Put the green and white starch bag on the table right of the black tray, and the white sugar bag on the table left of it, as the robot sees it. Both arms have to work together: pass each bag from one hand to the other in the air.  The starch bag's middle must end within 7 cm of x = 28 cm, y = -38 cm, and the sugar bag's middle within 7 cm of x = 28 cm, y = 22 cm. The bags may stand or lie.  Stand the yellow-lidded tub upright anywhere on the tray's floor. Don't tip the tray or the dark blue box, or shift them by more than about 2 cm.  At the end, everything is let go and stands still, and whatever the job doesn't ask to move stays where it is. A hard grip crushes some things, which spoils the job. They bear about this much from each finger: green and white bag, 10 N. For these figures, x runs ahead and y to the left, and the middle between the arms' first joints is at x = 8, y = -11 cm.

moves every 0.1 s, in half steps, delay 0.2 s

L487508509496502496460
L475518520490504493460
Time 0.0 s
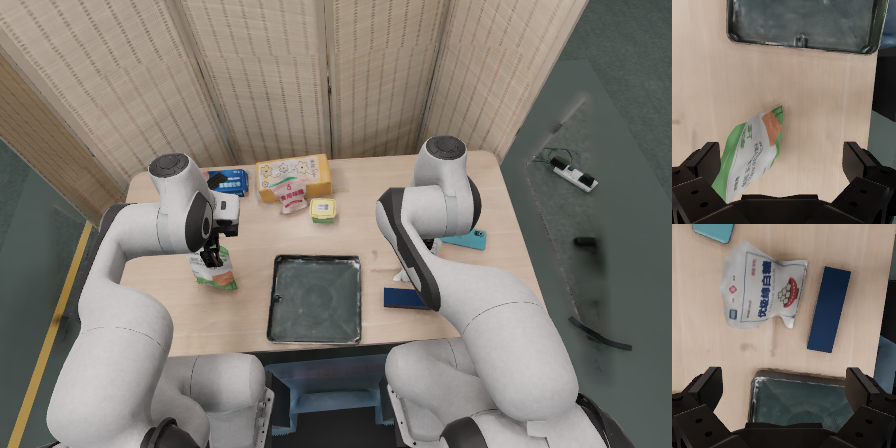C561 R545721363501600502509502400085e554637244 L423722354499600497507497400085e430637237

L449534539481510487460
L430548556473514480463
L407564576464518476473
L392576589456520471483
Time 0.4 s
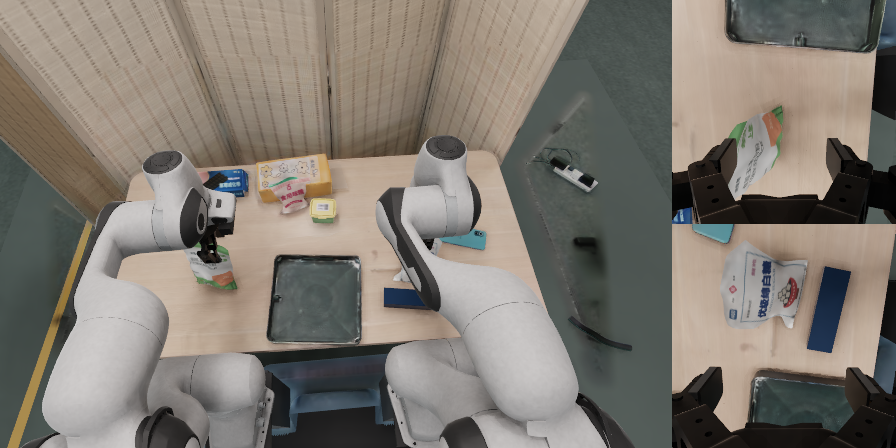C561 R545721363501600502509502400085e554637244 L420724356502600495504494400058e429635243

L390582595452520469492
L396582595452520469500
L410574588456518471500
L423564581460518473500
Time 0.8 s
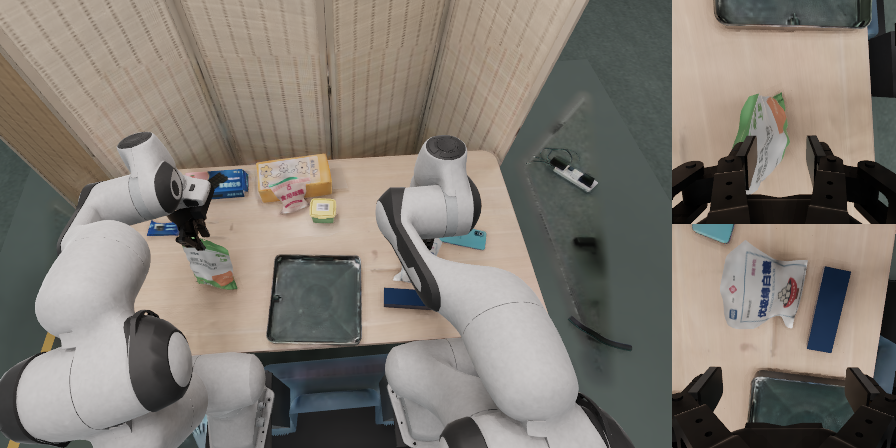C561 R545721363501600502509502400085e554637244 L404733365513597478494479403036e424629269

L442548566467514478500
L454534555475510480500
L474518536483506485500
L487506521489504487500
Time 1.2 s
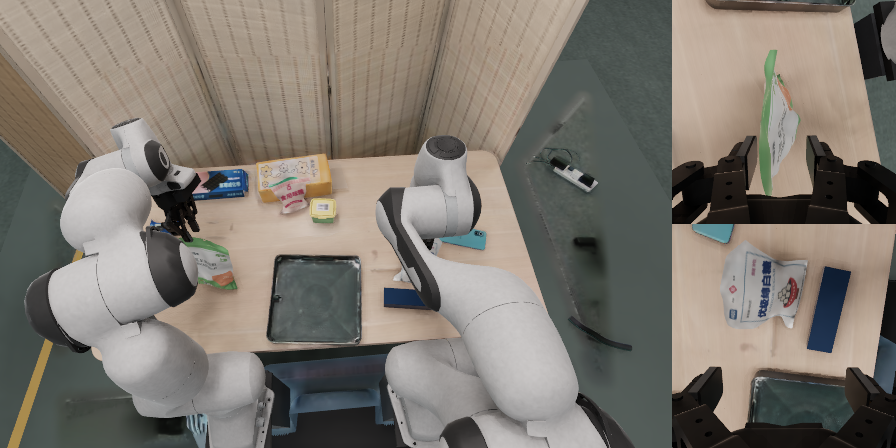C561 R545721363501600502509502400085e554637244 L393742375520590461484463408036e419632298

L495498510493502489500
L500496504497502492500
L502496500497500492500
L502498498497500492500
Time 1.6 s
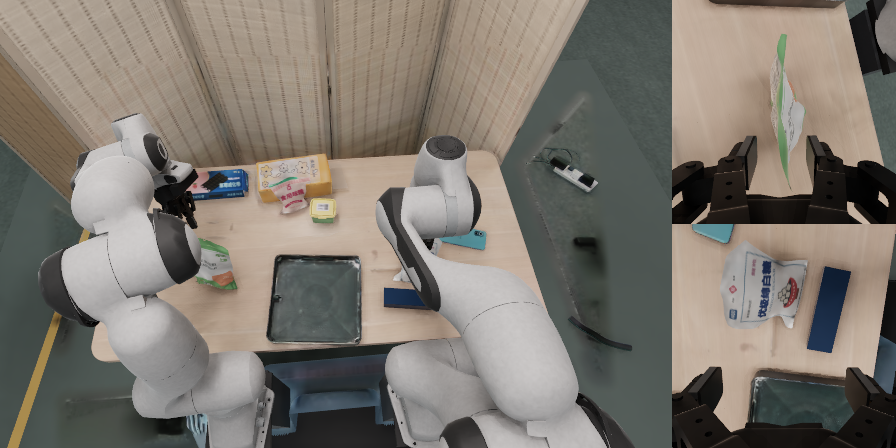C561 R545721363501600502509502400085e554637244 L390744379522587456480460410036e418636307

L500500500496500494500
hold
L500504502
hold
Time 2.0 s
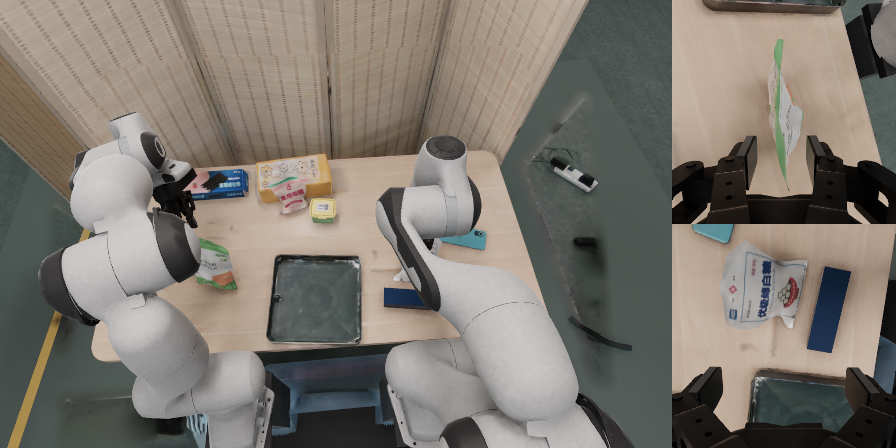C561 R545721363501600502509502400085e554637244 L390743379524586455479460411036e417636308

hold
hold
hold
hold
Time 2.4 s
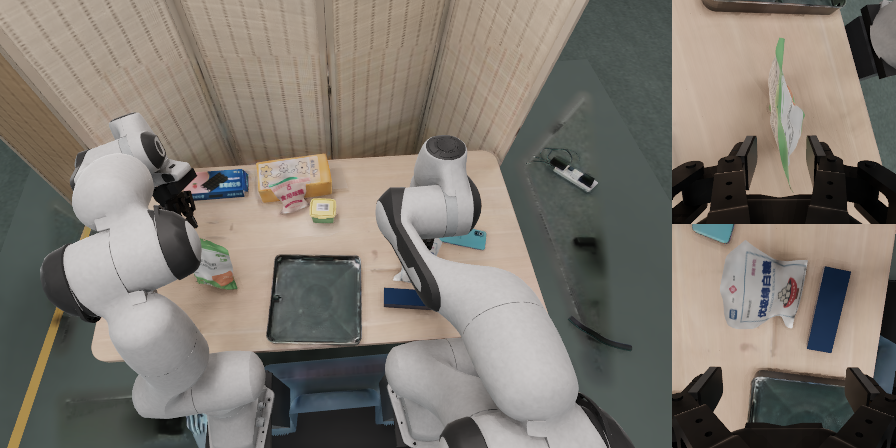C561 R545721363501600502509502400085e554637244 L390744379525586455479459411036e417637309

L507516488
L511534479500498502500
L518554467500498502490
L523572461502498502490
L527582460504498502493
L529586458
L526574464
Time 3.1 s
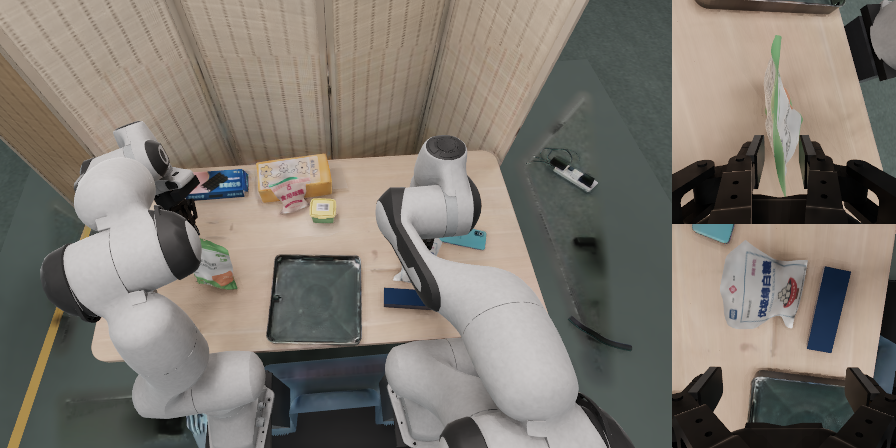C561 R545721363501600502509502400085e554637244 L392750375525585453479458412026e417637309

L524564468
L517542479
L513526489
L510514497506500502500
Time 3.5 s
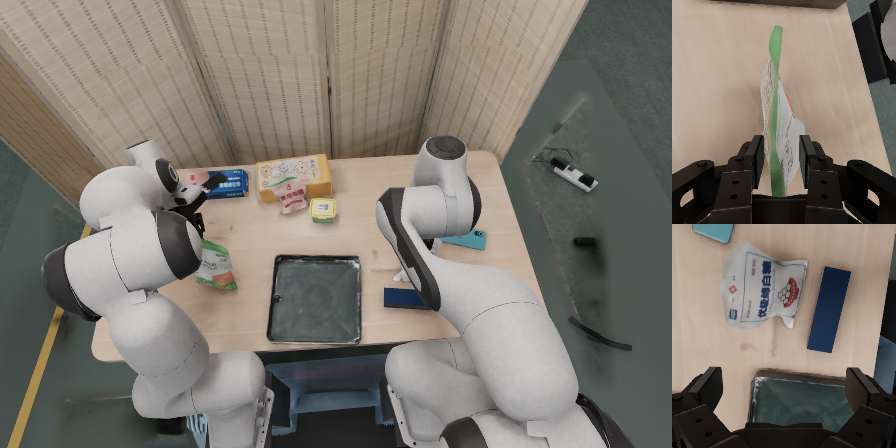C561 R545721363501600502509502400085e554637244 L394760370526585453480457412026e417637309

L508510501506500502500
L508506499
L506502496
L504496496502500502487
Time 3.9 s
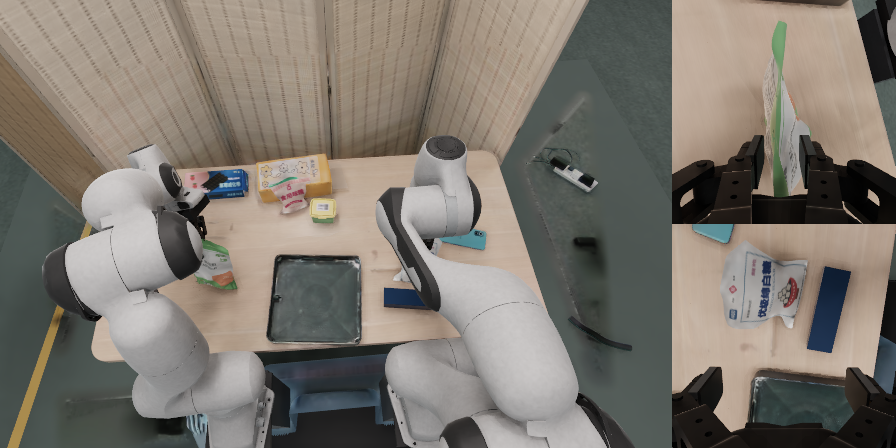C561 R545721363501600502509502400085e554637244 L395762370525585454480458411026e417637309

L502494496502500500487
L500494498500500500489
hold
hold
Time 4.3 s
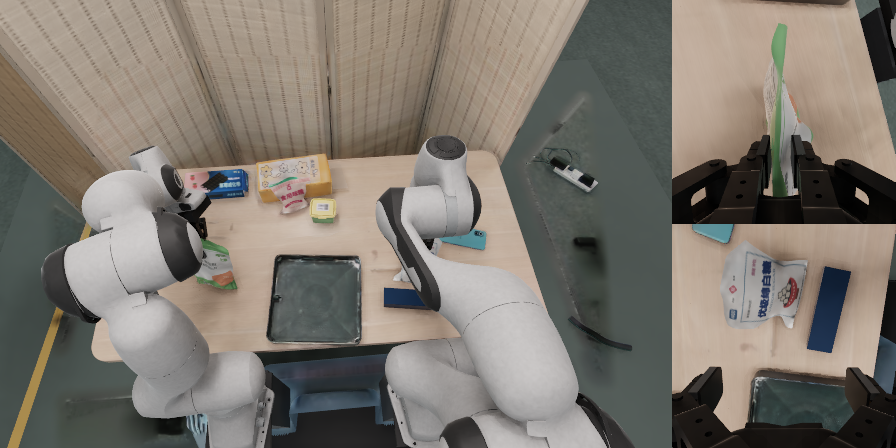C561 R545721363501600502509502400085e554637244 L396763369525586455480460411014e418637308

hold
L498482500
L498466500
L498438500
L498416498
L496412498
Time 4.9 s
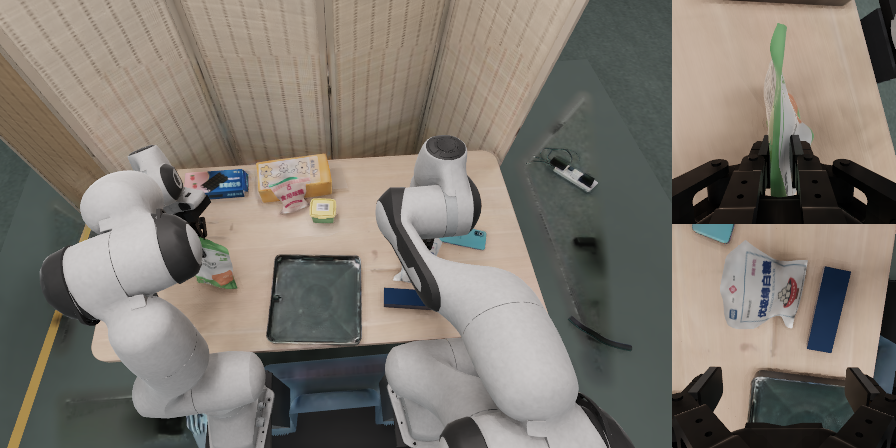C561 R545721363501600502509502400085e554637244 L396761369525586456480460410013e418636307

L494418498
L490444495496500504500
L488468495494500506500
L486486493492500505500
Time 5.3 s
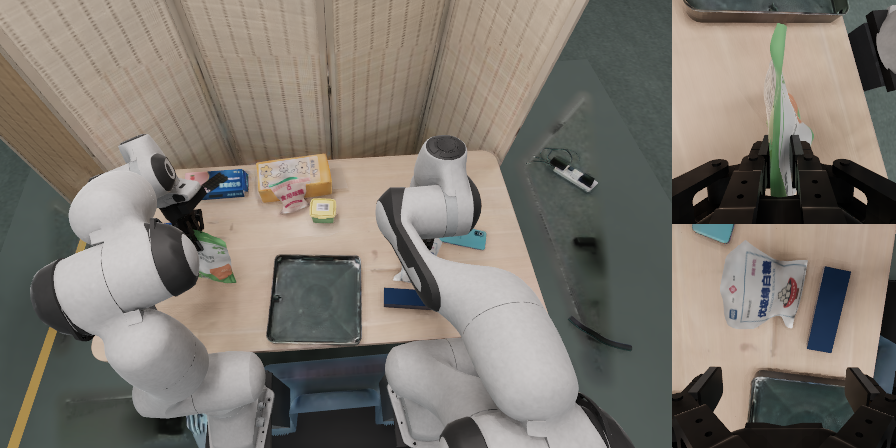C561 R545721363501600502509502400085e554637244 L397750370527587458479462410013e419633301

L486494493492500505500
L486496493492500505500
L486496493492500505500
L486496497494500504500
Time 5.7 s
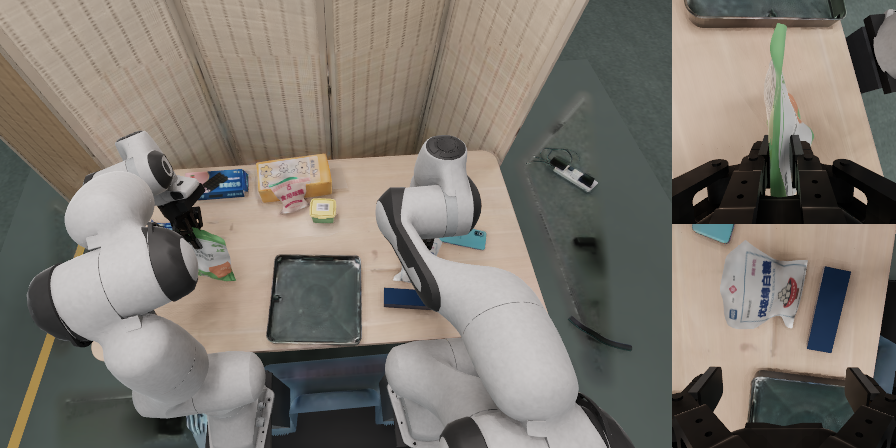C561 R545721363501600502509502400085e554637244 L397748370526587458479463410013e419633299

L490498501
L492500503
L494502504
L496504502
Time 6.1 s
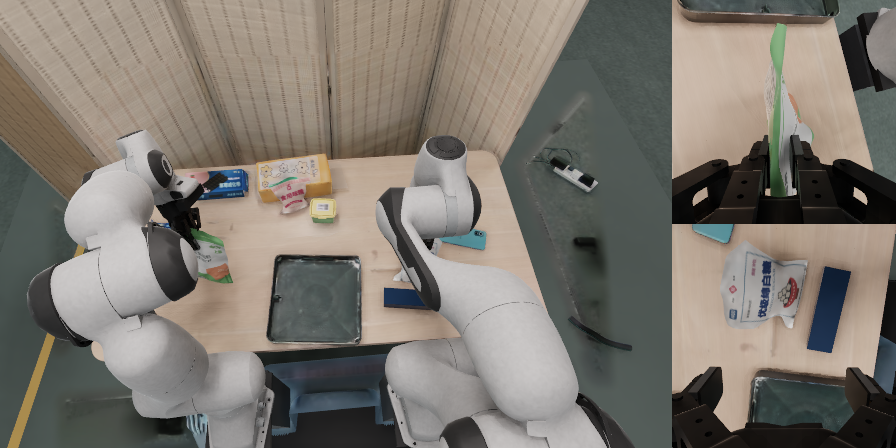C561 R545721363501600502509502400085e554637244 L396747369525586456480460411013e419633299

hold
hold
hold
hold
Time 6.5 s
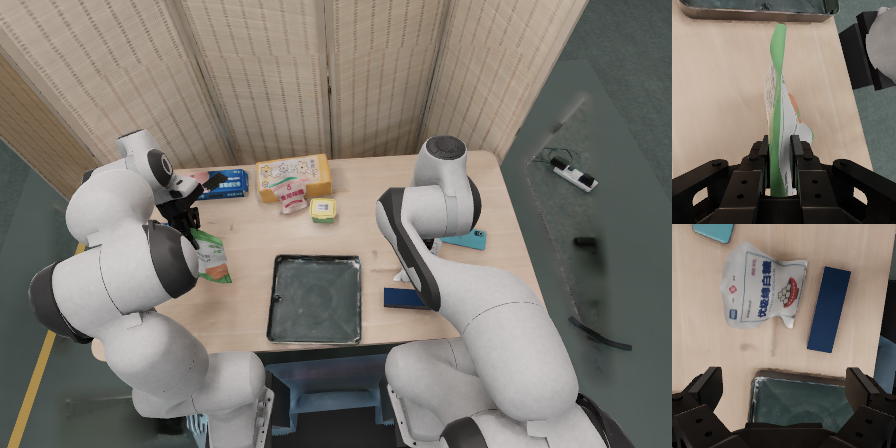C561 R545721363501600502509502400085e554637244 L396747369525586455480459411013e419633300

hold
R480504503494502506460 L522498499
R462510505489504511460 L544496497500496500500
R423518511478506523460 L585496494500492500500
R393526517468508532464 L621496490502490500500
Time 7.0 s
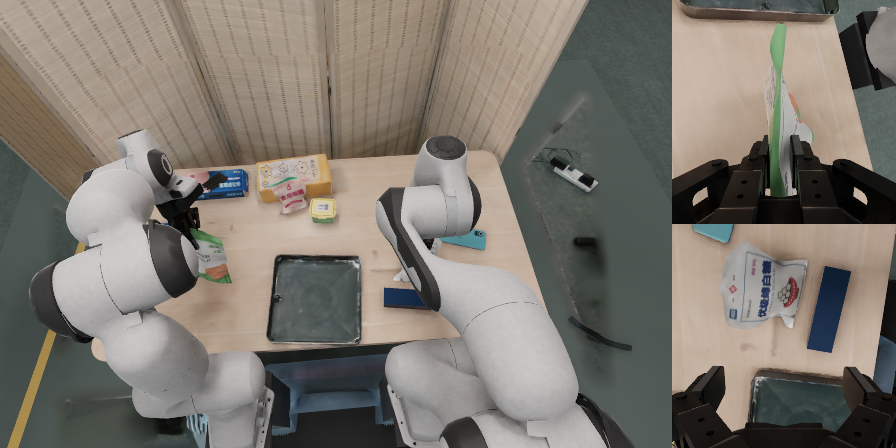C561 R545721363500600502509501400077e554637245 L396747369525586455481459411013e419633300

R364532523457510539473 L653494486504486498500
R350538530451512545483 L668494481506484498500
R345540536447514547492 L668494479508482501500
R347542538447514545500 L664496479508480501500
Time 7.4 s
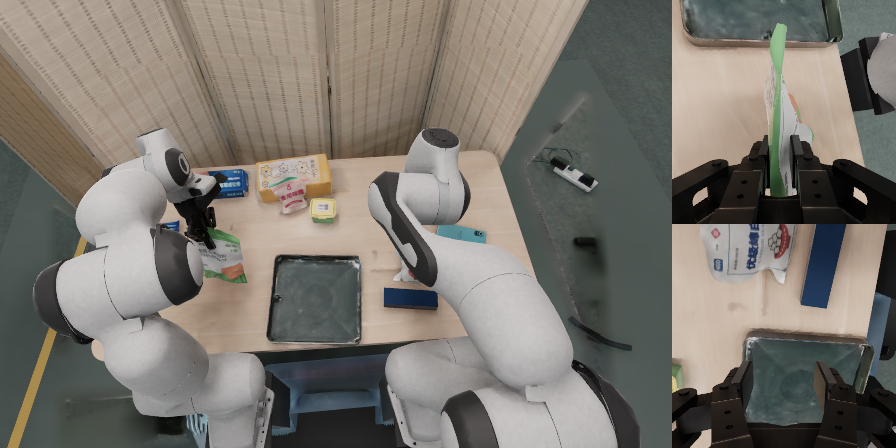C561 R530724363484598490507491401040e555633255 L410747369525585454484456411013e421632298

R365538537451512539500 L662498477508480501500
R380532534456510535500 L660498478508478499500
R404524528466506528500 L658500478508478499500
R424516525472504524500 L656500478508478499500
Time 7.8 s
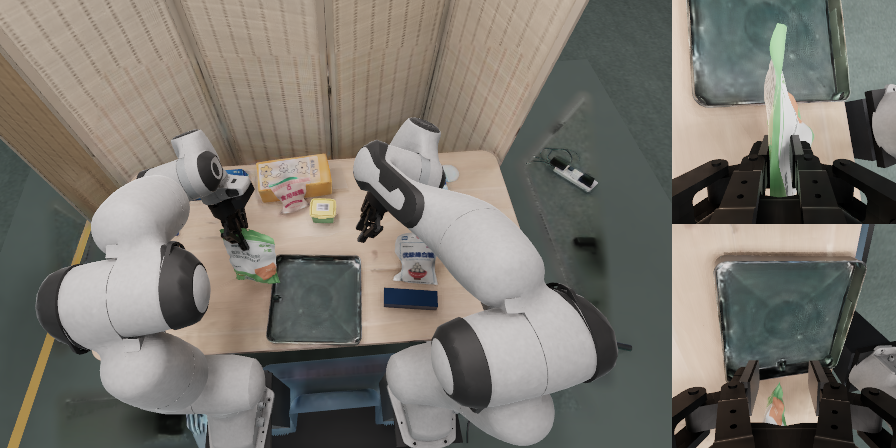C561 R508729367461587470505470405036e553628276 L434746367528585455490456411013e425630293

R453508517483502517500 L654500478508478501500
R473502512489500511500 L654500478508478501500
R486498507493498508500 L642498479508480501500
R490496503498498506500 L627498482508480501500
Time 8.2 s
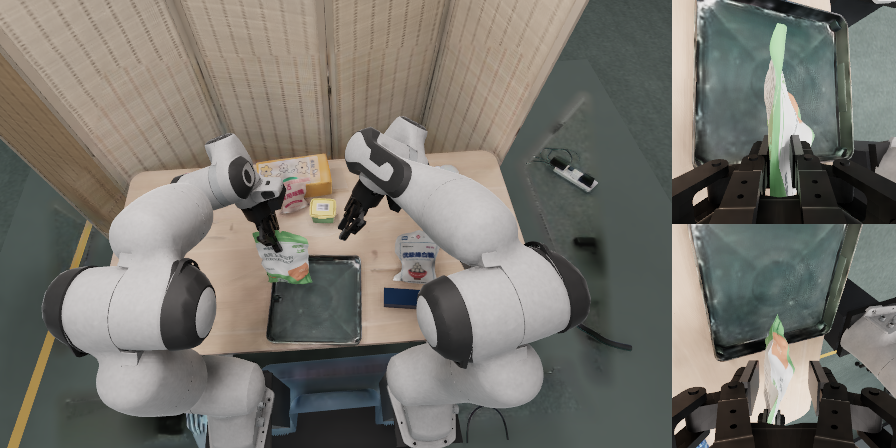C561 R498732369452579461505458409036e551629289 L457745366531586458497457410013e429630289

R490496501498498506500 L599500484506482498500
R490498501498498506500 L577500489506484498500
R492500499498498506500 L545502491506488498500
R496502502 L522504493506490498500
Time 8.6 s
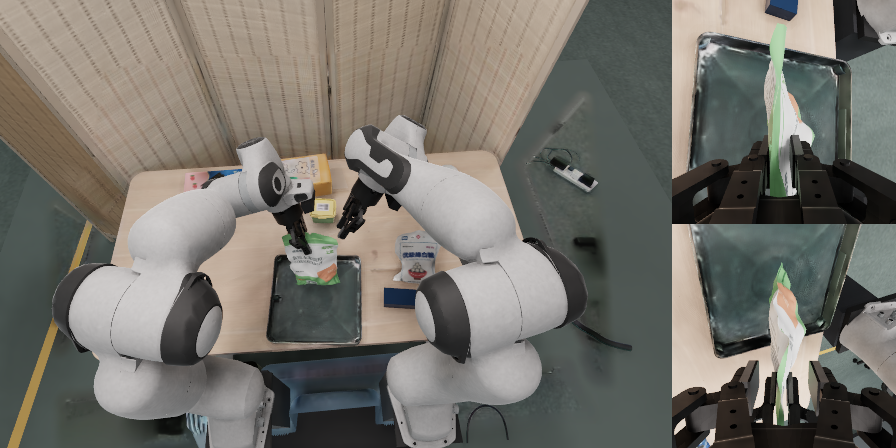C561 R498732370451578461505458410036e550629290 L476745364532586461503458409013e431629287

L512504495506490498500
L508504497506490496500
L508502495506492496500
L508502495504492496500
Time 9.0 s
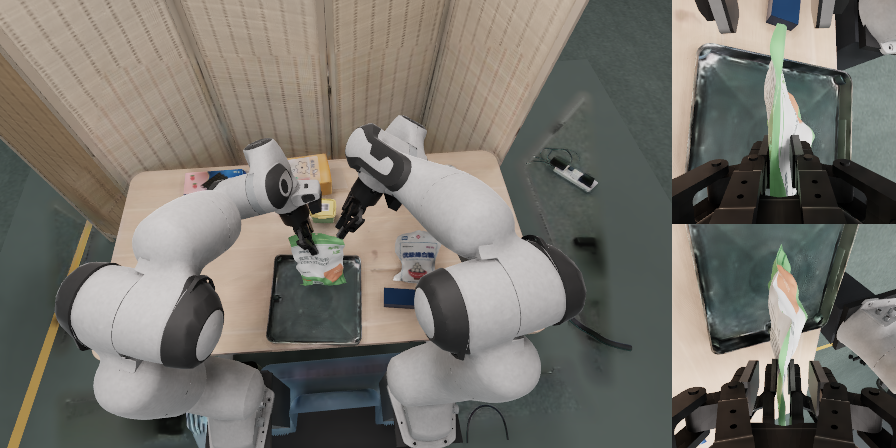C561 R497732370450577460507457410036e550629291 L479745363532587462504458409013e432629287

L507502492504494498500
L505500492
L502498496
L502498498
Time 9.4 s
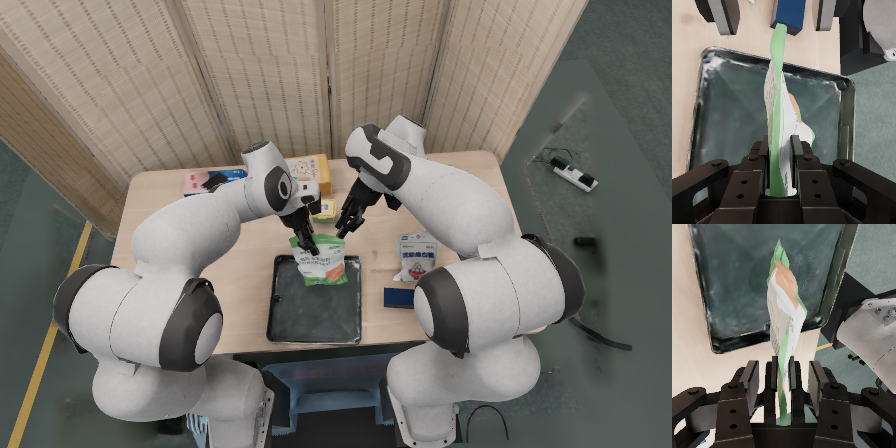C561 R497732370450576459507457410036e550629292 L480745363534587464506460409013e432629286

hold
hold
hold
hold
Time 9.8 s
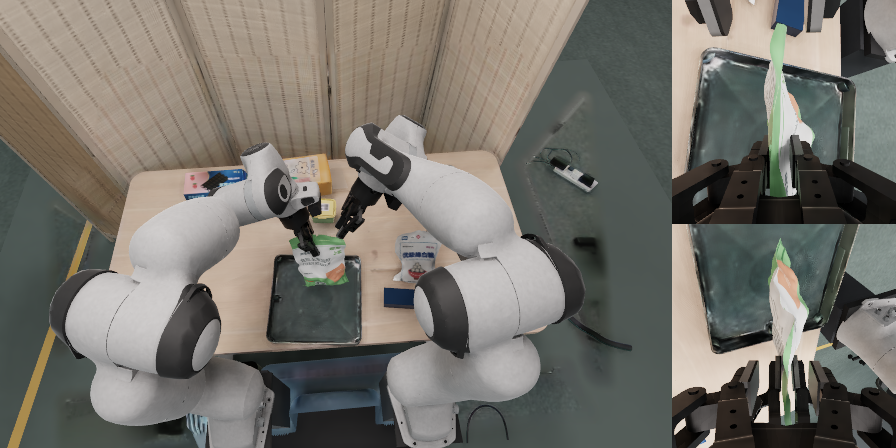C561 R497732370450576459507457410036e550629292 L480745362535587465507461408013e432629284

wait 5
R493512489
R485526481
R474544472500502502490
R466560466500502500490
R462570467502502500493
R462574469
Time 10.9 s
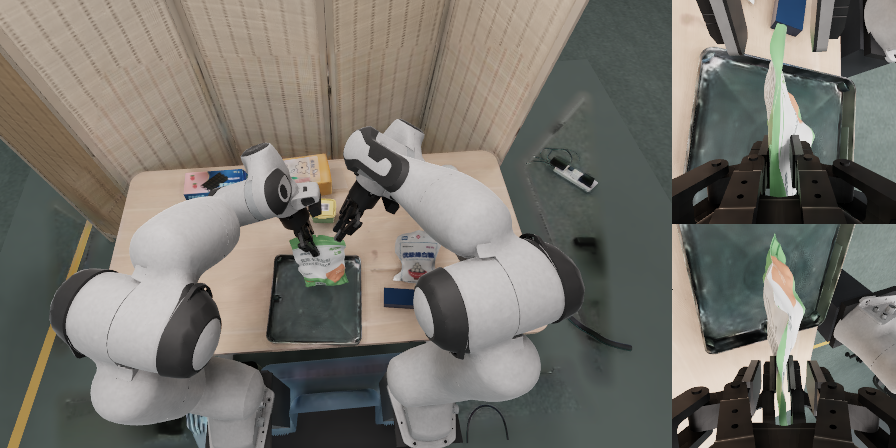C561 R495734368449575458507455411029e550629292 L480745362535587465507460408013e432629284

R468566476 L502498504
R473556482
R484540493506500498500
R492528497
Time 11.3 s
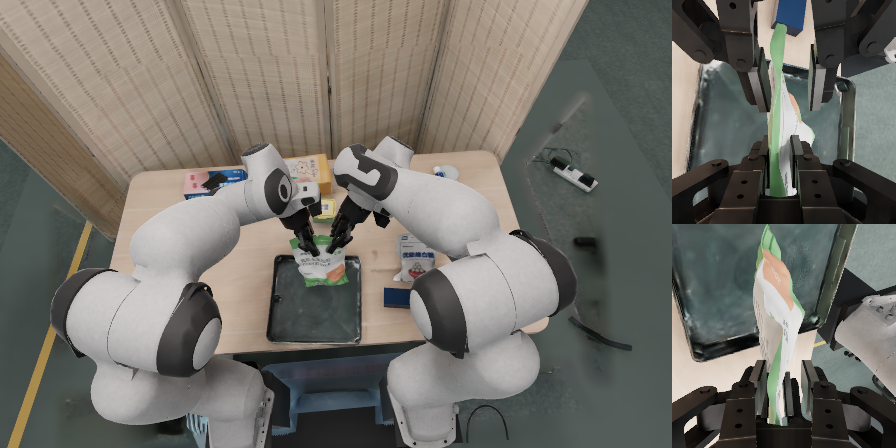C561 R489742363448575458507455411026e549629293 L480745362535587465507460408013e432629284

R496520500
R496518500
R496518500
R498516498
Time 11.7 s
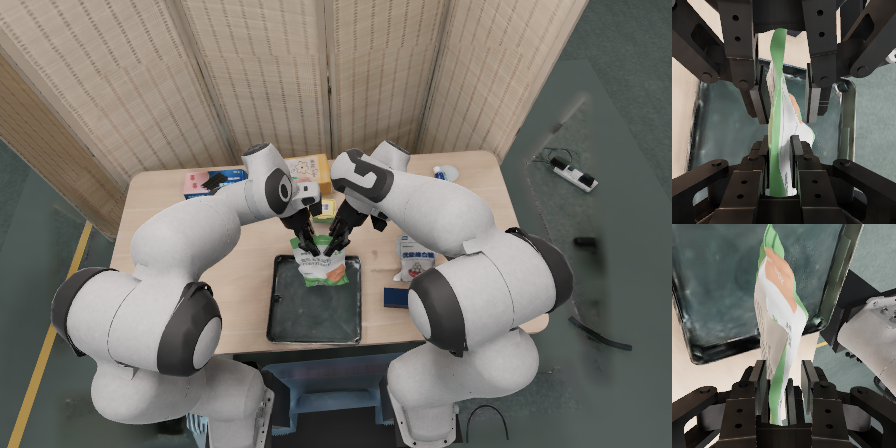C561 R488744362449575458508455411026e548629294 L480745363535587465507460408013e432629285

R498512498502500498487
R500506500500500498487
R500502500500500500490
R500500496
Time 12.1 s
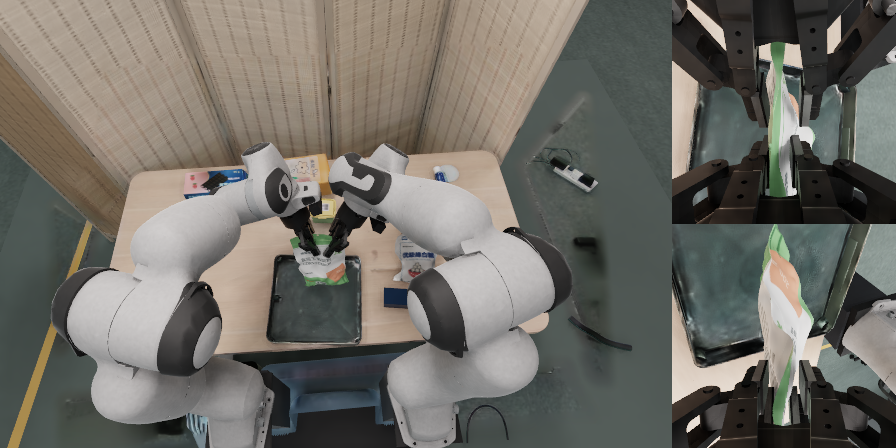C561 R488746362449576460507457410018e548629294 L481745363535587465507460408013e432629285

hold
R500498498
L498498500500500500523
L498498500500500500523
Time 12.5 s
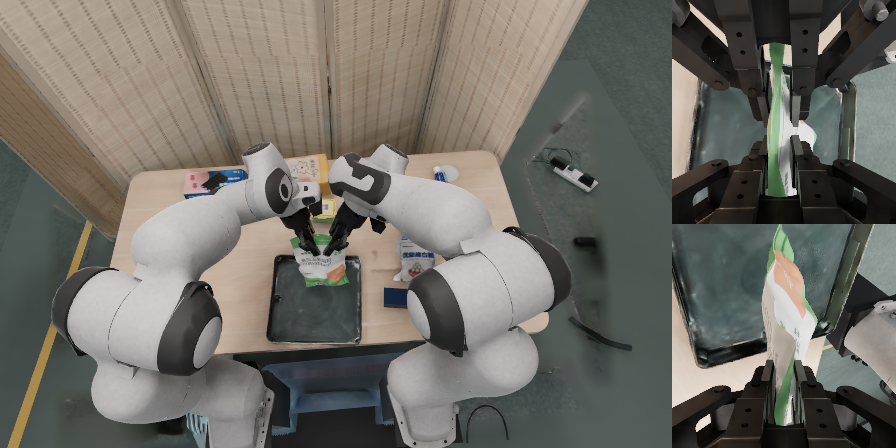C561 R488746362449576460507457410013e548629294 L481745363535587465507460408013e432629285

L498498498500500500521
R500494502 L496502496500500500512
R498492506 L488482501
R498490506 L479460511
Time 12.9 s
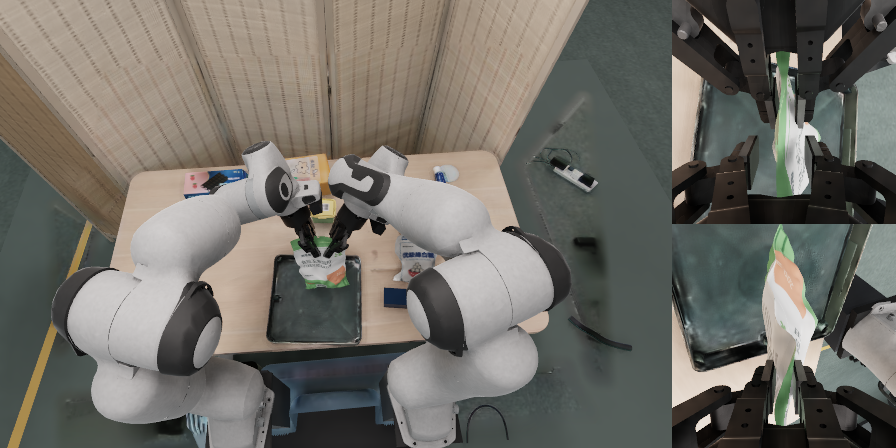C561 R488747361449576459507457410013e547629294 L481745364535587465507461408035e432629285

R498490506 L466430522
R500492506 L456406531
R500492504 L454410529
R500494502 L458422523
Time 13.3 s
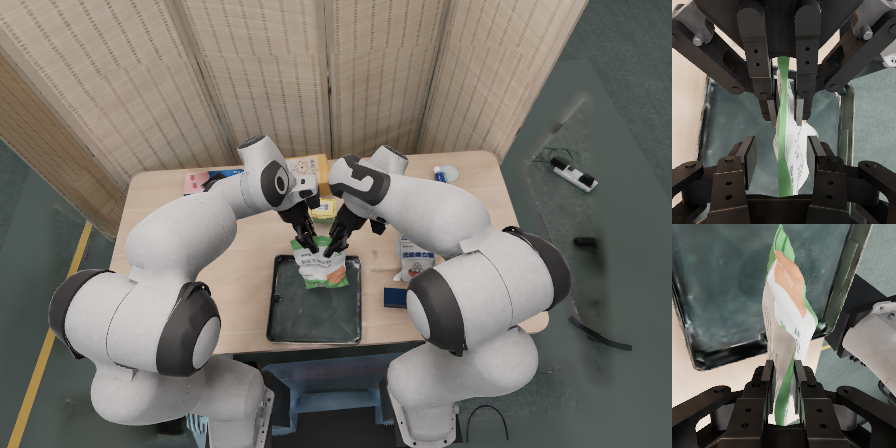C561 R488747362449576460507457410013e547629294 L479739366536587465507461408036e431629284

R502496500 L471454510
R502496498 L482480501498502504500
R502498498 L488496495496504504500
L488502493496504506500
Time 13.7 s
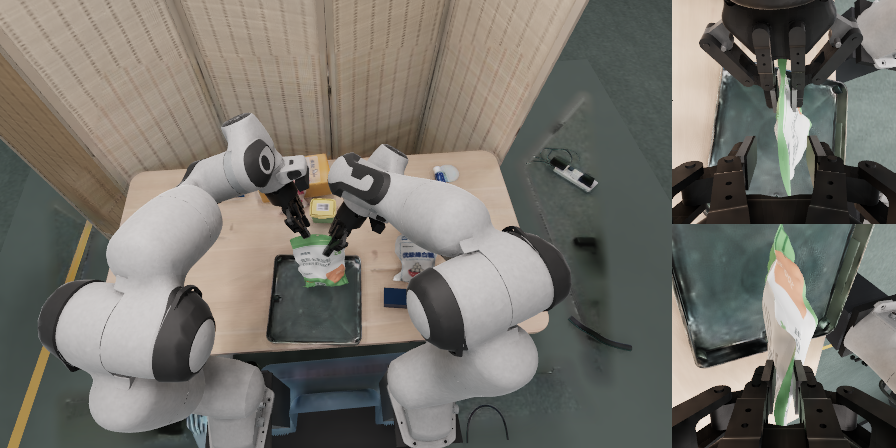C561 R487746362449576460507457410013e547629294 L475728370537587467507462408036e430629281

L488502495498504506500
L490502497
L492502497
L496502498
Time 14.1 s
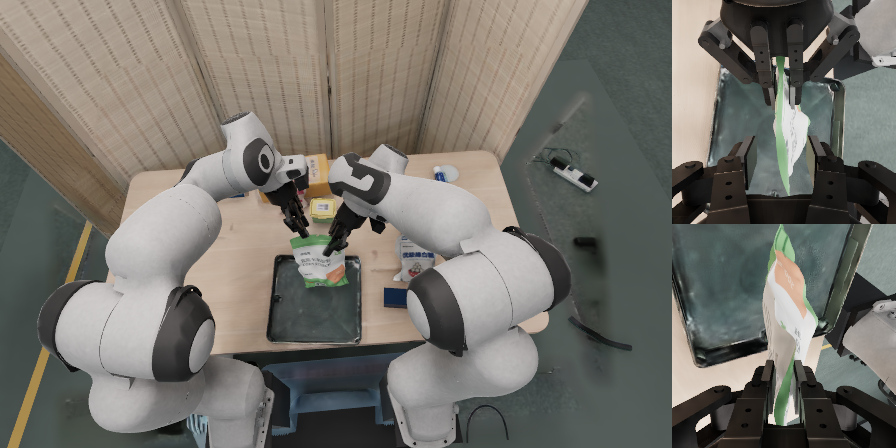C561 R487746362449576460507457410013e548629294 L474728370536587466507461408036e430629281

hold
hold
hold
hold
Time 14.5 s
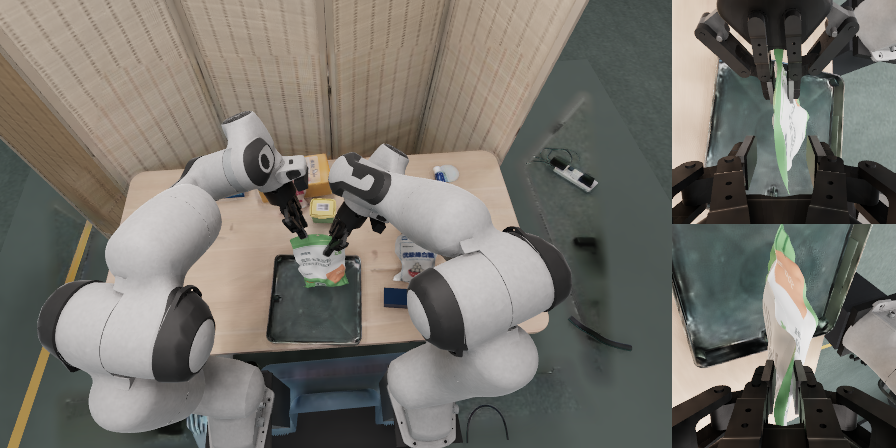C561 R488746362449576460507457410013e548629294 L473728369534587465507461408036e430629281

R521502491
R541504483
R578506467 L505514518504502502540
R611510453502498496500 L510528535508504505540
R638514441504496496500 L518556567515508511540
R649514432506496496500 L528580596523512516537
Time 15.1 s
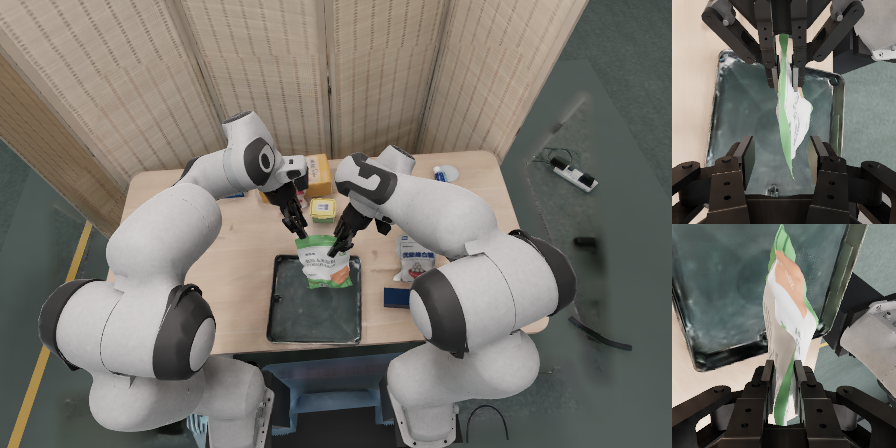C561 R493746361448575459506456410013e549629292 L473728370534587465507461408043e430629283

R651512428506494496500 L536604621529516520528
R649512426508494497500 L543616635531518522519
R645512427508494497500 L547622643530520524510
R643514427506494496500 L546624649532520524500
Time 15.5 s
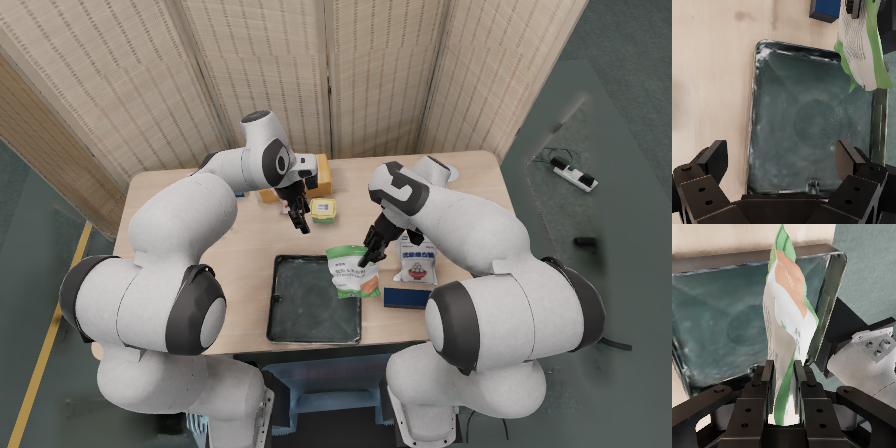C561 R514748353449576460506456410013e554628283 L475739382524593473504472404080e433631293

R643514429506494496500 L546622649533518522500
R643516431506494496500 L545620645531518520500
R632526437506494496500 L540610627527514518500
R622536440504494496500 L535602611523512514500
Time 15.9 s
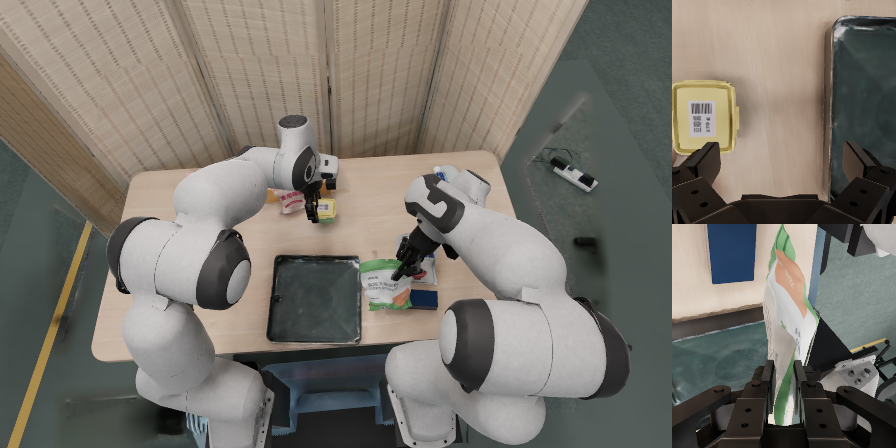C561 R536749344449577461506458409013e557629274 L480757402508599487496487401085e438638311

R583554455504494496500 L525584582517508509500
R550570471502494496500 L518568559514504505500
R525572486502492494500 L511540539510502503500
R516572493500492494500 L508516527508502501500
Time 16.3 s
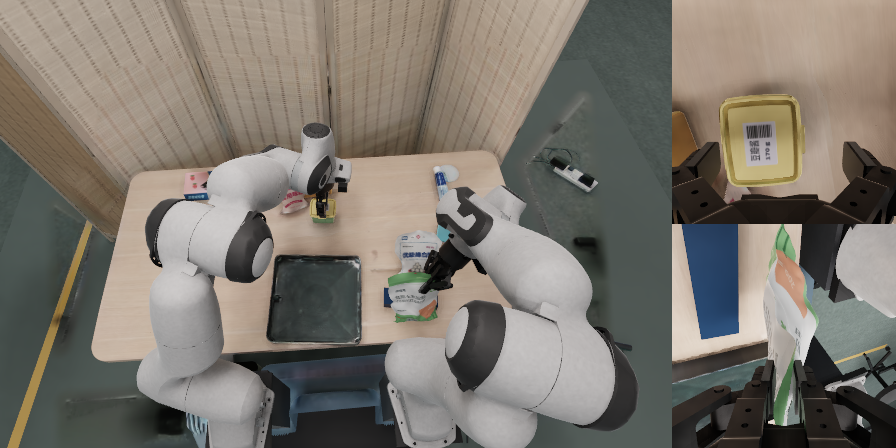C561 R552753337449577463506460408013e558629271 L484772415500600495491495401085e444648324

R512554497500492494500 L507500518508500499500
R510538501500494494500 L505494514508500499500
R508526503500494496500 L505494512508500499500
R508520505502494496500 L505494510506500498500
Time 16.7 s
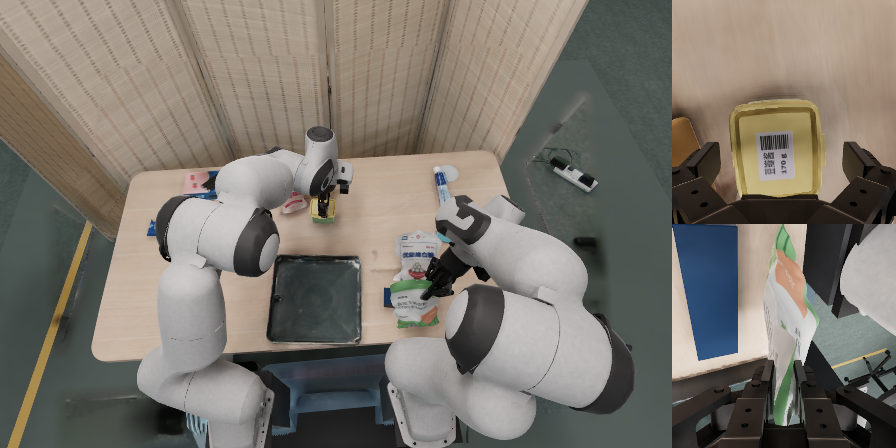C561 R554760335449578462507460409013e559629275 L485776418499600496490496401085e445651327

R508518507502494496500 L504496506
R508518507502496496500
R506516504502496496500
R504512502
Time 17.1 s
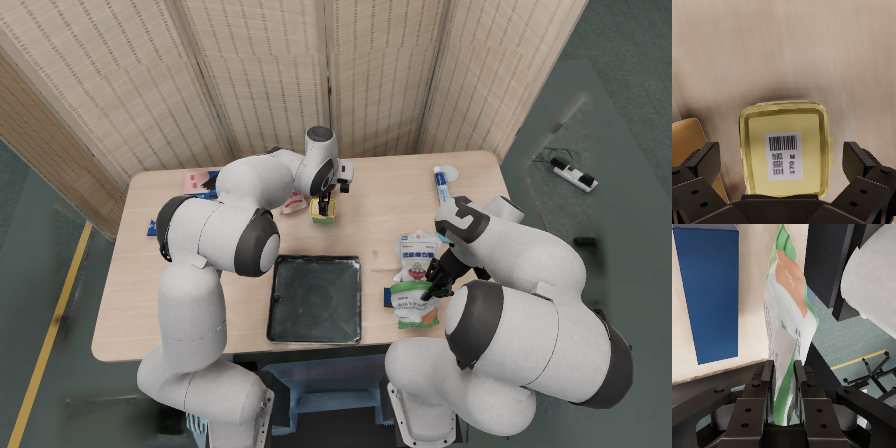C561 R554761335450578462507460409013e559629277 L486776420500600499490499401085e446651327

R502508500 L498498496
R502504498 L498500496
L498500496
L498500496
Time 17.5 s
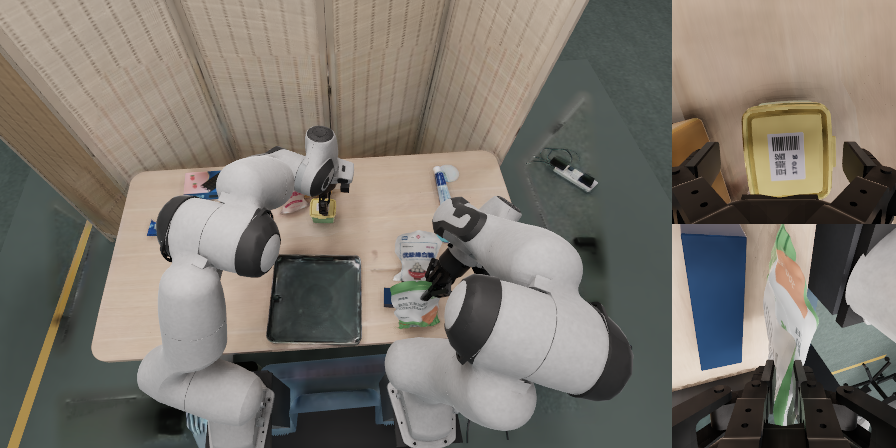C561 R554763335451579462508461408013e559628279 L486776420500600499490499401085e446651327

L500500496
L500498496
L500498496
L500498496
L500498496
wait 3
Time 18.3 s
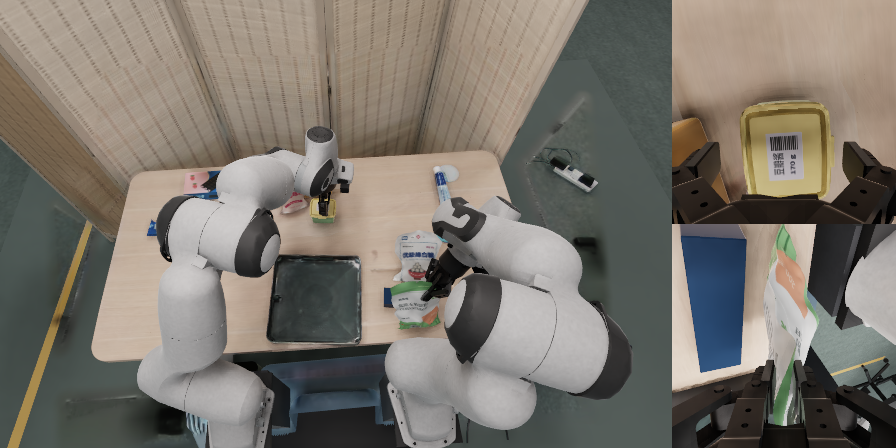C561 R555763335452579462508461408013e559628279 L485776420500600499490499401085e446651327

hold
hold
hold
hold
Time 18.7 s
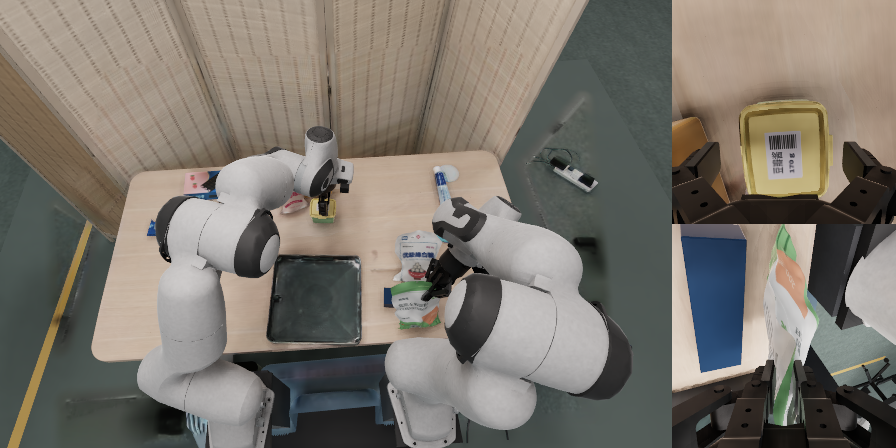C561 R555763335452579462508461408013e559628279 L485776419500600499490499401085e446651327

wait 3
R500500498498500500523 L492512497500496500500
R500500500498500500523 L484522495500492500500
R500500500498500500520 L480532495500490500500
R500500500498500500511 L478538497500490500500
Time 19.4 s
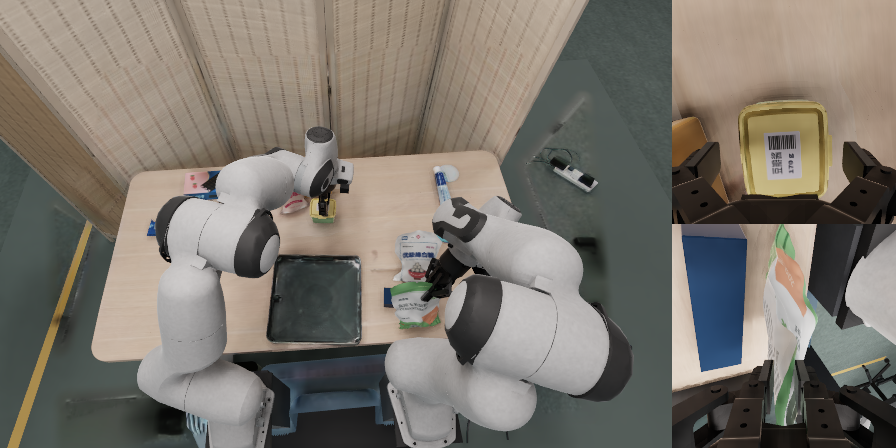C561 R555763335452579462508461408020e559628278 L485776419500600500491500400085e446651327

R509482509 L484540499500494500500
R519466515 L492542503
R536440528 L498544506
R550418539 L499548508
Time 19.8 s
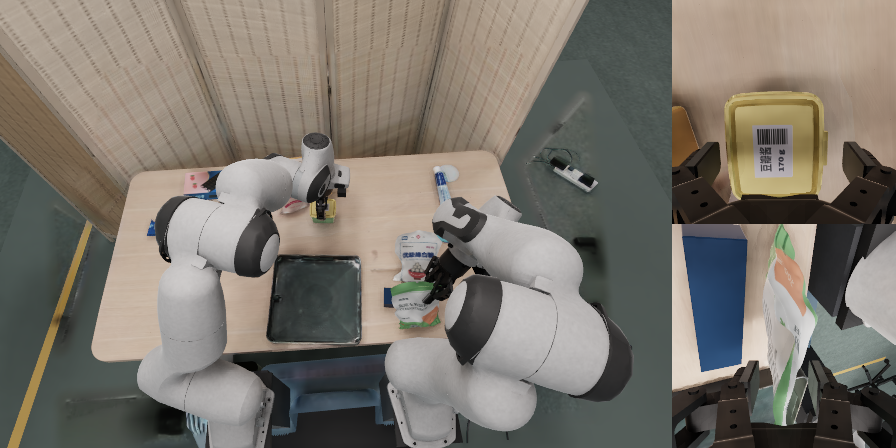C561 R555762335452579462509461408036e559628278 L483780417500600500495500400085e445651327

R558418566494504500509 L499550510
R560424586488506497509 L499552508
R556460618478510497507 L499544508
R553496642468510496500 L499532510
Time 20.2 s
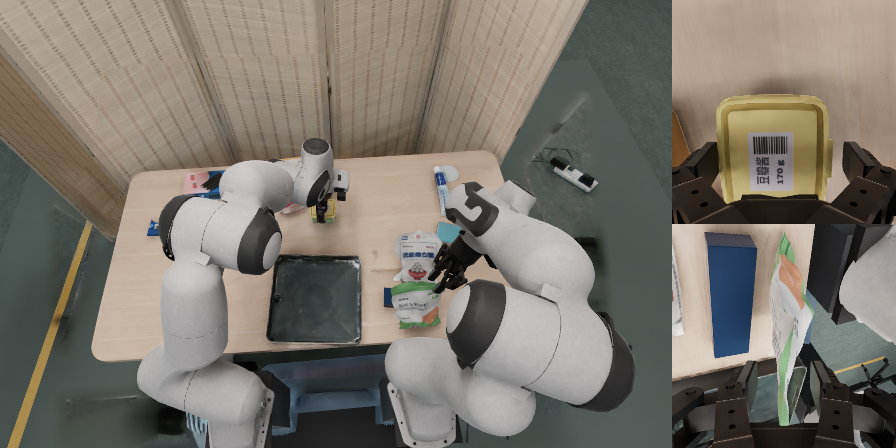C561 R561752342452579463508462408042e559629278 L482785417500600500495500400085e446653329

R549528664460512497500 L499520510500498502460
R540546679454512499500 L499512512500498502460
R534554685454512501500 L499510512500500502460
R530556686456512501500 L501512510500500502460
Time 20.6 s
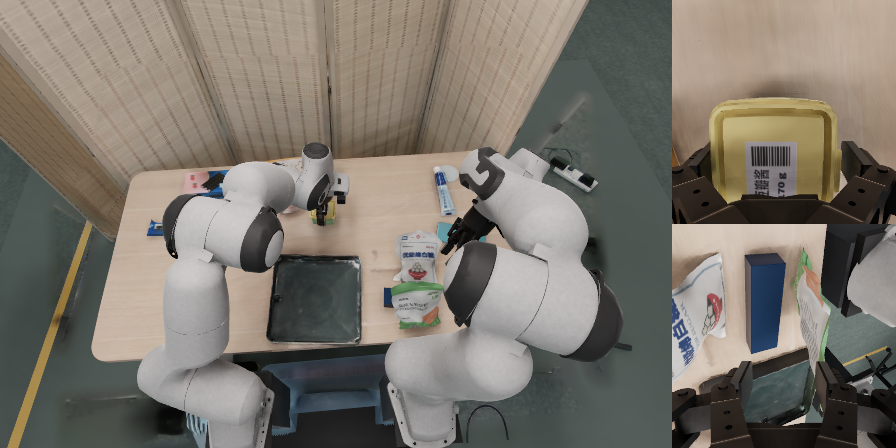C561 R570747359452578459501454411045e560631295 L482788417500600500496500400077e446655330

R523556668460512501500 L501508510500500500460
R518552652464510502500 L501502510500500500460
R503550606474508504500 L501502508500500500460
R489548569480508505500 L500502504500500500460
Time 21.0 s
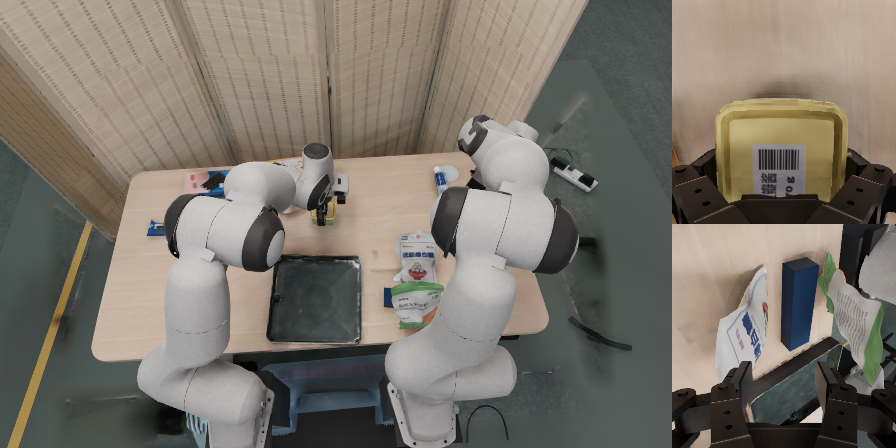C561 R576753381451570448494438422045e562642325 L482789418500600500496500400066e447655331

R483534541488506507500 L500486500
R482518525491506507500 L498470498
R485504521495506508500 L498442498
R485498519498506506500 L498416496
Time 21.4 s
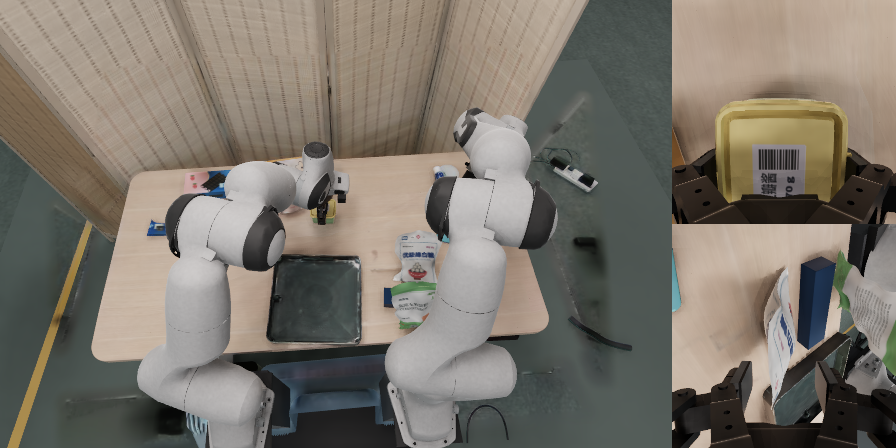C561 R577760390451566442493431428045e564653338 L483789419500600500496500400066e447656331

R485498519498506506500 L497406492
R483500517498506506500 L497404488
R485502513498504506500 L495426482
R491506507 L495450480
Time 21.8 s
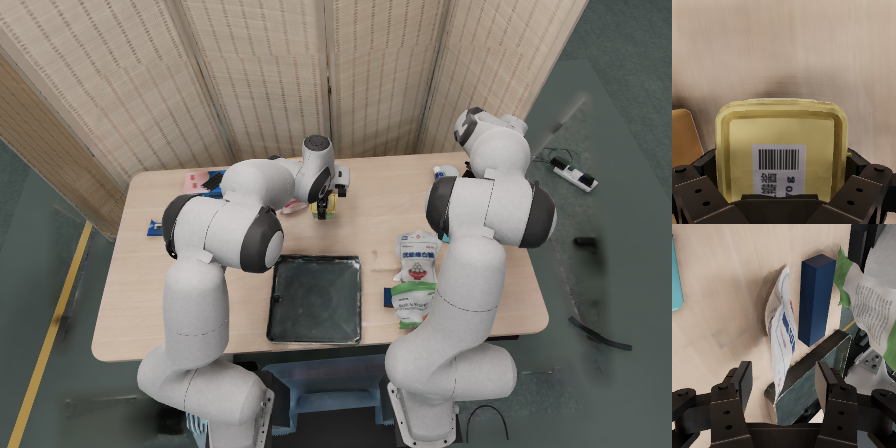C561 R576759391450565443492431428045e564654339 L483782421500600501496501400066e446654330

R496506504 L495470478
L495480478
L495482478
L495482478
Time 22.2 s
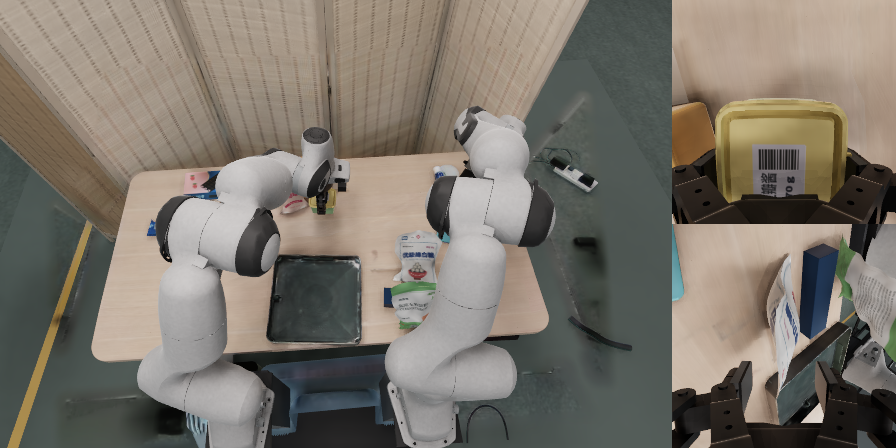C561 R575760392448563443493430429045e565655340 L483777421500600501496501400066e445651327

R500496500 L497482480
L499482482
L499488486
L501494492
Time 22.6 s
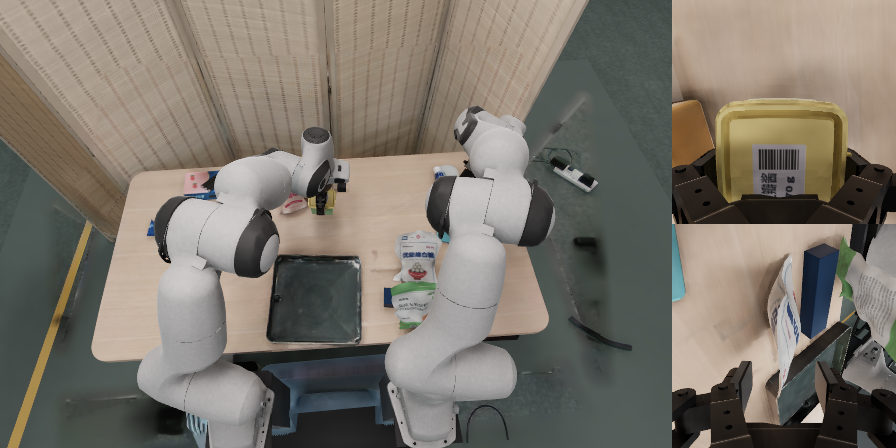C561 R575760392448563443493430429045e565656341 L482776420499600500496500400066e445650326

hold
hold
L500504504
L500504504
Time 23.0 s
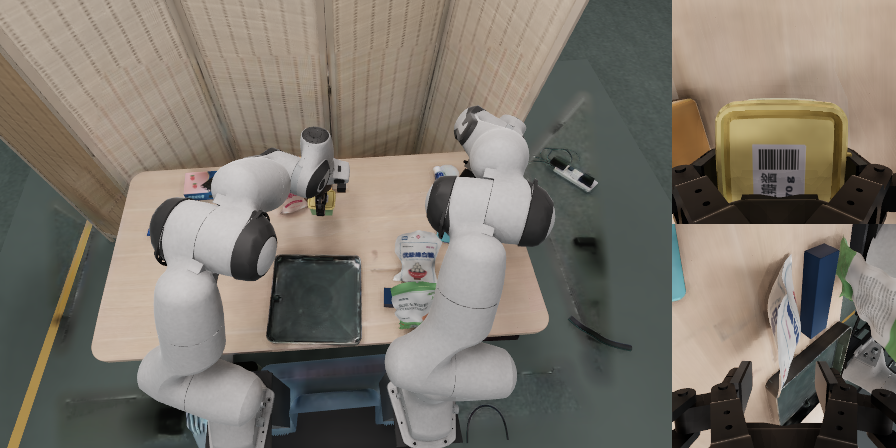C561 R575760392448563443493430429045e565656341 L482774418499600500496500400066e445649325

L502504506
L502504504
L502504504
L502504504
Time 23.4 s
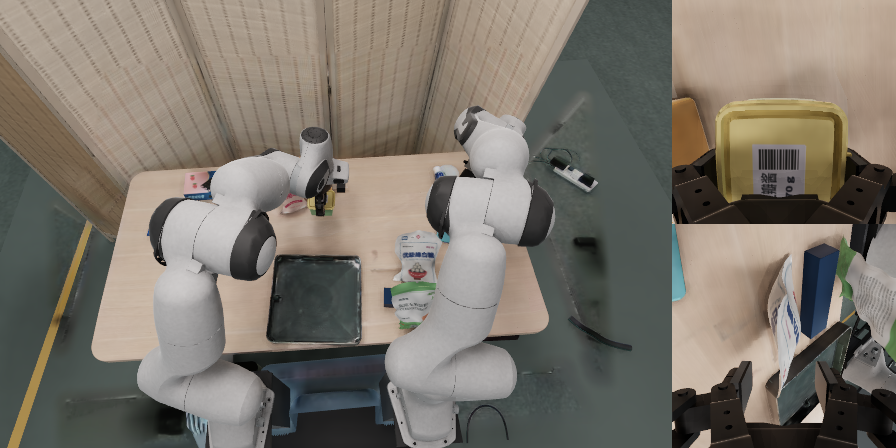C561 R575760392448563443493430429045e565656341 L482774418500600500497500400066e444649325

L502504504
L502504504
L502504504
L502502504
L502502506
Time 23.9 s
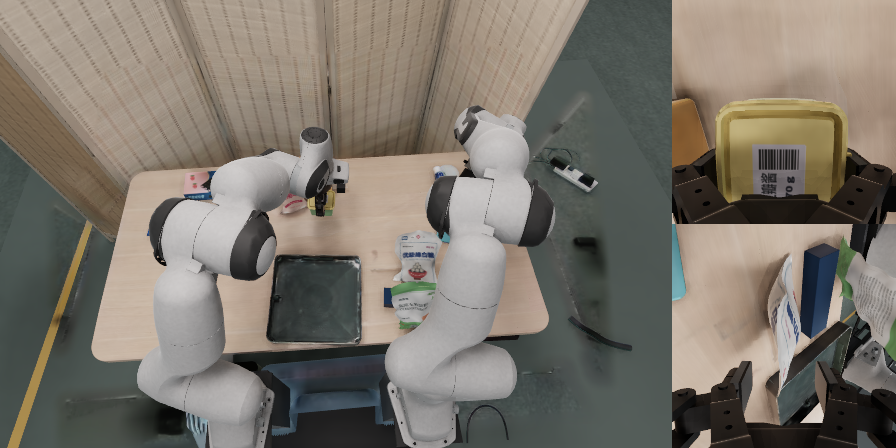C561 R575760393448563443493430429045e565656340 L482774418500600500496500400066e444649325

L502500506
L502500506
L502500506
L502500506
L502500504
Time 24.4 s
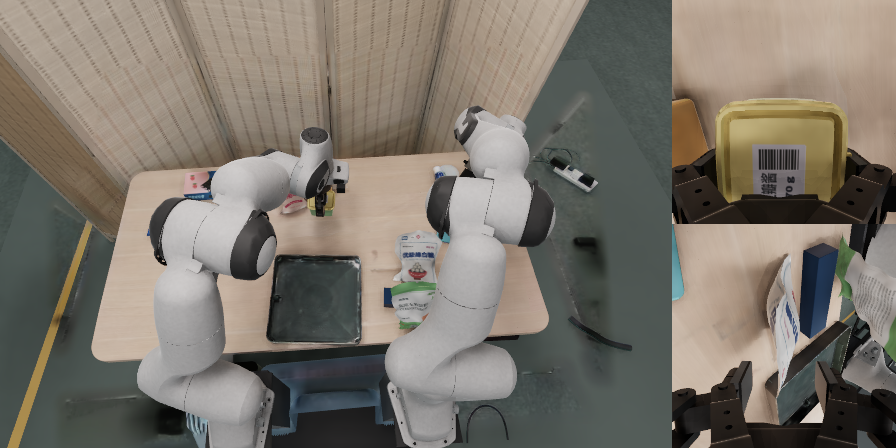C561 R575760392448563443493430429045e565656340 L482775418500600500496500400066e444649325

hold
hold
hold
hold
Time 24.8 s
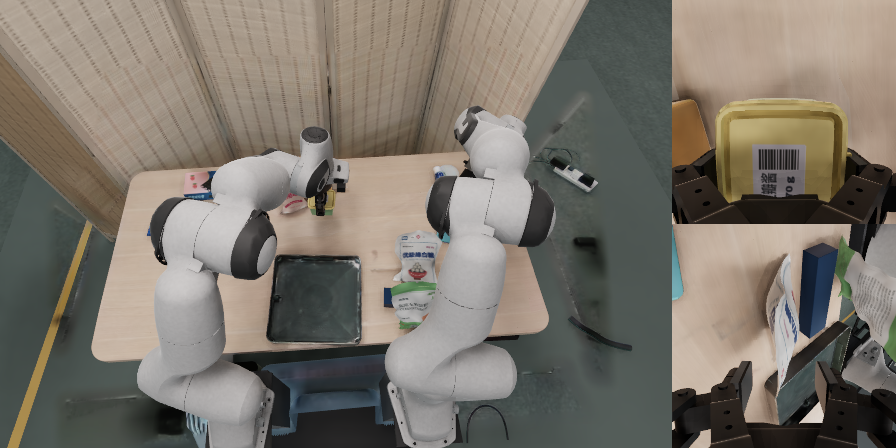C561 R575760392448563443493430429045e565655340 L482775418500600500496500400066e445649325

R491514487500498500500 L500498476
R480526475500496500500 L497496452
R466542462502494500491 L494494403
R459552455504492498491 L491488359
R455558451504492498493 L486478319
R453558447504494498500 L482468292
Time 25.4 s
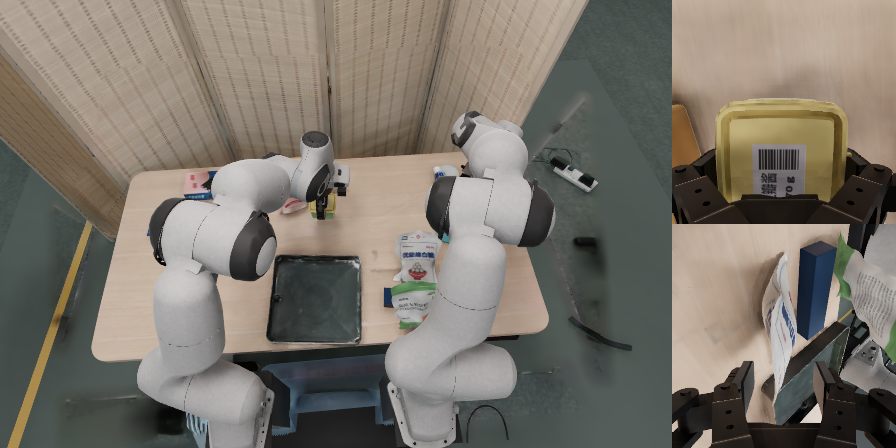C561 R572763389447562442493428431039e564655340 L483776414501600500495500400066e444647323

R463550453506494500500 L476464280
R471542460506496500500 L473464274
R483528477508496501500 L471468278504496502490
R491516491508498501500 L470474284504494502490
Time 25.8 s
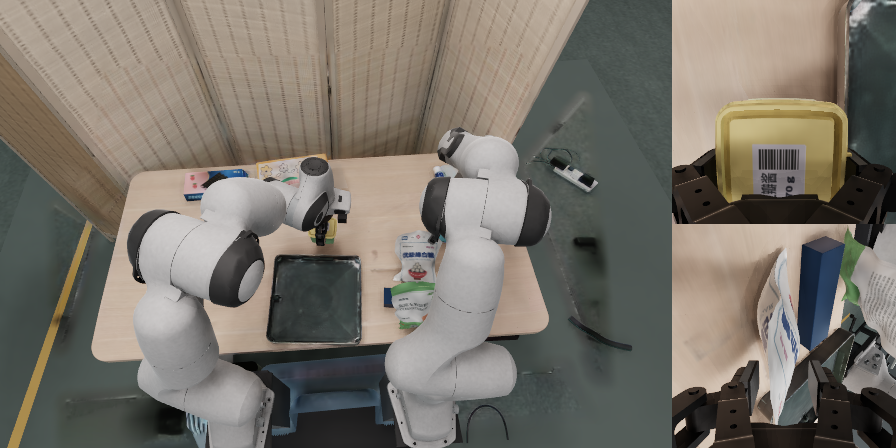C561 R565771381449561440494427432036e561653339 L483775389501600498493498400066e442638310

R496508502508498501500 L471508324504494502490
R498506506508498503500 L473538366504494502490
R499506508508496503464 L477564416504494502490
R499506508508496503464 L481578453502494502490
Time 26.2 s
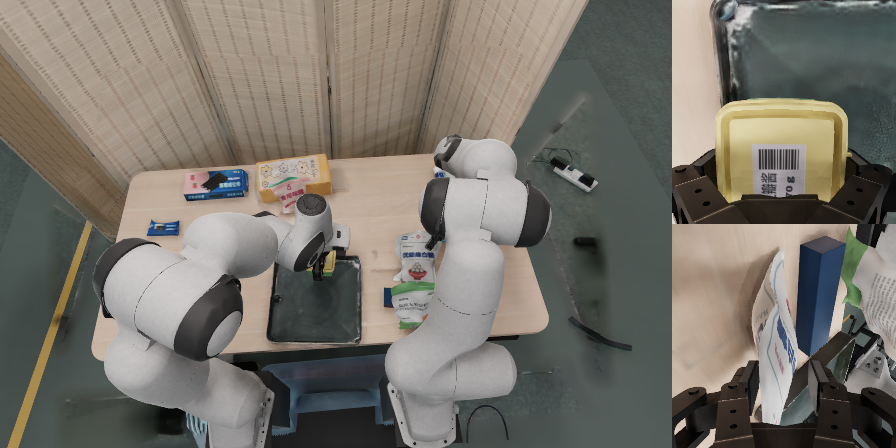C561 R564772378449561440493427432036e561652338 L482774362500600498493498400066e439632294

R498506506506498500467 L488572475
R498504504504498500477 L493564486
R498500500502498502486 L493542489
R500500500502500500491 L492524493
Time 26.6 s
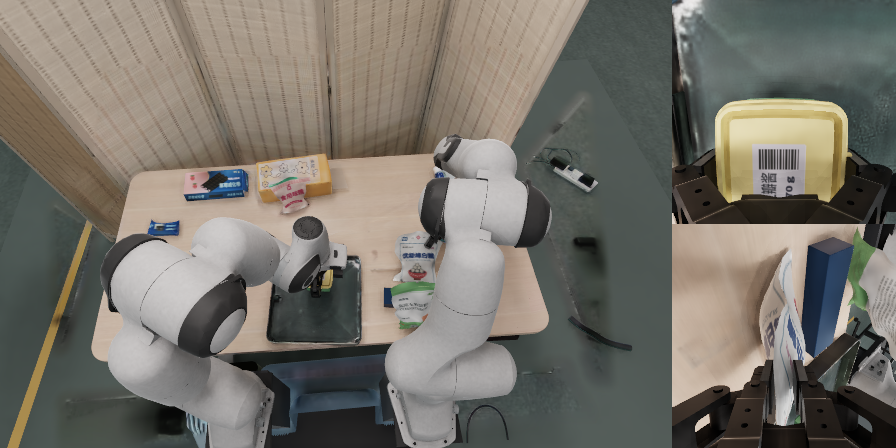C561 R564773379450563441494429429011e561652337 L480784355501600499494499400066e440632296

R500500500502500500493 L492510497
R500502500500500500493 L492502499
R500486502500500500493 L492500497
R502470502 L492502495
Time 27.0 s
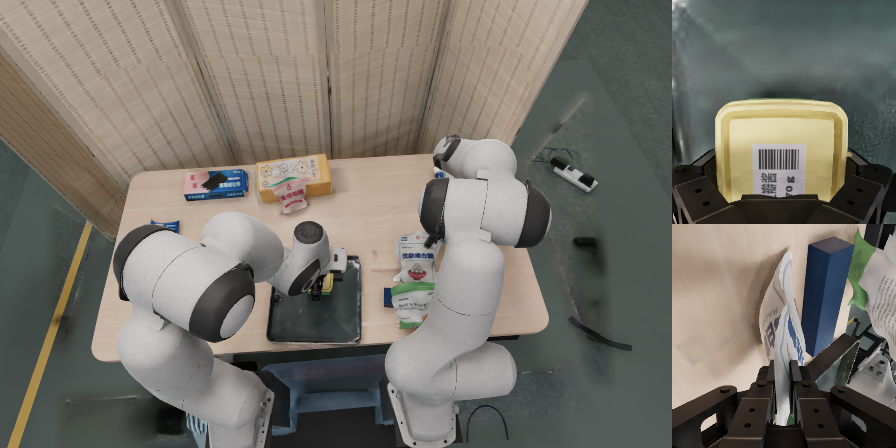C561 R563773379450563441495430429007e560651337 L480788355501600499495499400066e442634300

R502442502 L494502496
R502416500 L496502494
R500406496 L497502492
R501406490 L499502492
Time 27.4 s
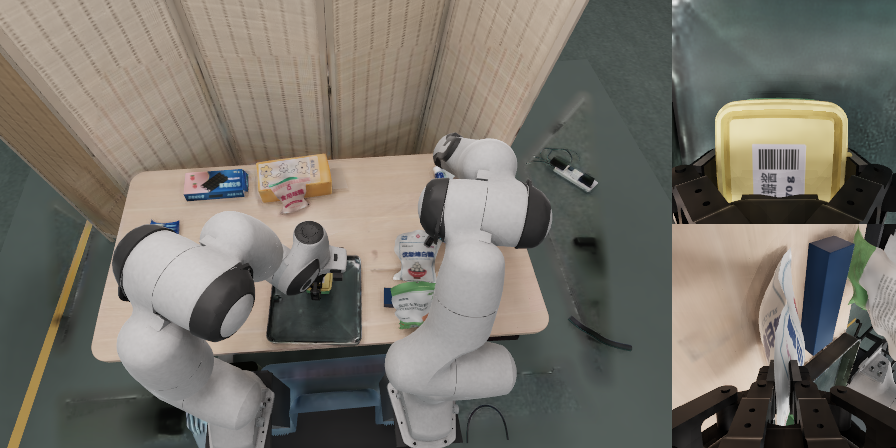C561 R563771380450564442495431428007e560650336 L480788355500600499496499400066e442634300

R501428486492500499493 L498500494
R503452482490500497493
R503470480488500497493
R505480480486500495493
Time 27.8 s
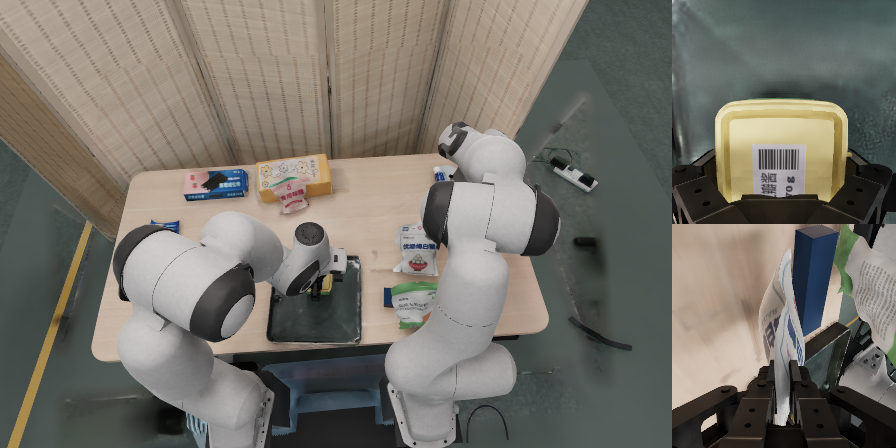C561 R563761382448565445496434425007e560646331 L480788354499600499496499400066e442634300

R505482482486500495493
R507480484488500495493
R507482488490500495493
R506484494494500498493
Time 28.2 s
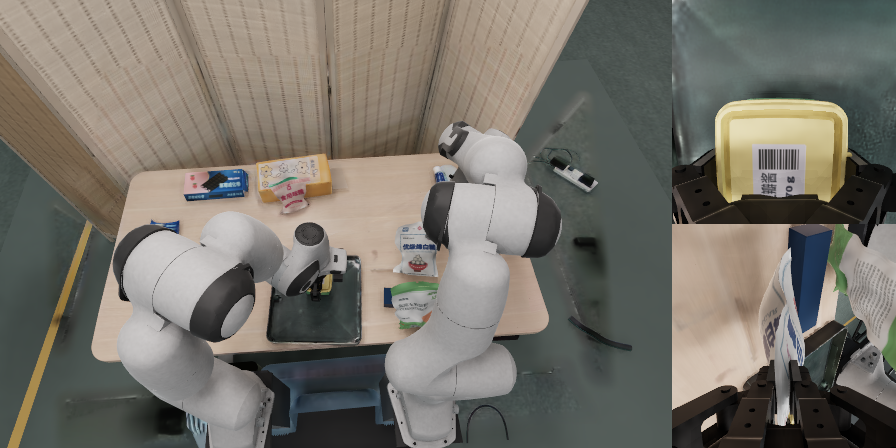C561 R563760380448564444496432427007e560646330 L480788354499600500496499400066e442634300

R504488500
R504494504
R502498504
hold
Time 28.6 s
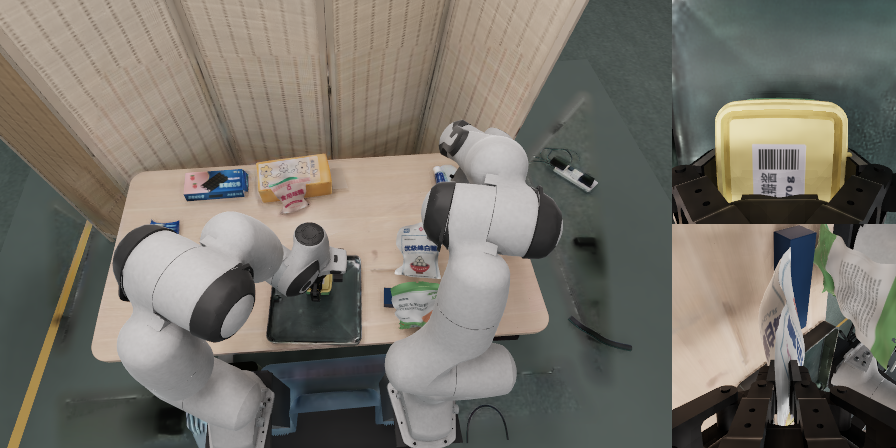C561 R563758379449563442495430429007e560645330 L480788354499600500496500400066e442634300

hold
hold
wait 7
L500500500500500500519
L500500500500500500519
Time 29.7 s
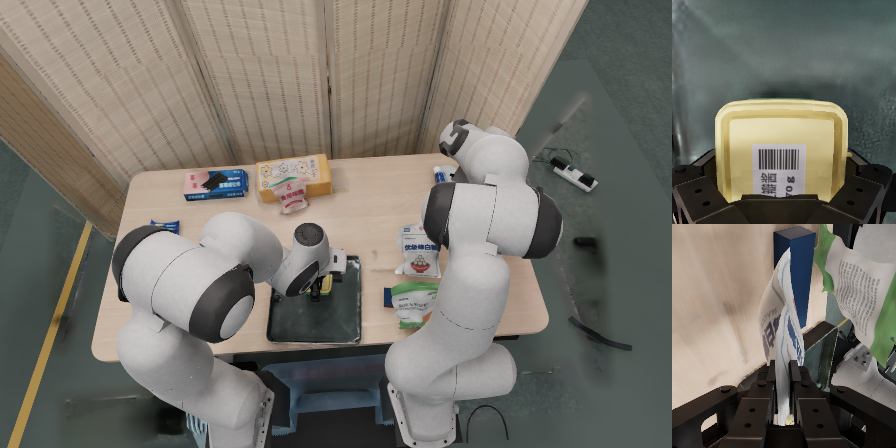C561 R563758379449563442495430429007e560645330 L479788354499600500496500400066e442634300

L500500500500500500519
L500502500500500500513
hold
L498504498
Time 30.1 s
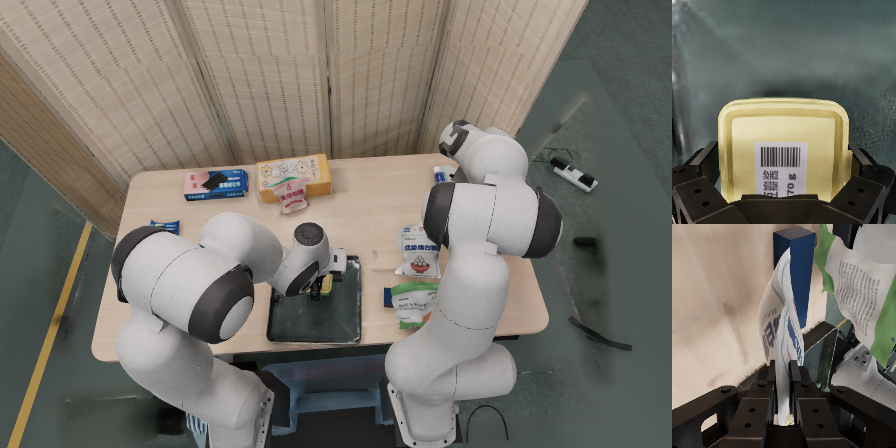C561 R563758379449563441495430429007e560645330 L479787354499600500496500400083e442634299

L498484498
L500464498
L498438498
L500418496
L494392502490498493460
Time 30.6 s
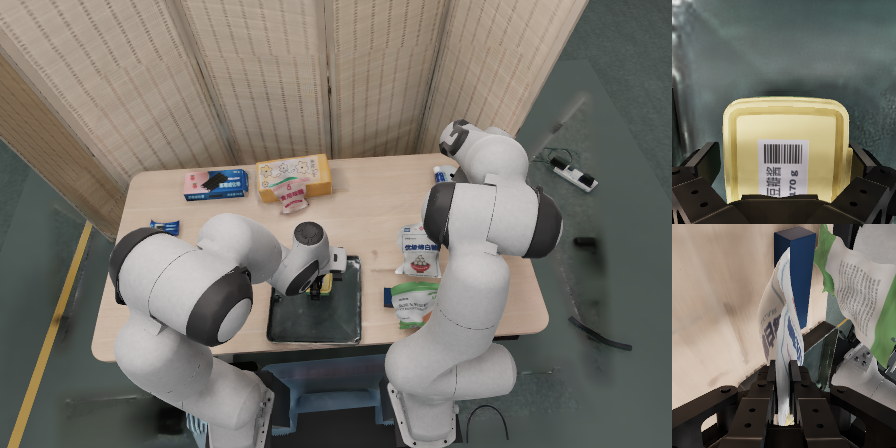C561 R564758379449563441495430429007e560645330 L479786355499600500496500400085e441633297

L489376509483496487460
R480496497 L482380525469490478463
R460492493500498500493 L475390542460486469472
R423482485500496500493 L470406554450482463482
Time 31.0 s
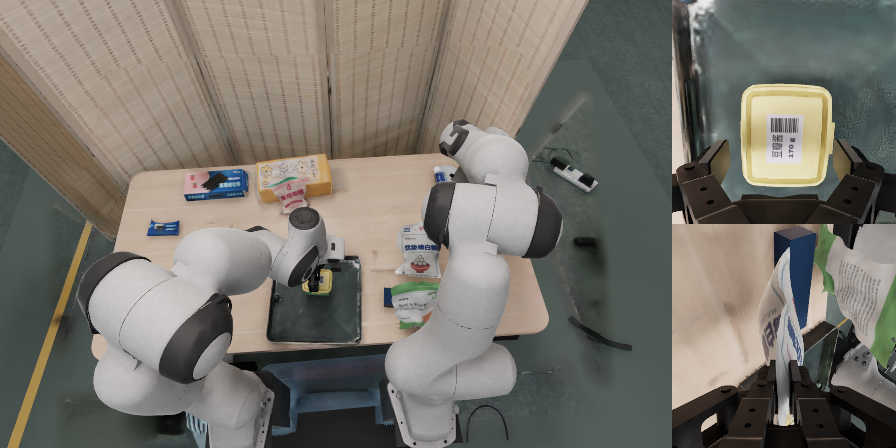C561 R563758379449563441495430429007e560645330 L479772355502600495499495400068e436630286

R391474479500494498493 L472418562446480460492
R356466468500496496493 L476426567444480460500
R334462463500496496493 L481432571444480460500
R324464458502498494493 L485438573444482460500
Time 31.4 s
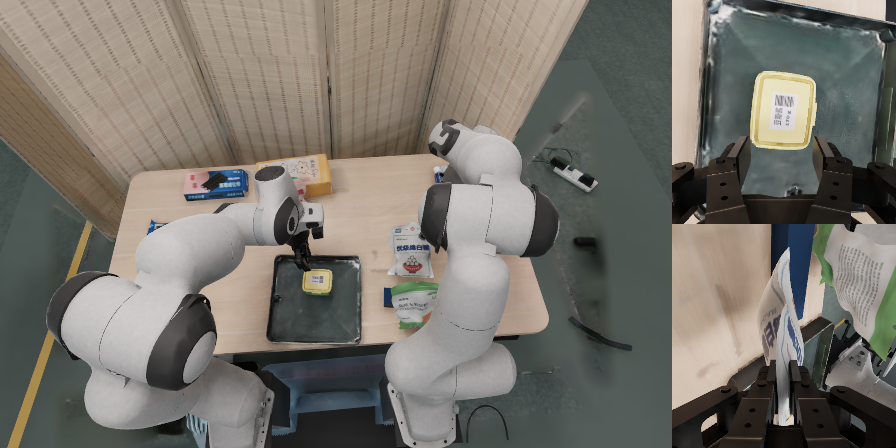C561 R555757379451562438499429429007e558644329 L473756361520595474507472404045e431629283

R326470457504498494493 L487440575445482458500
R329478455504500494493 L487450571450484463500
R331482455504500494493 L489456569456486465500
R338490457504502494493 L494468560466490472500
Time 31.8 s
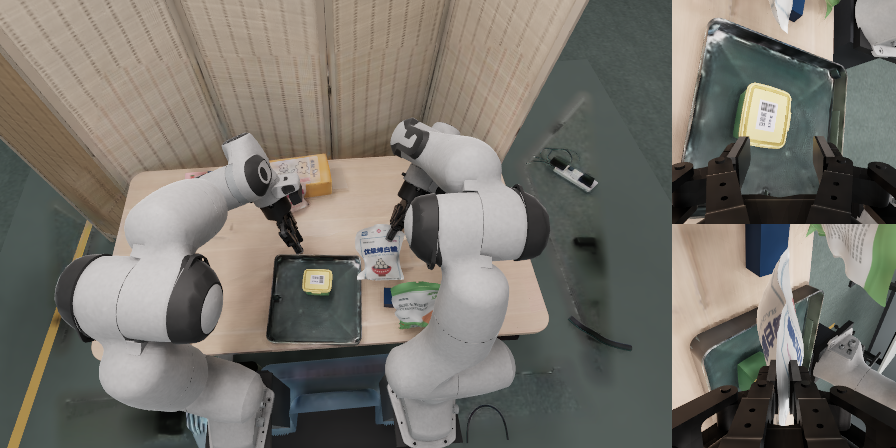C561 R529752375456561434504428431007e551640323 L468744368540580454510447416045e430631294

R342494460504502494493 L499474550474492476500
R362498465504502494493 L502486538483496483500
R378500470502504494493 L504492528489498487500
R407502478502506496493 L507496520493500491500
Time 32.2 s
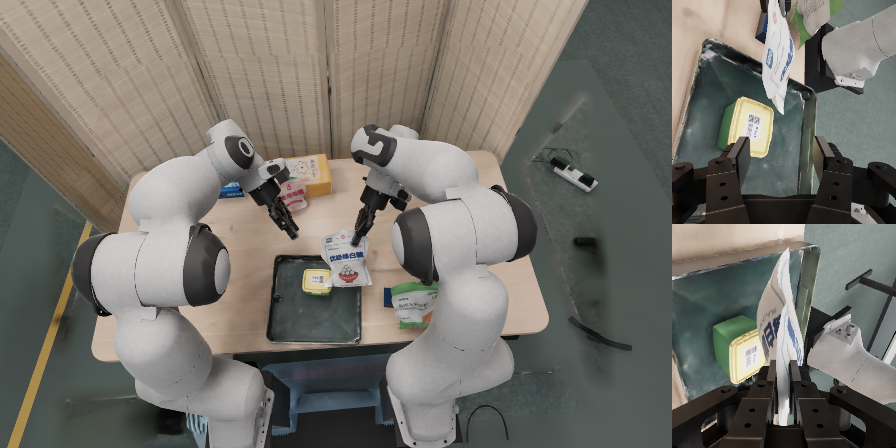C561 R504750369460562432506428431007e545638319 L466739374551566446509433426045e430635305

R427502485502506496493 L507496516495500492500
R456502493504508496493 L505498514497500492500
R476504498504510496493 L505498514497500492500
R486504503504510496493 L503500514498500494500
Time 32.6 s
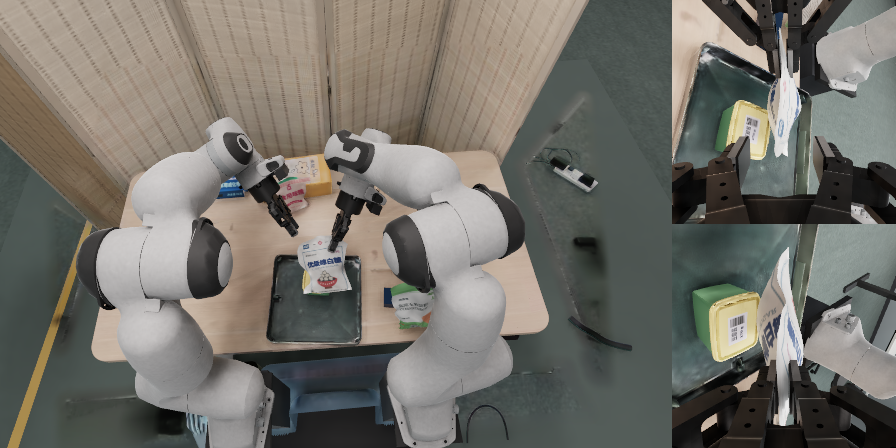C561 R490749365462562431508428431007e542638318 L466738375553564444508431428045e430636308

R488502503502510498493 L501502510
R490502501502510498493 L500502506
R490502501502510498493
R492502499502508498493
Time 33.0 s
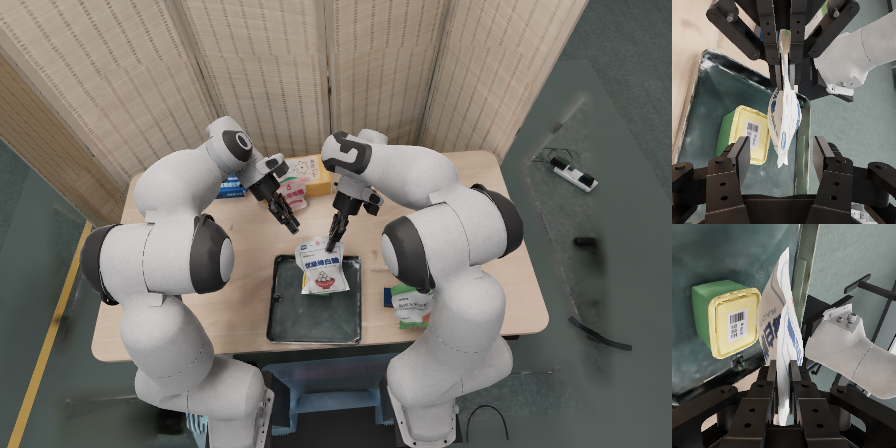C561 R489750365462562431507428431007e541638318 L466738377554562443506430429045e430637310

R494502496502506498493
R498500494 L502498498
R500498494
R500496496
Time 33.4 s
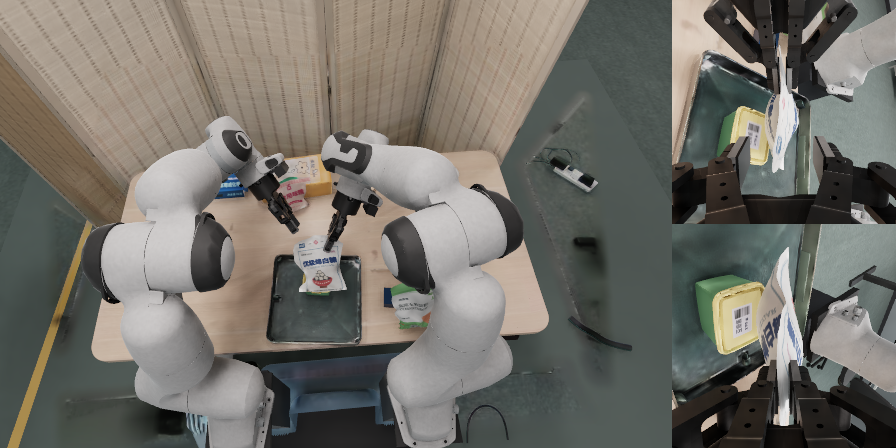C561 R488750366460563433504429430007e541638318 L466738377555562443505430429045e430637311

hold
hold
hold
hold
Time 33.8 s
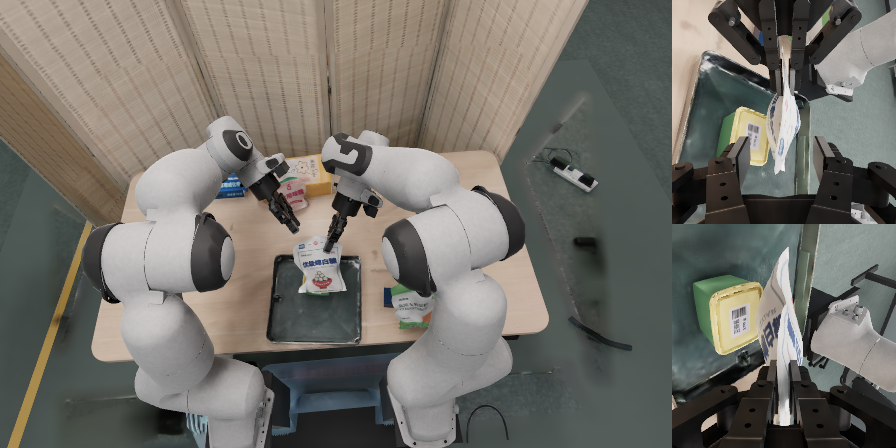C561 R488750365460563434504429430007e541637317 L467738377554562443505430429045e430637311

hold
L511508487
L520518475502502502500
L533532462502502504491
L539544454502502504491
L543552451502500504493
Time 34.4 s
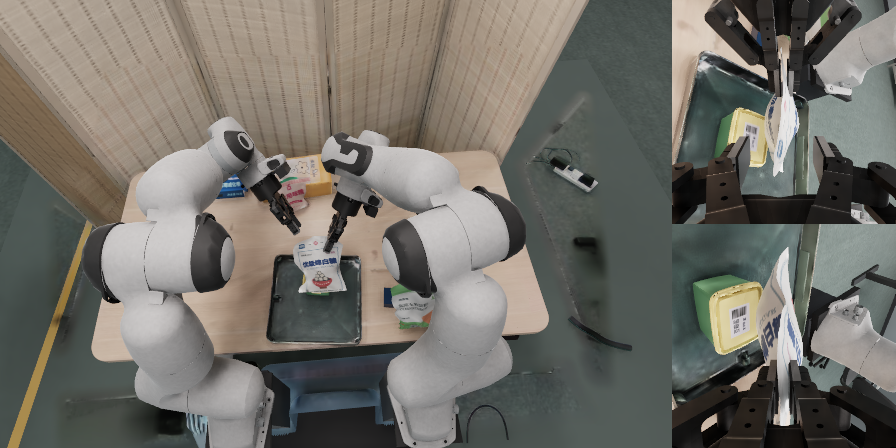C561 R488750365460563434504429430007e541637316 L468739376554561442504430429044e430637311

L543554449
L535548456
L529540462
L516524475
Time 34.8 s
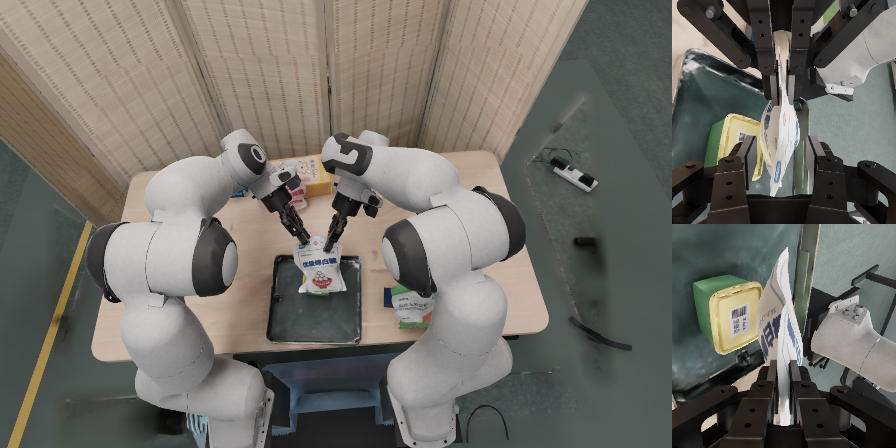C561 R488750365460563434504429430007e541637316 L474745370553561441504429430036e432637310

L507514484506498500500
L503508492506498500500
L500506494506498500500
L500506494506498502464
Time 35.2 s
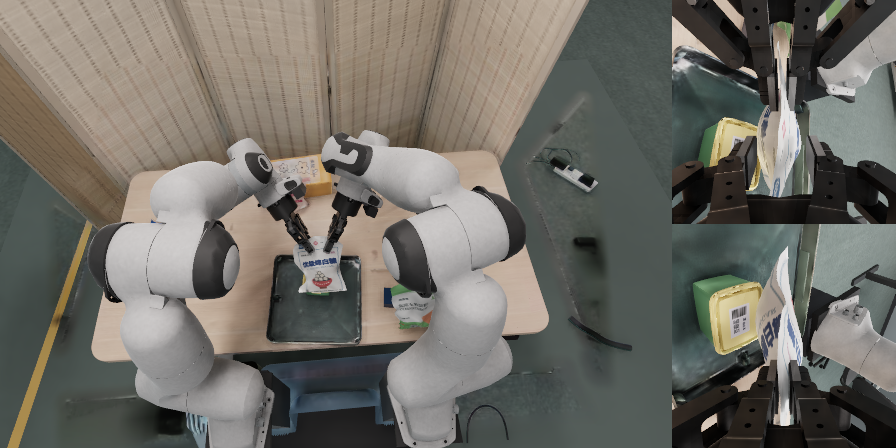C561 R488750365460563434504429430007e541637316 L477749366553561441504429430036e432637309

L500508494506498502464
L502506494504500500467
L502504496502500500477
L502502496500500500485
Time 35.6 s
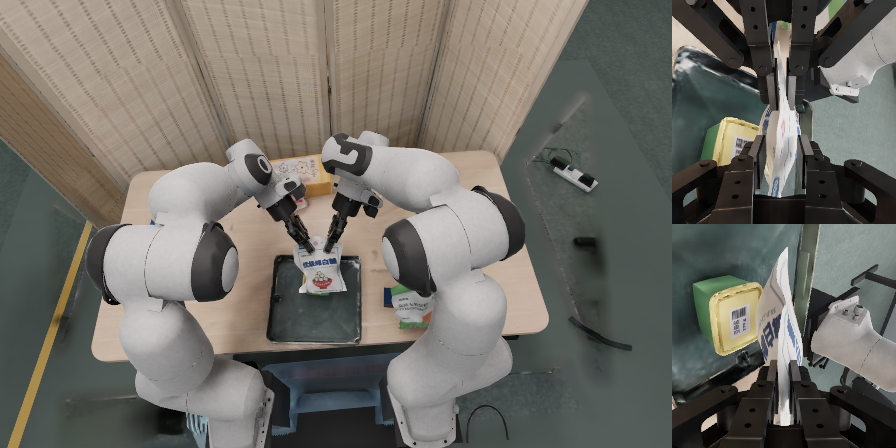C561 R488750365460563434503429430007e541637317 L477749366553563442505430429019e432636308

L502500496500500500490
L502500496500500500490
L502502496498500500491
R502498504500500500539 L502502496
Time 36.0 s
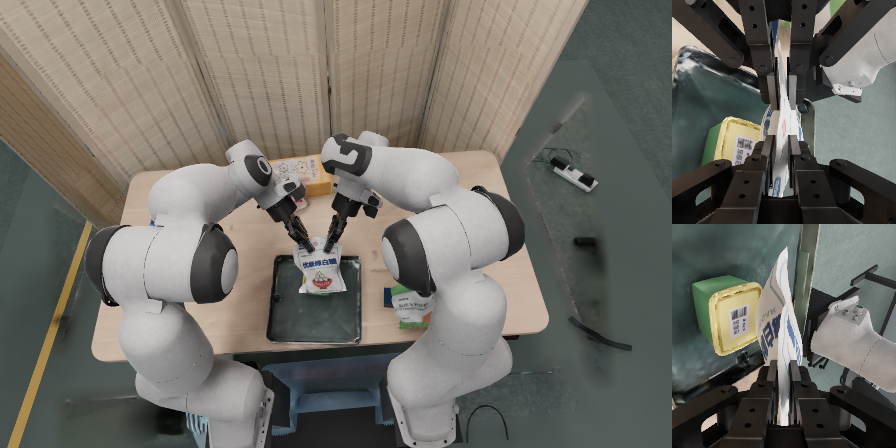C561 R488750365460563434504429430007e541637317 L476749366553563443505431428010e432636307

R502498504500500500539 L502502498
R502498504500500500536
R502500500500500500527 L502496502
R504504494498498500518 L499492508
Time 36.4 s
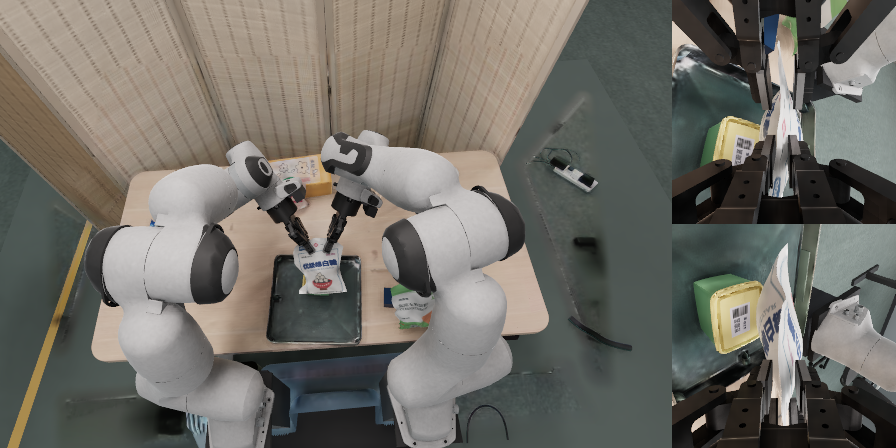C561 R487750366460564434504429429022e541637317 L477750365553563443505431428009e433636307

R505506492498498500510 L497492512
R516490507 L497492512
R525474524 L497492510
R539452551 L497494508
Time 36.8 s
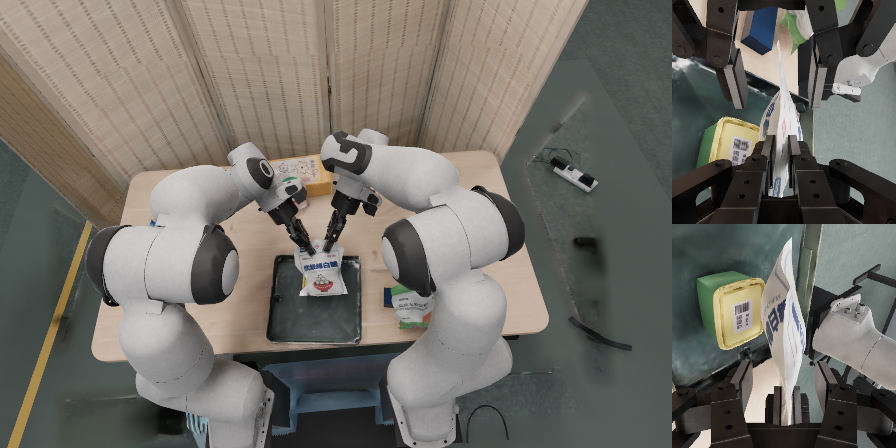C561 R487749366460564434504430429045e541637317 L477750365553563443505430428009e433636307

R550436569 L498496504
R550440569
R544450561
R530474538498496494500
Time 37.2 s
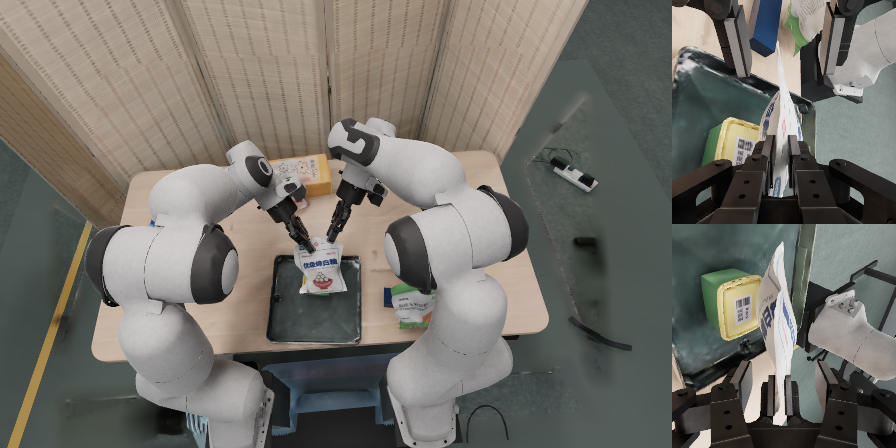C561 R491742372458563435505429429045e543638317 L477750366553563444505431428009e433636307

R519492521498496494500
R512504507498496494500
R510506501498494494500
R510504501498494494500
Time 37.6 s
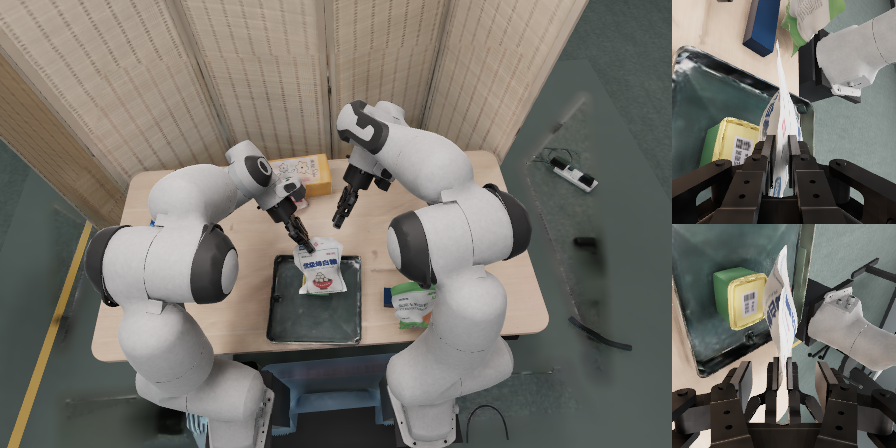C561 R494737379457563435505430429045e544638319 L477749366553563443505430428009e433636307

R510502501498496494500
R506502500498496494500
hold
hold
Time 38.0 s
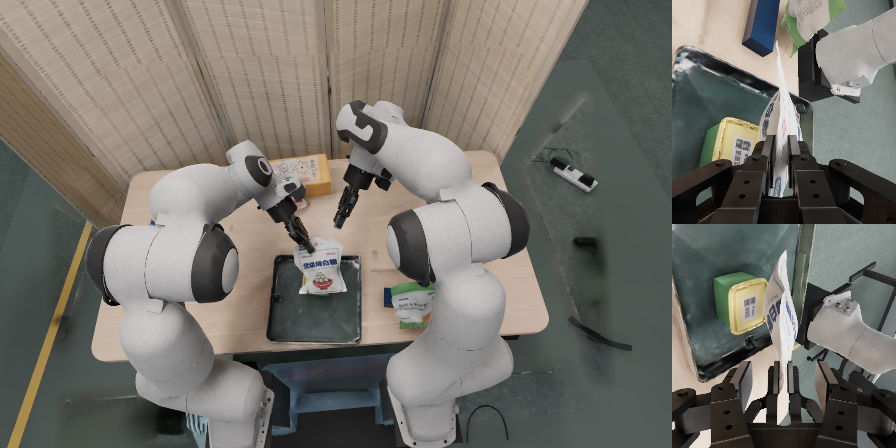C561 R495737379459563434504429430045e543639320 L477750366553562443505430429009e433636308

hold
hold
hold
hold
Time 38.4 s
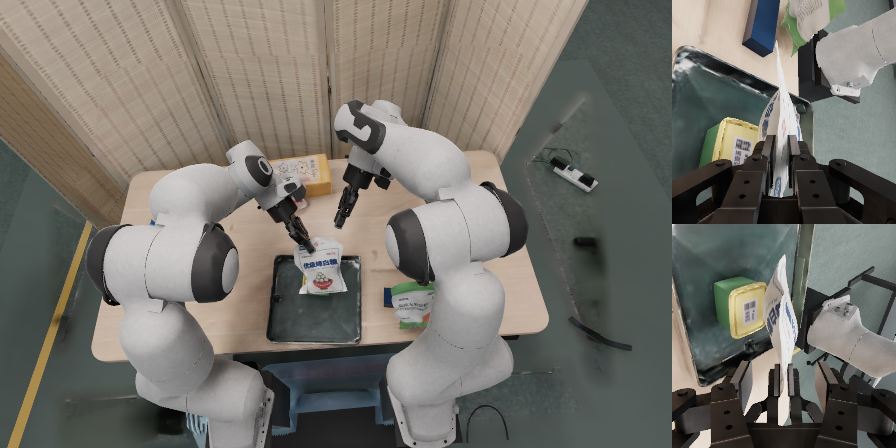C561 R496737379461563433504429430045e543639320 L477749366553562443505430429009e432636308

hold
L476502492
L455506483
L414514466
L377520448502500502491
L342524432
L327522418
L321520412504502498491
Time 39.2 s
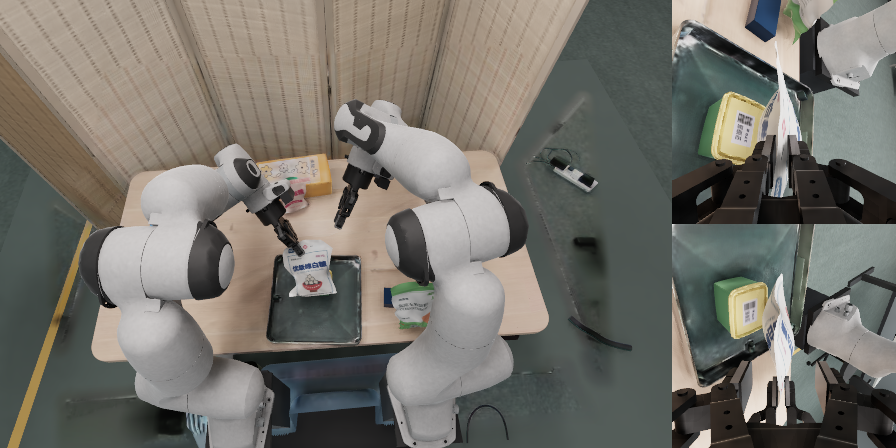C561 R495737379461563433504429430045e543639320 L466752364554562443507429430009e430636308

L325518410
L329518411
L333520411504504498491
L335520413
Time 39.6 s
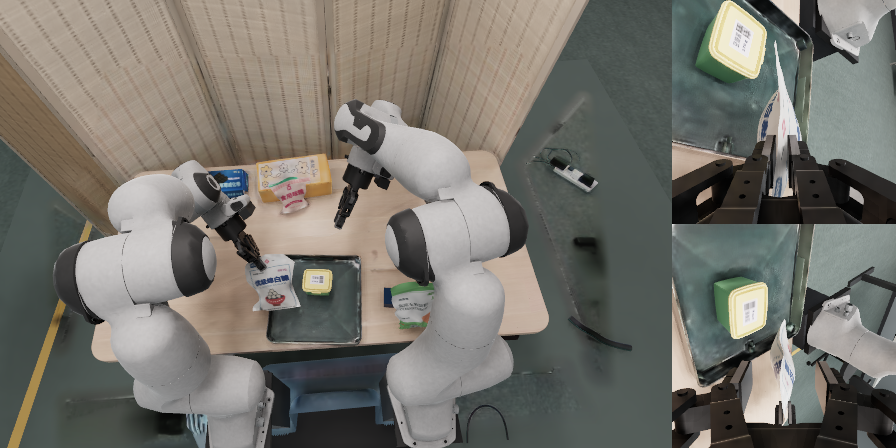C561 R495737379461563433504429430045e543639320 L439756354555562443509428431009e423635305

L335522415
L349530422502506498491
L362540429500506498491
L407560448500508498491
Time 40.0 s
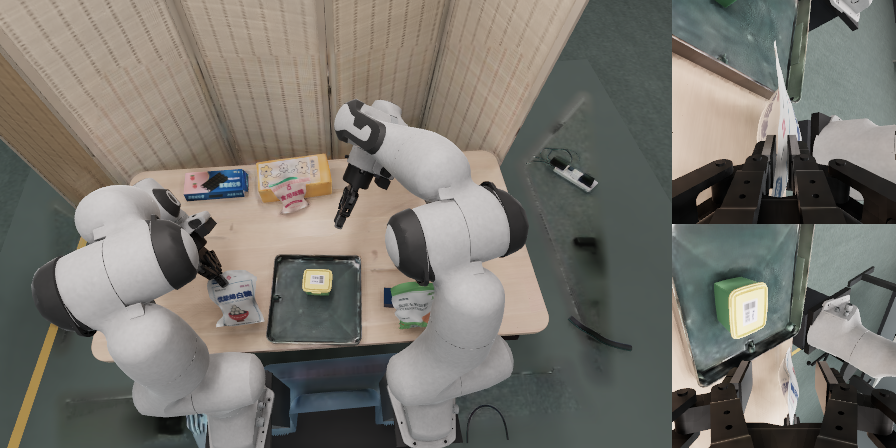C561 R496737379461563433504429430045e543639320 L413759344555563445511429430009e417635304

L442578470500510498491
L471578486502512500491
L486570493502512500491
L492546497502510500491
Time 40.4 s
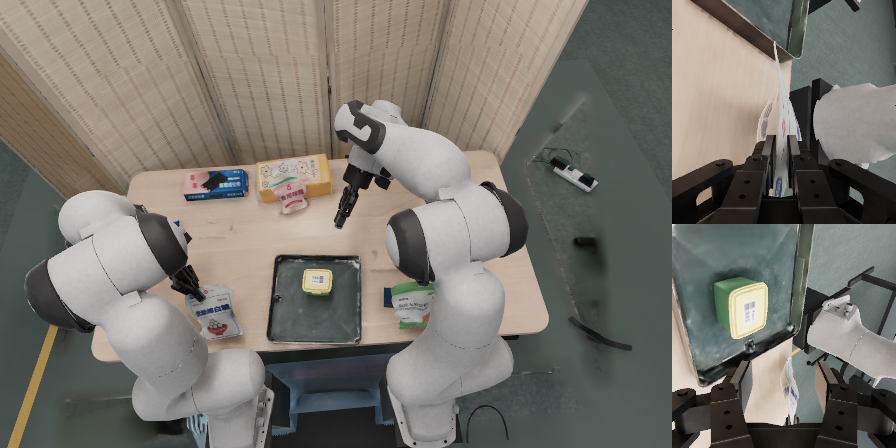C561 R496737379461563433504429430045e543639320 L399766336557562446512428431009e412637307

L496528502504508498491
L496514504506508498491
L496510506506506498491
L496510504506506498536
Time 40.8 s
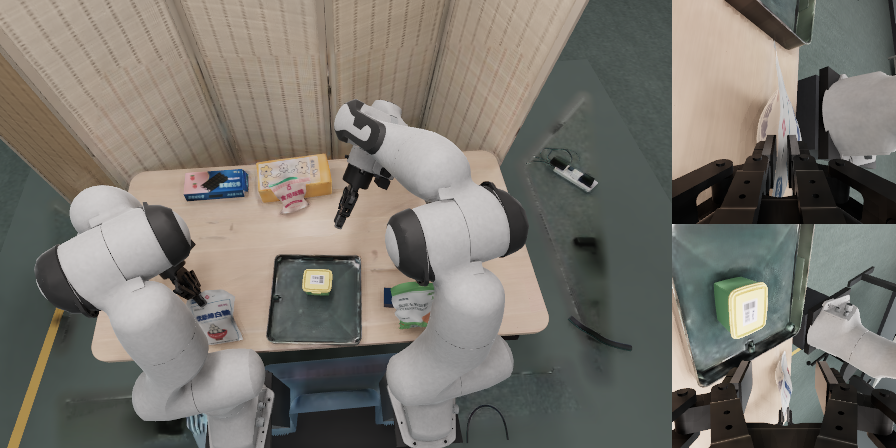C561 R496737379461563433504429430045e543639320 L398772335556560443511427433009e411640313

L496510504506506498536
L498510504506506500536
L498510502504504500533
L498510500502502502524
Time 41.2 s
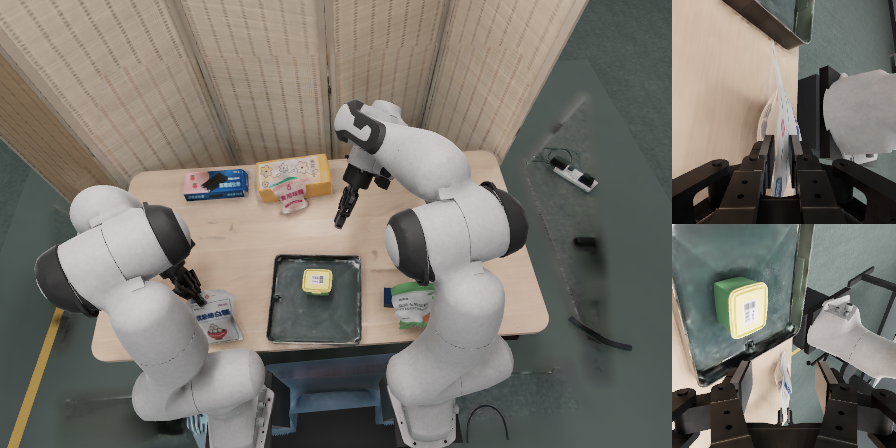C561 R496737379461563433504429430045e543639320 L398772335556561443509428431017e411640313

L498508498502500502515
L488496507500500502506
L479482515
L464462534
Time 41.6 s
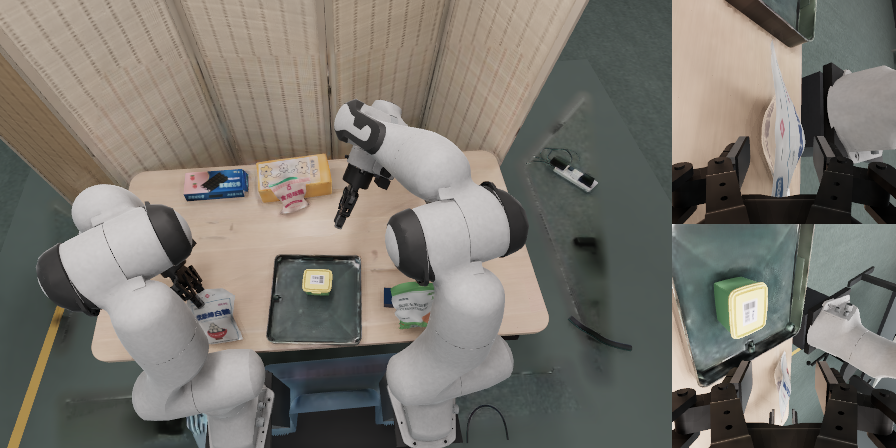C561 R496737379461563433504429430045e543639320 L397773336555562443508429430045e412640313

L453444545
L445426550
L440418552
L445414540
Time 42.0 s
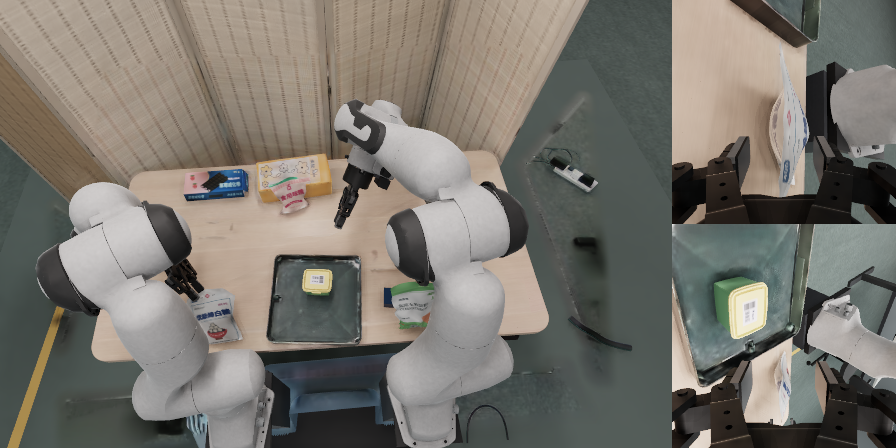C561 R496737379461563433504429430045e543639320 L393768341554563445509430429045e411640313

L452412529494502500500
L461422513492502499500
L470432504492502501500
L478452495492500501500
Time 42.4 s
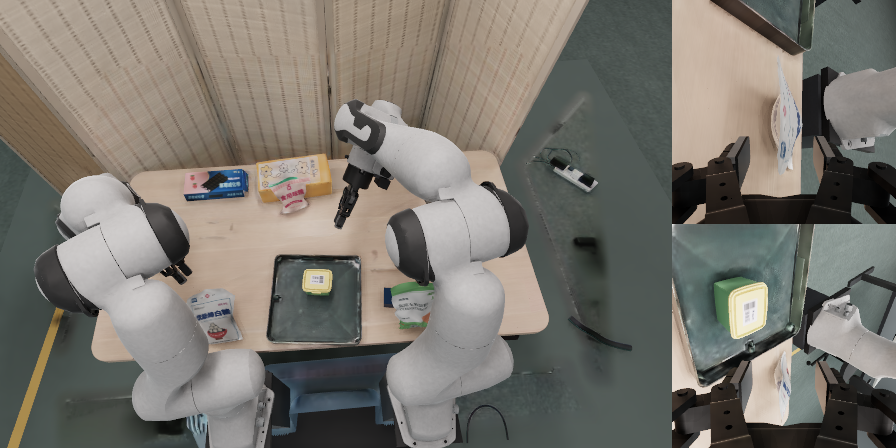C561 R496737379461563433504429430045e543639320 L387757350555564446508431428045e411641313

L487466489492500501500
L491476485492500501500
L491480483492500501500
L491482483492500503500
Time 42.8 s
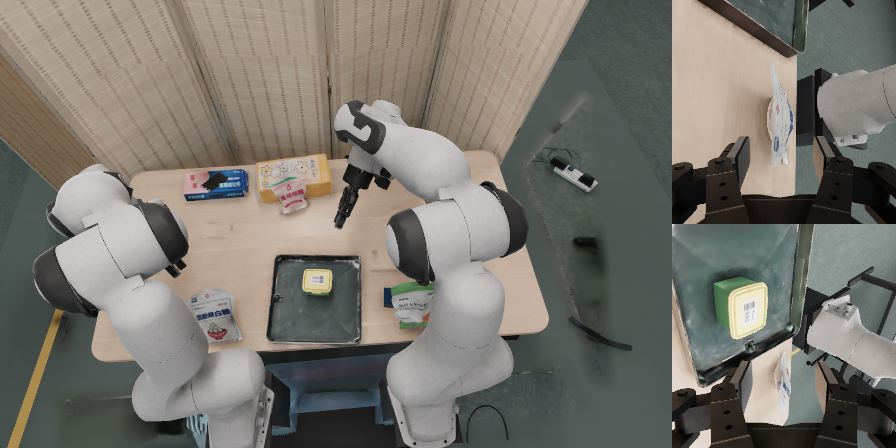C561 R496737379461563433504429430045e543639320 L385752352555563446508431428045e410641313

L491482483492500503500
L493484488494500504500
L496488494
L500492498
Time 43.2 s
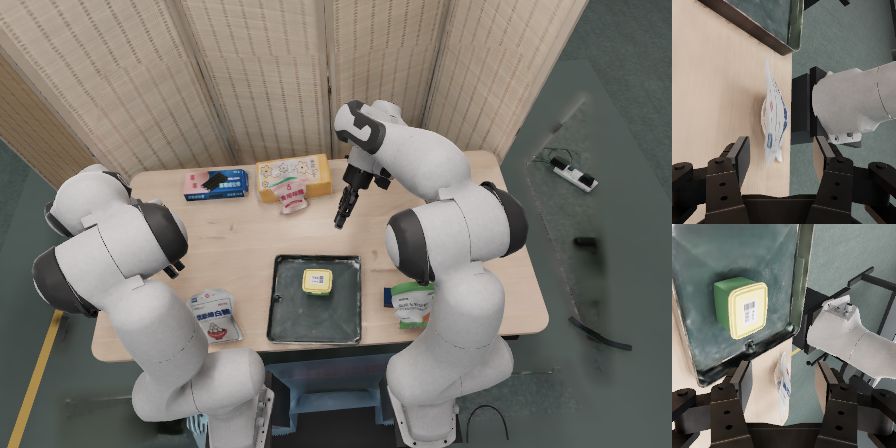C561 R496737379461563433504429430045e543639320 L384751350555562444508430429045e410640313

L504494500
L504498500
hold
hold
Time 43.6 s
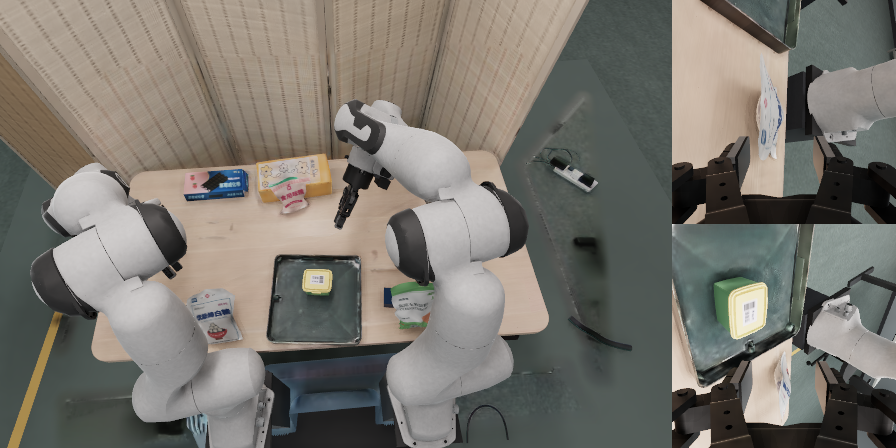C561 R496737379461563433504429430045e543639320 L383750350554562443508429430045e410640312

hold
hold
hold
hold
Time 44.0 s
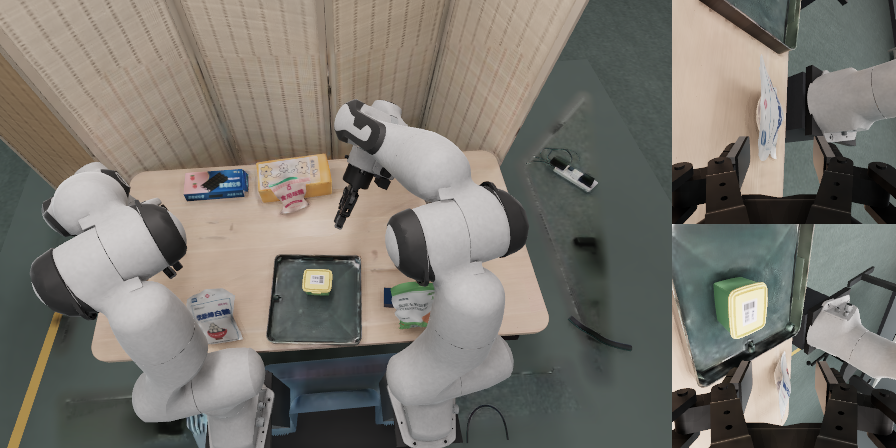C561 R496737379461563433504429430045e543639320 L384750350554562443508429430045e410640312

hold
hold
hold
hold
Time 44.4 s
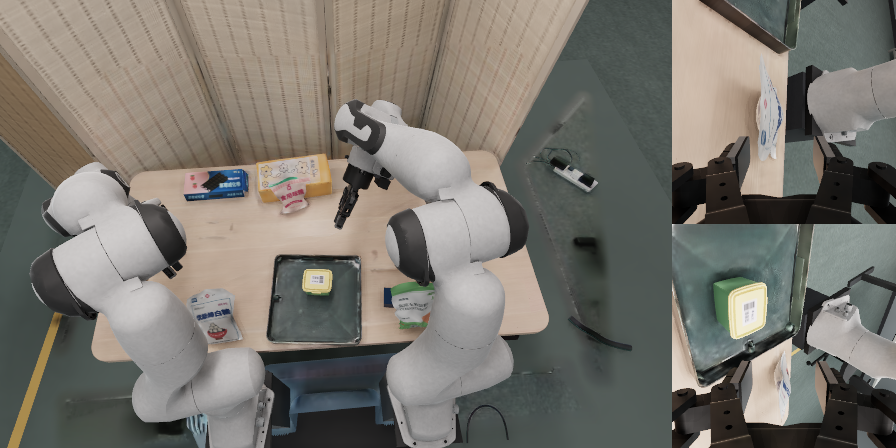C561 R496737379461563433504429430045e543639320 L384750350554562443509429430045e410640312

hold
hold
hold
hold
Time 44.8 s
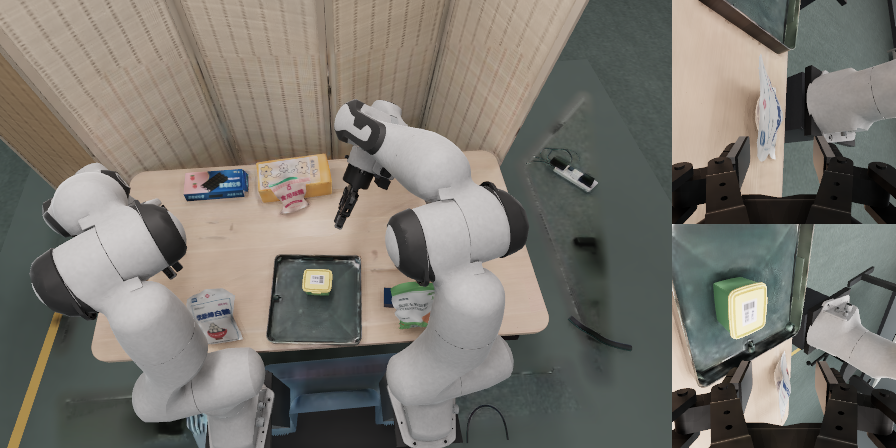C561 R496737379461563433504429430045e543639320 L384750349554562443508429431045e410640312

done
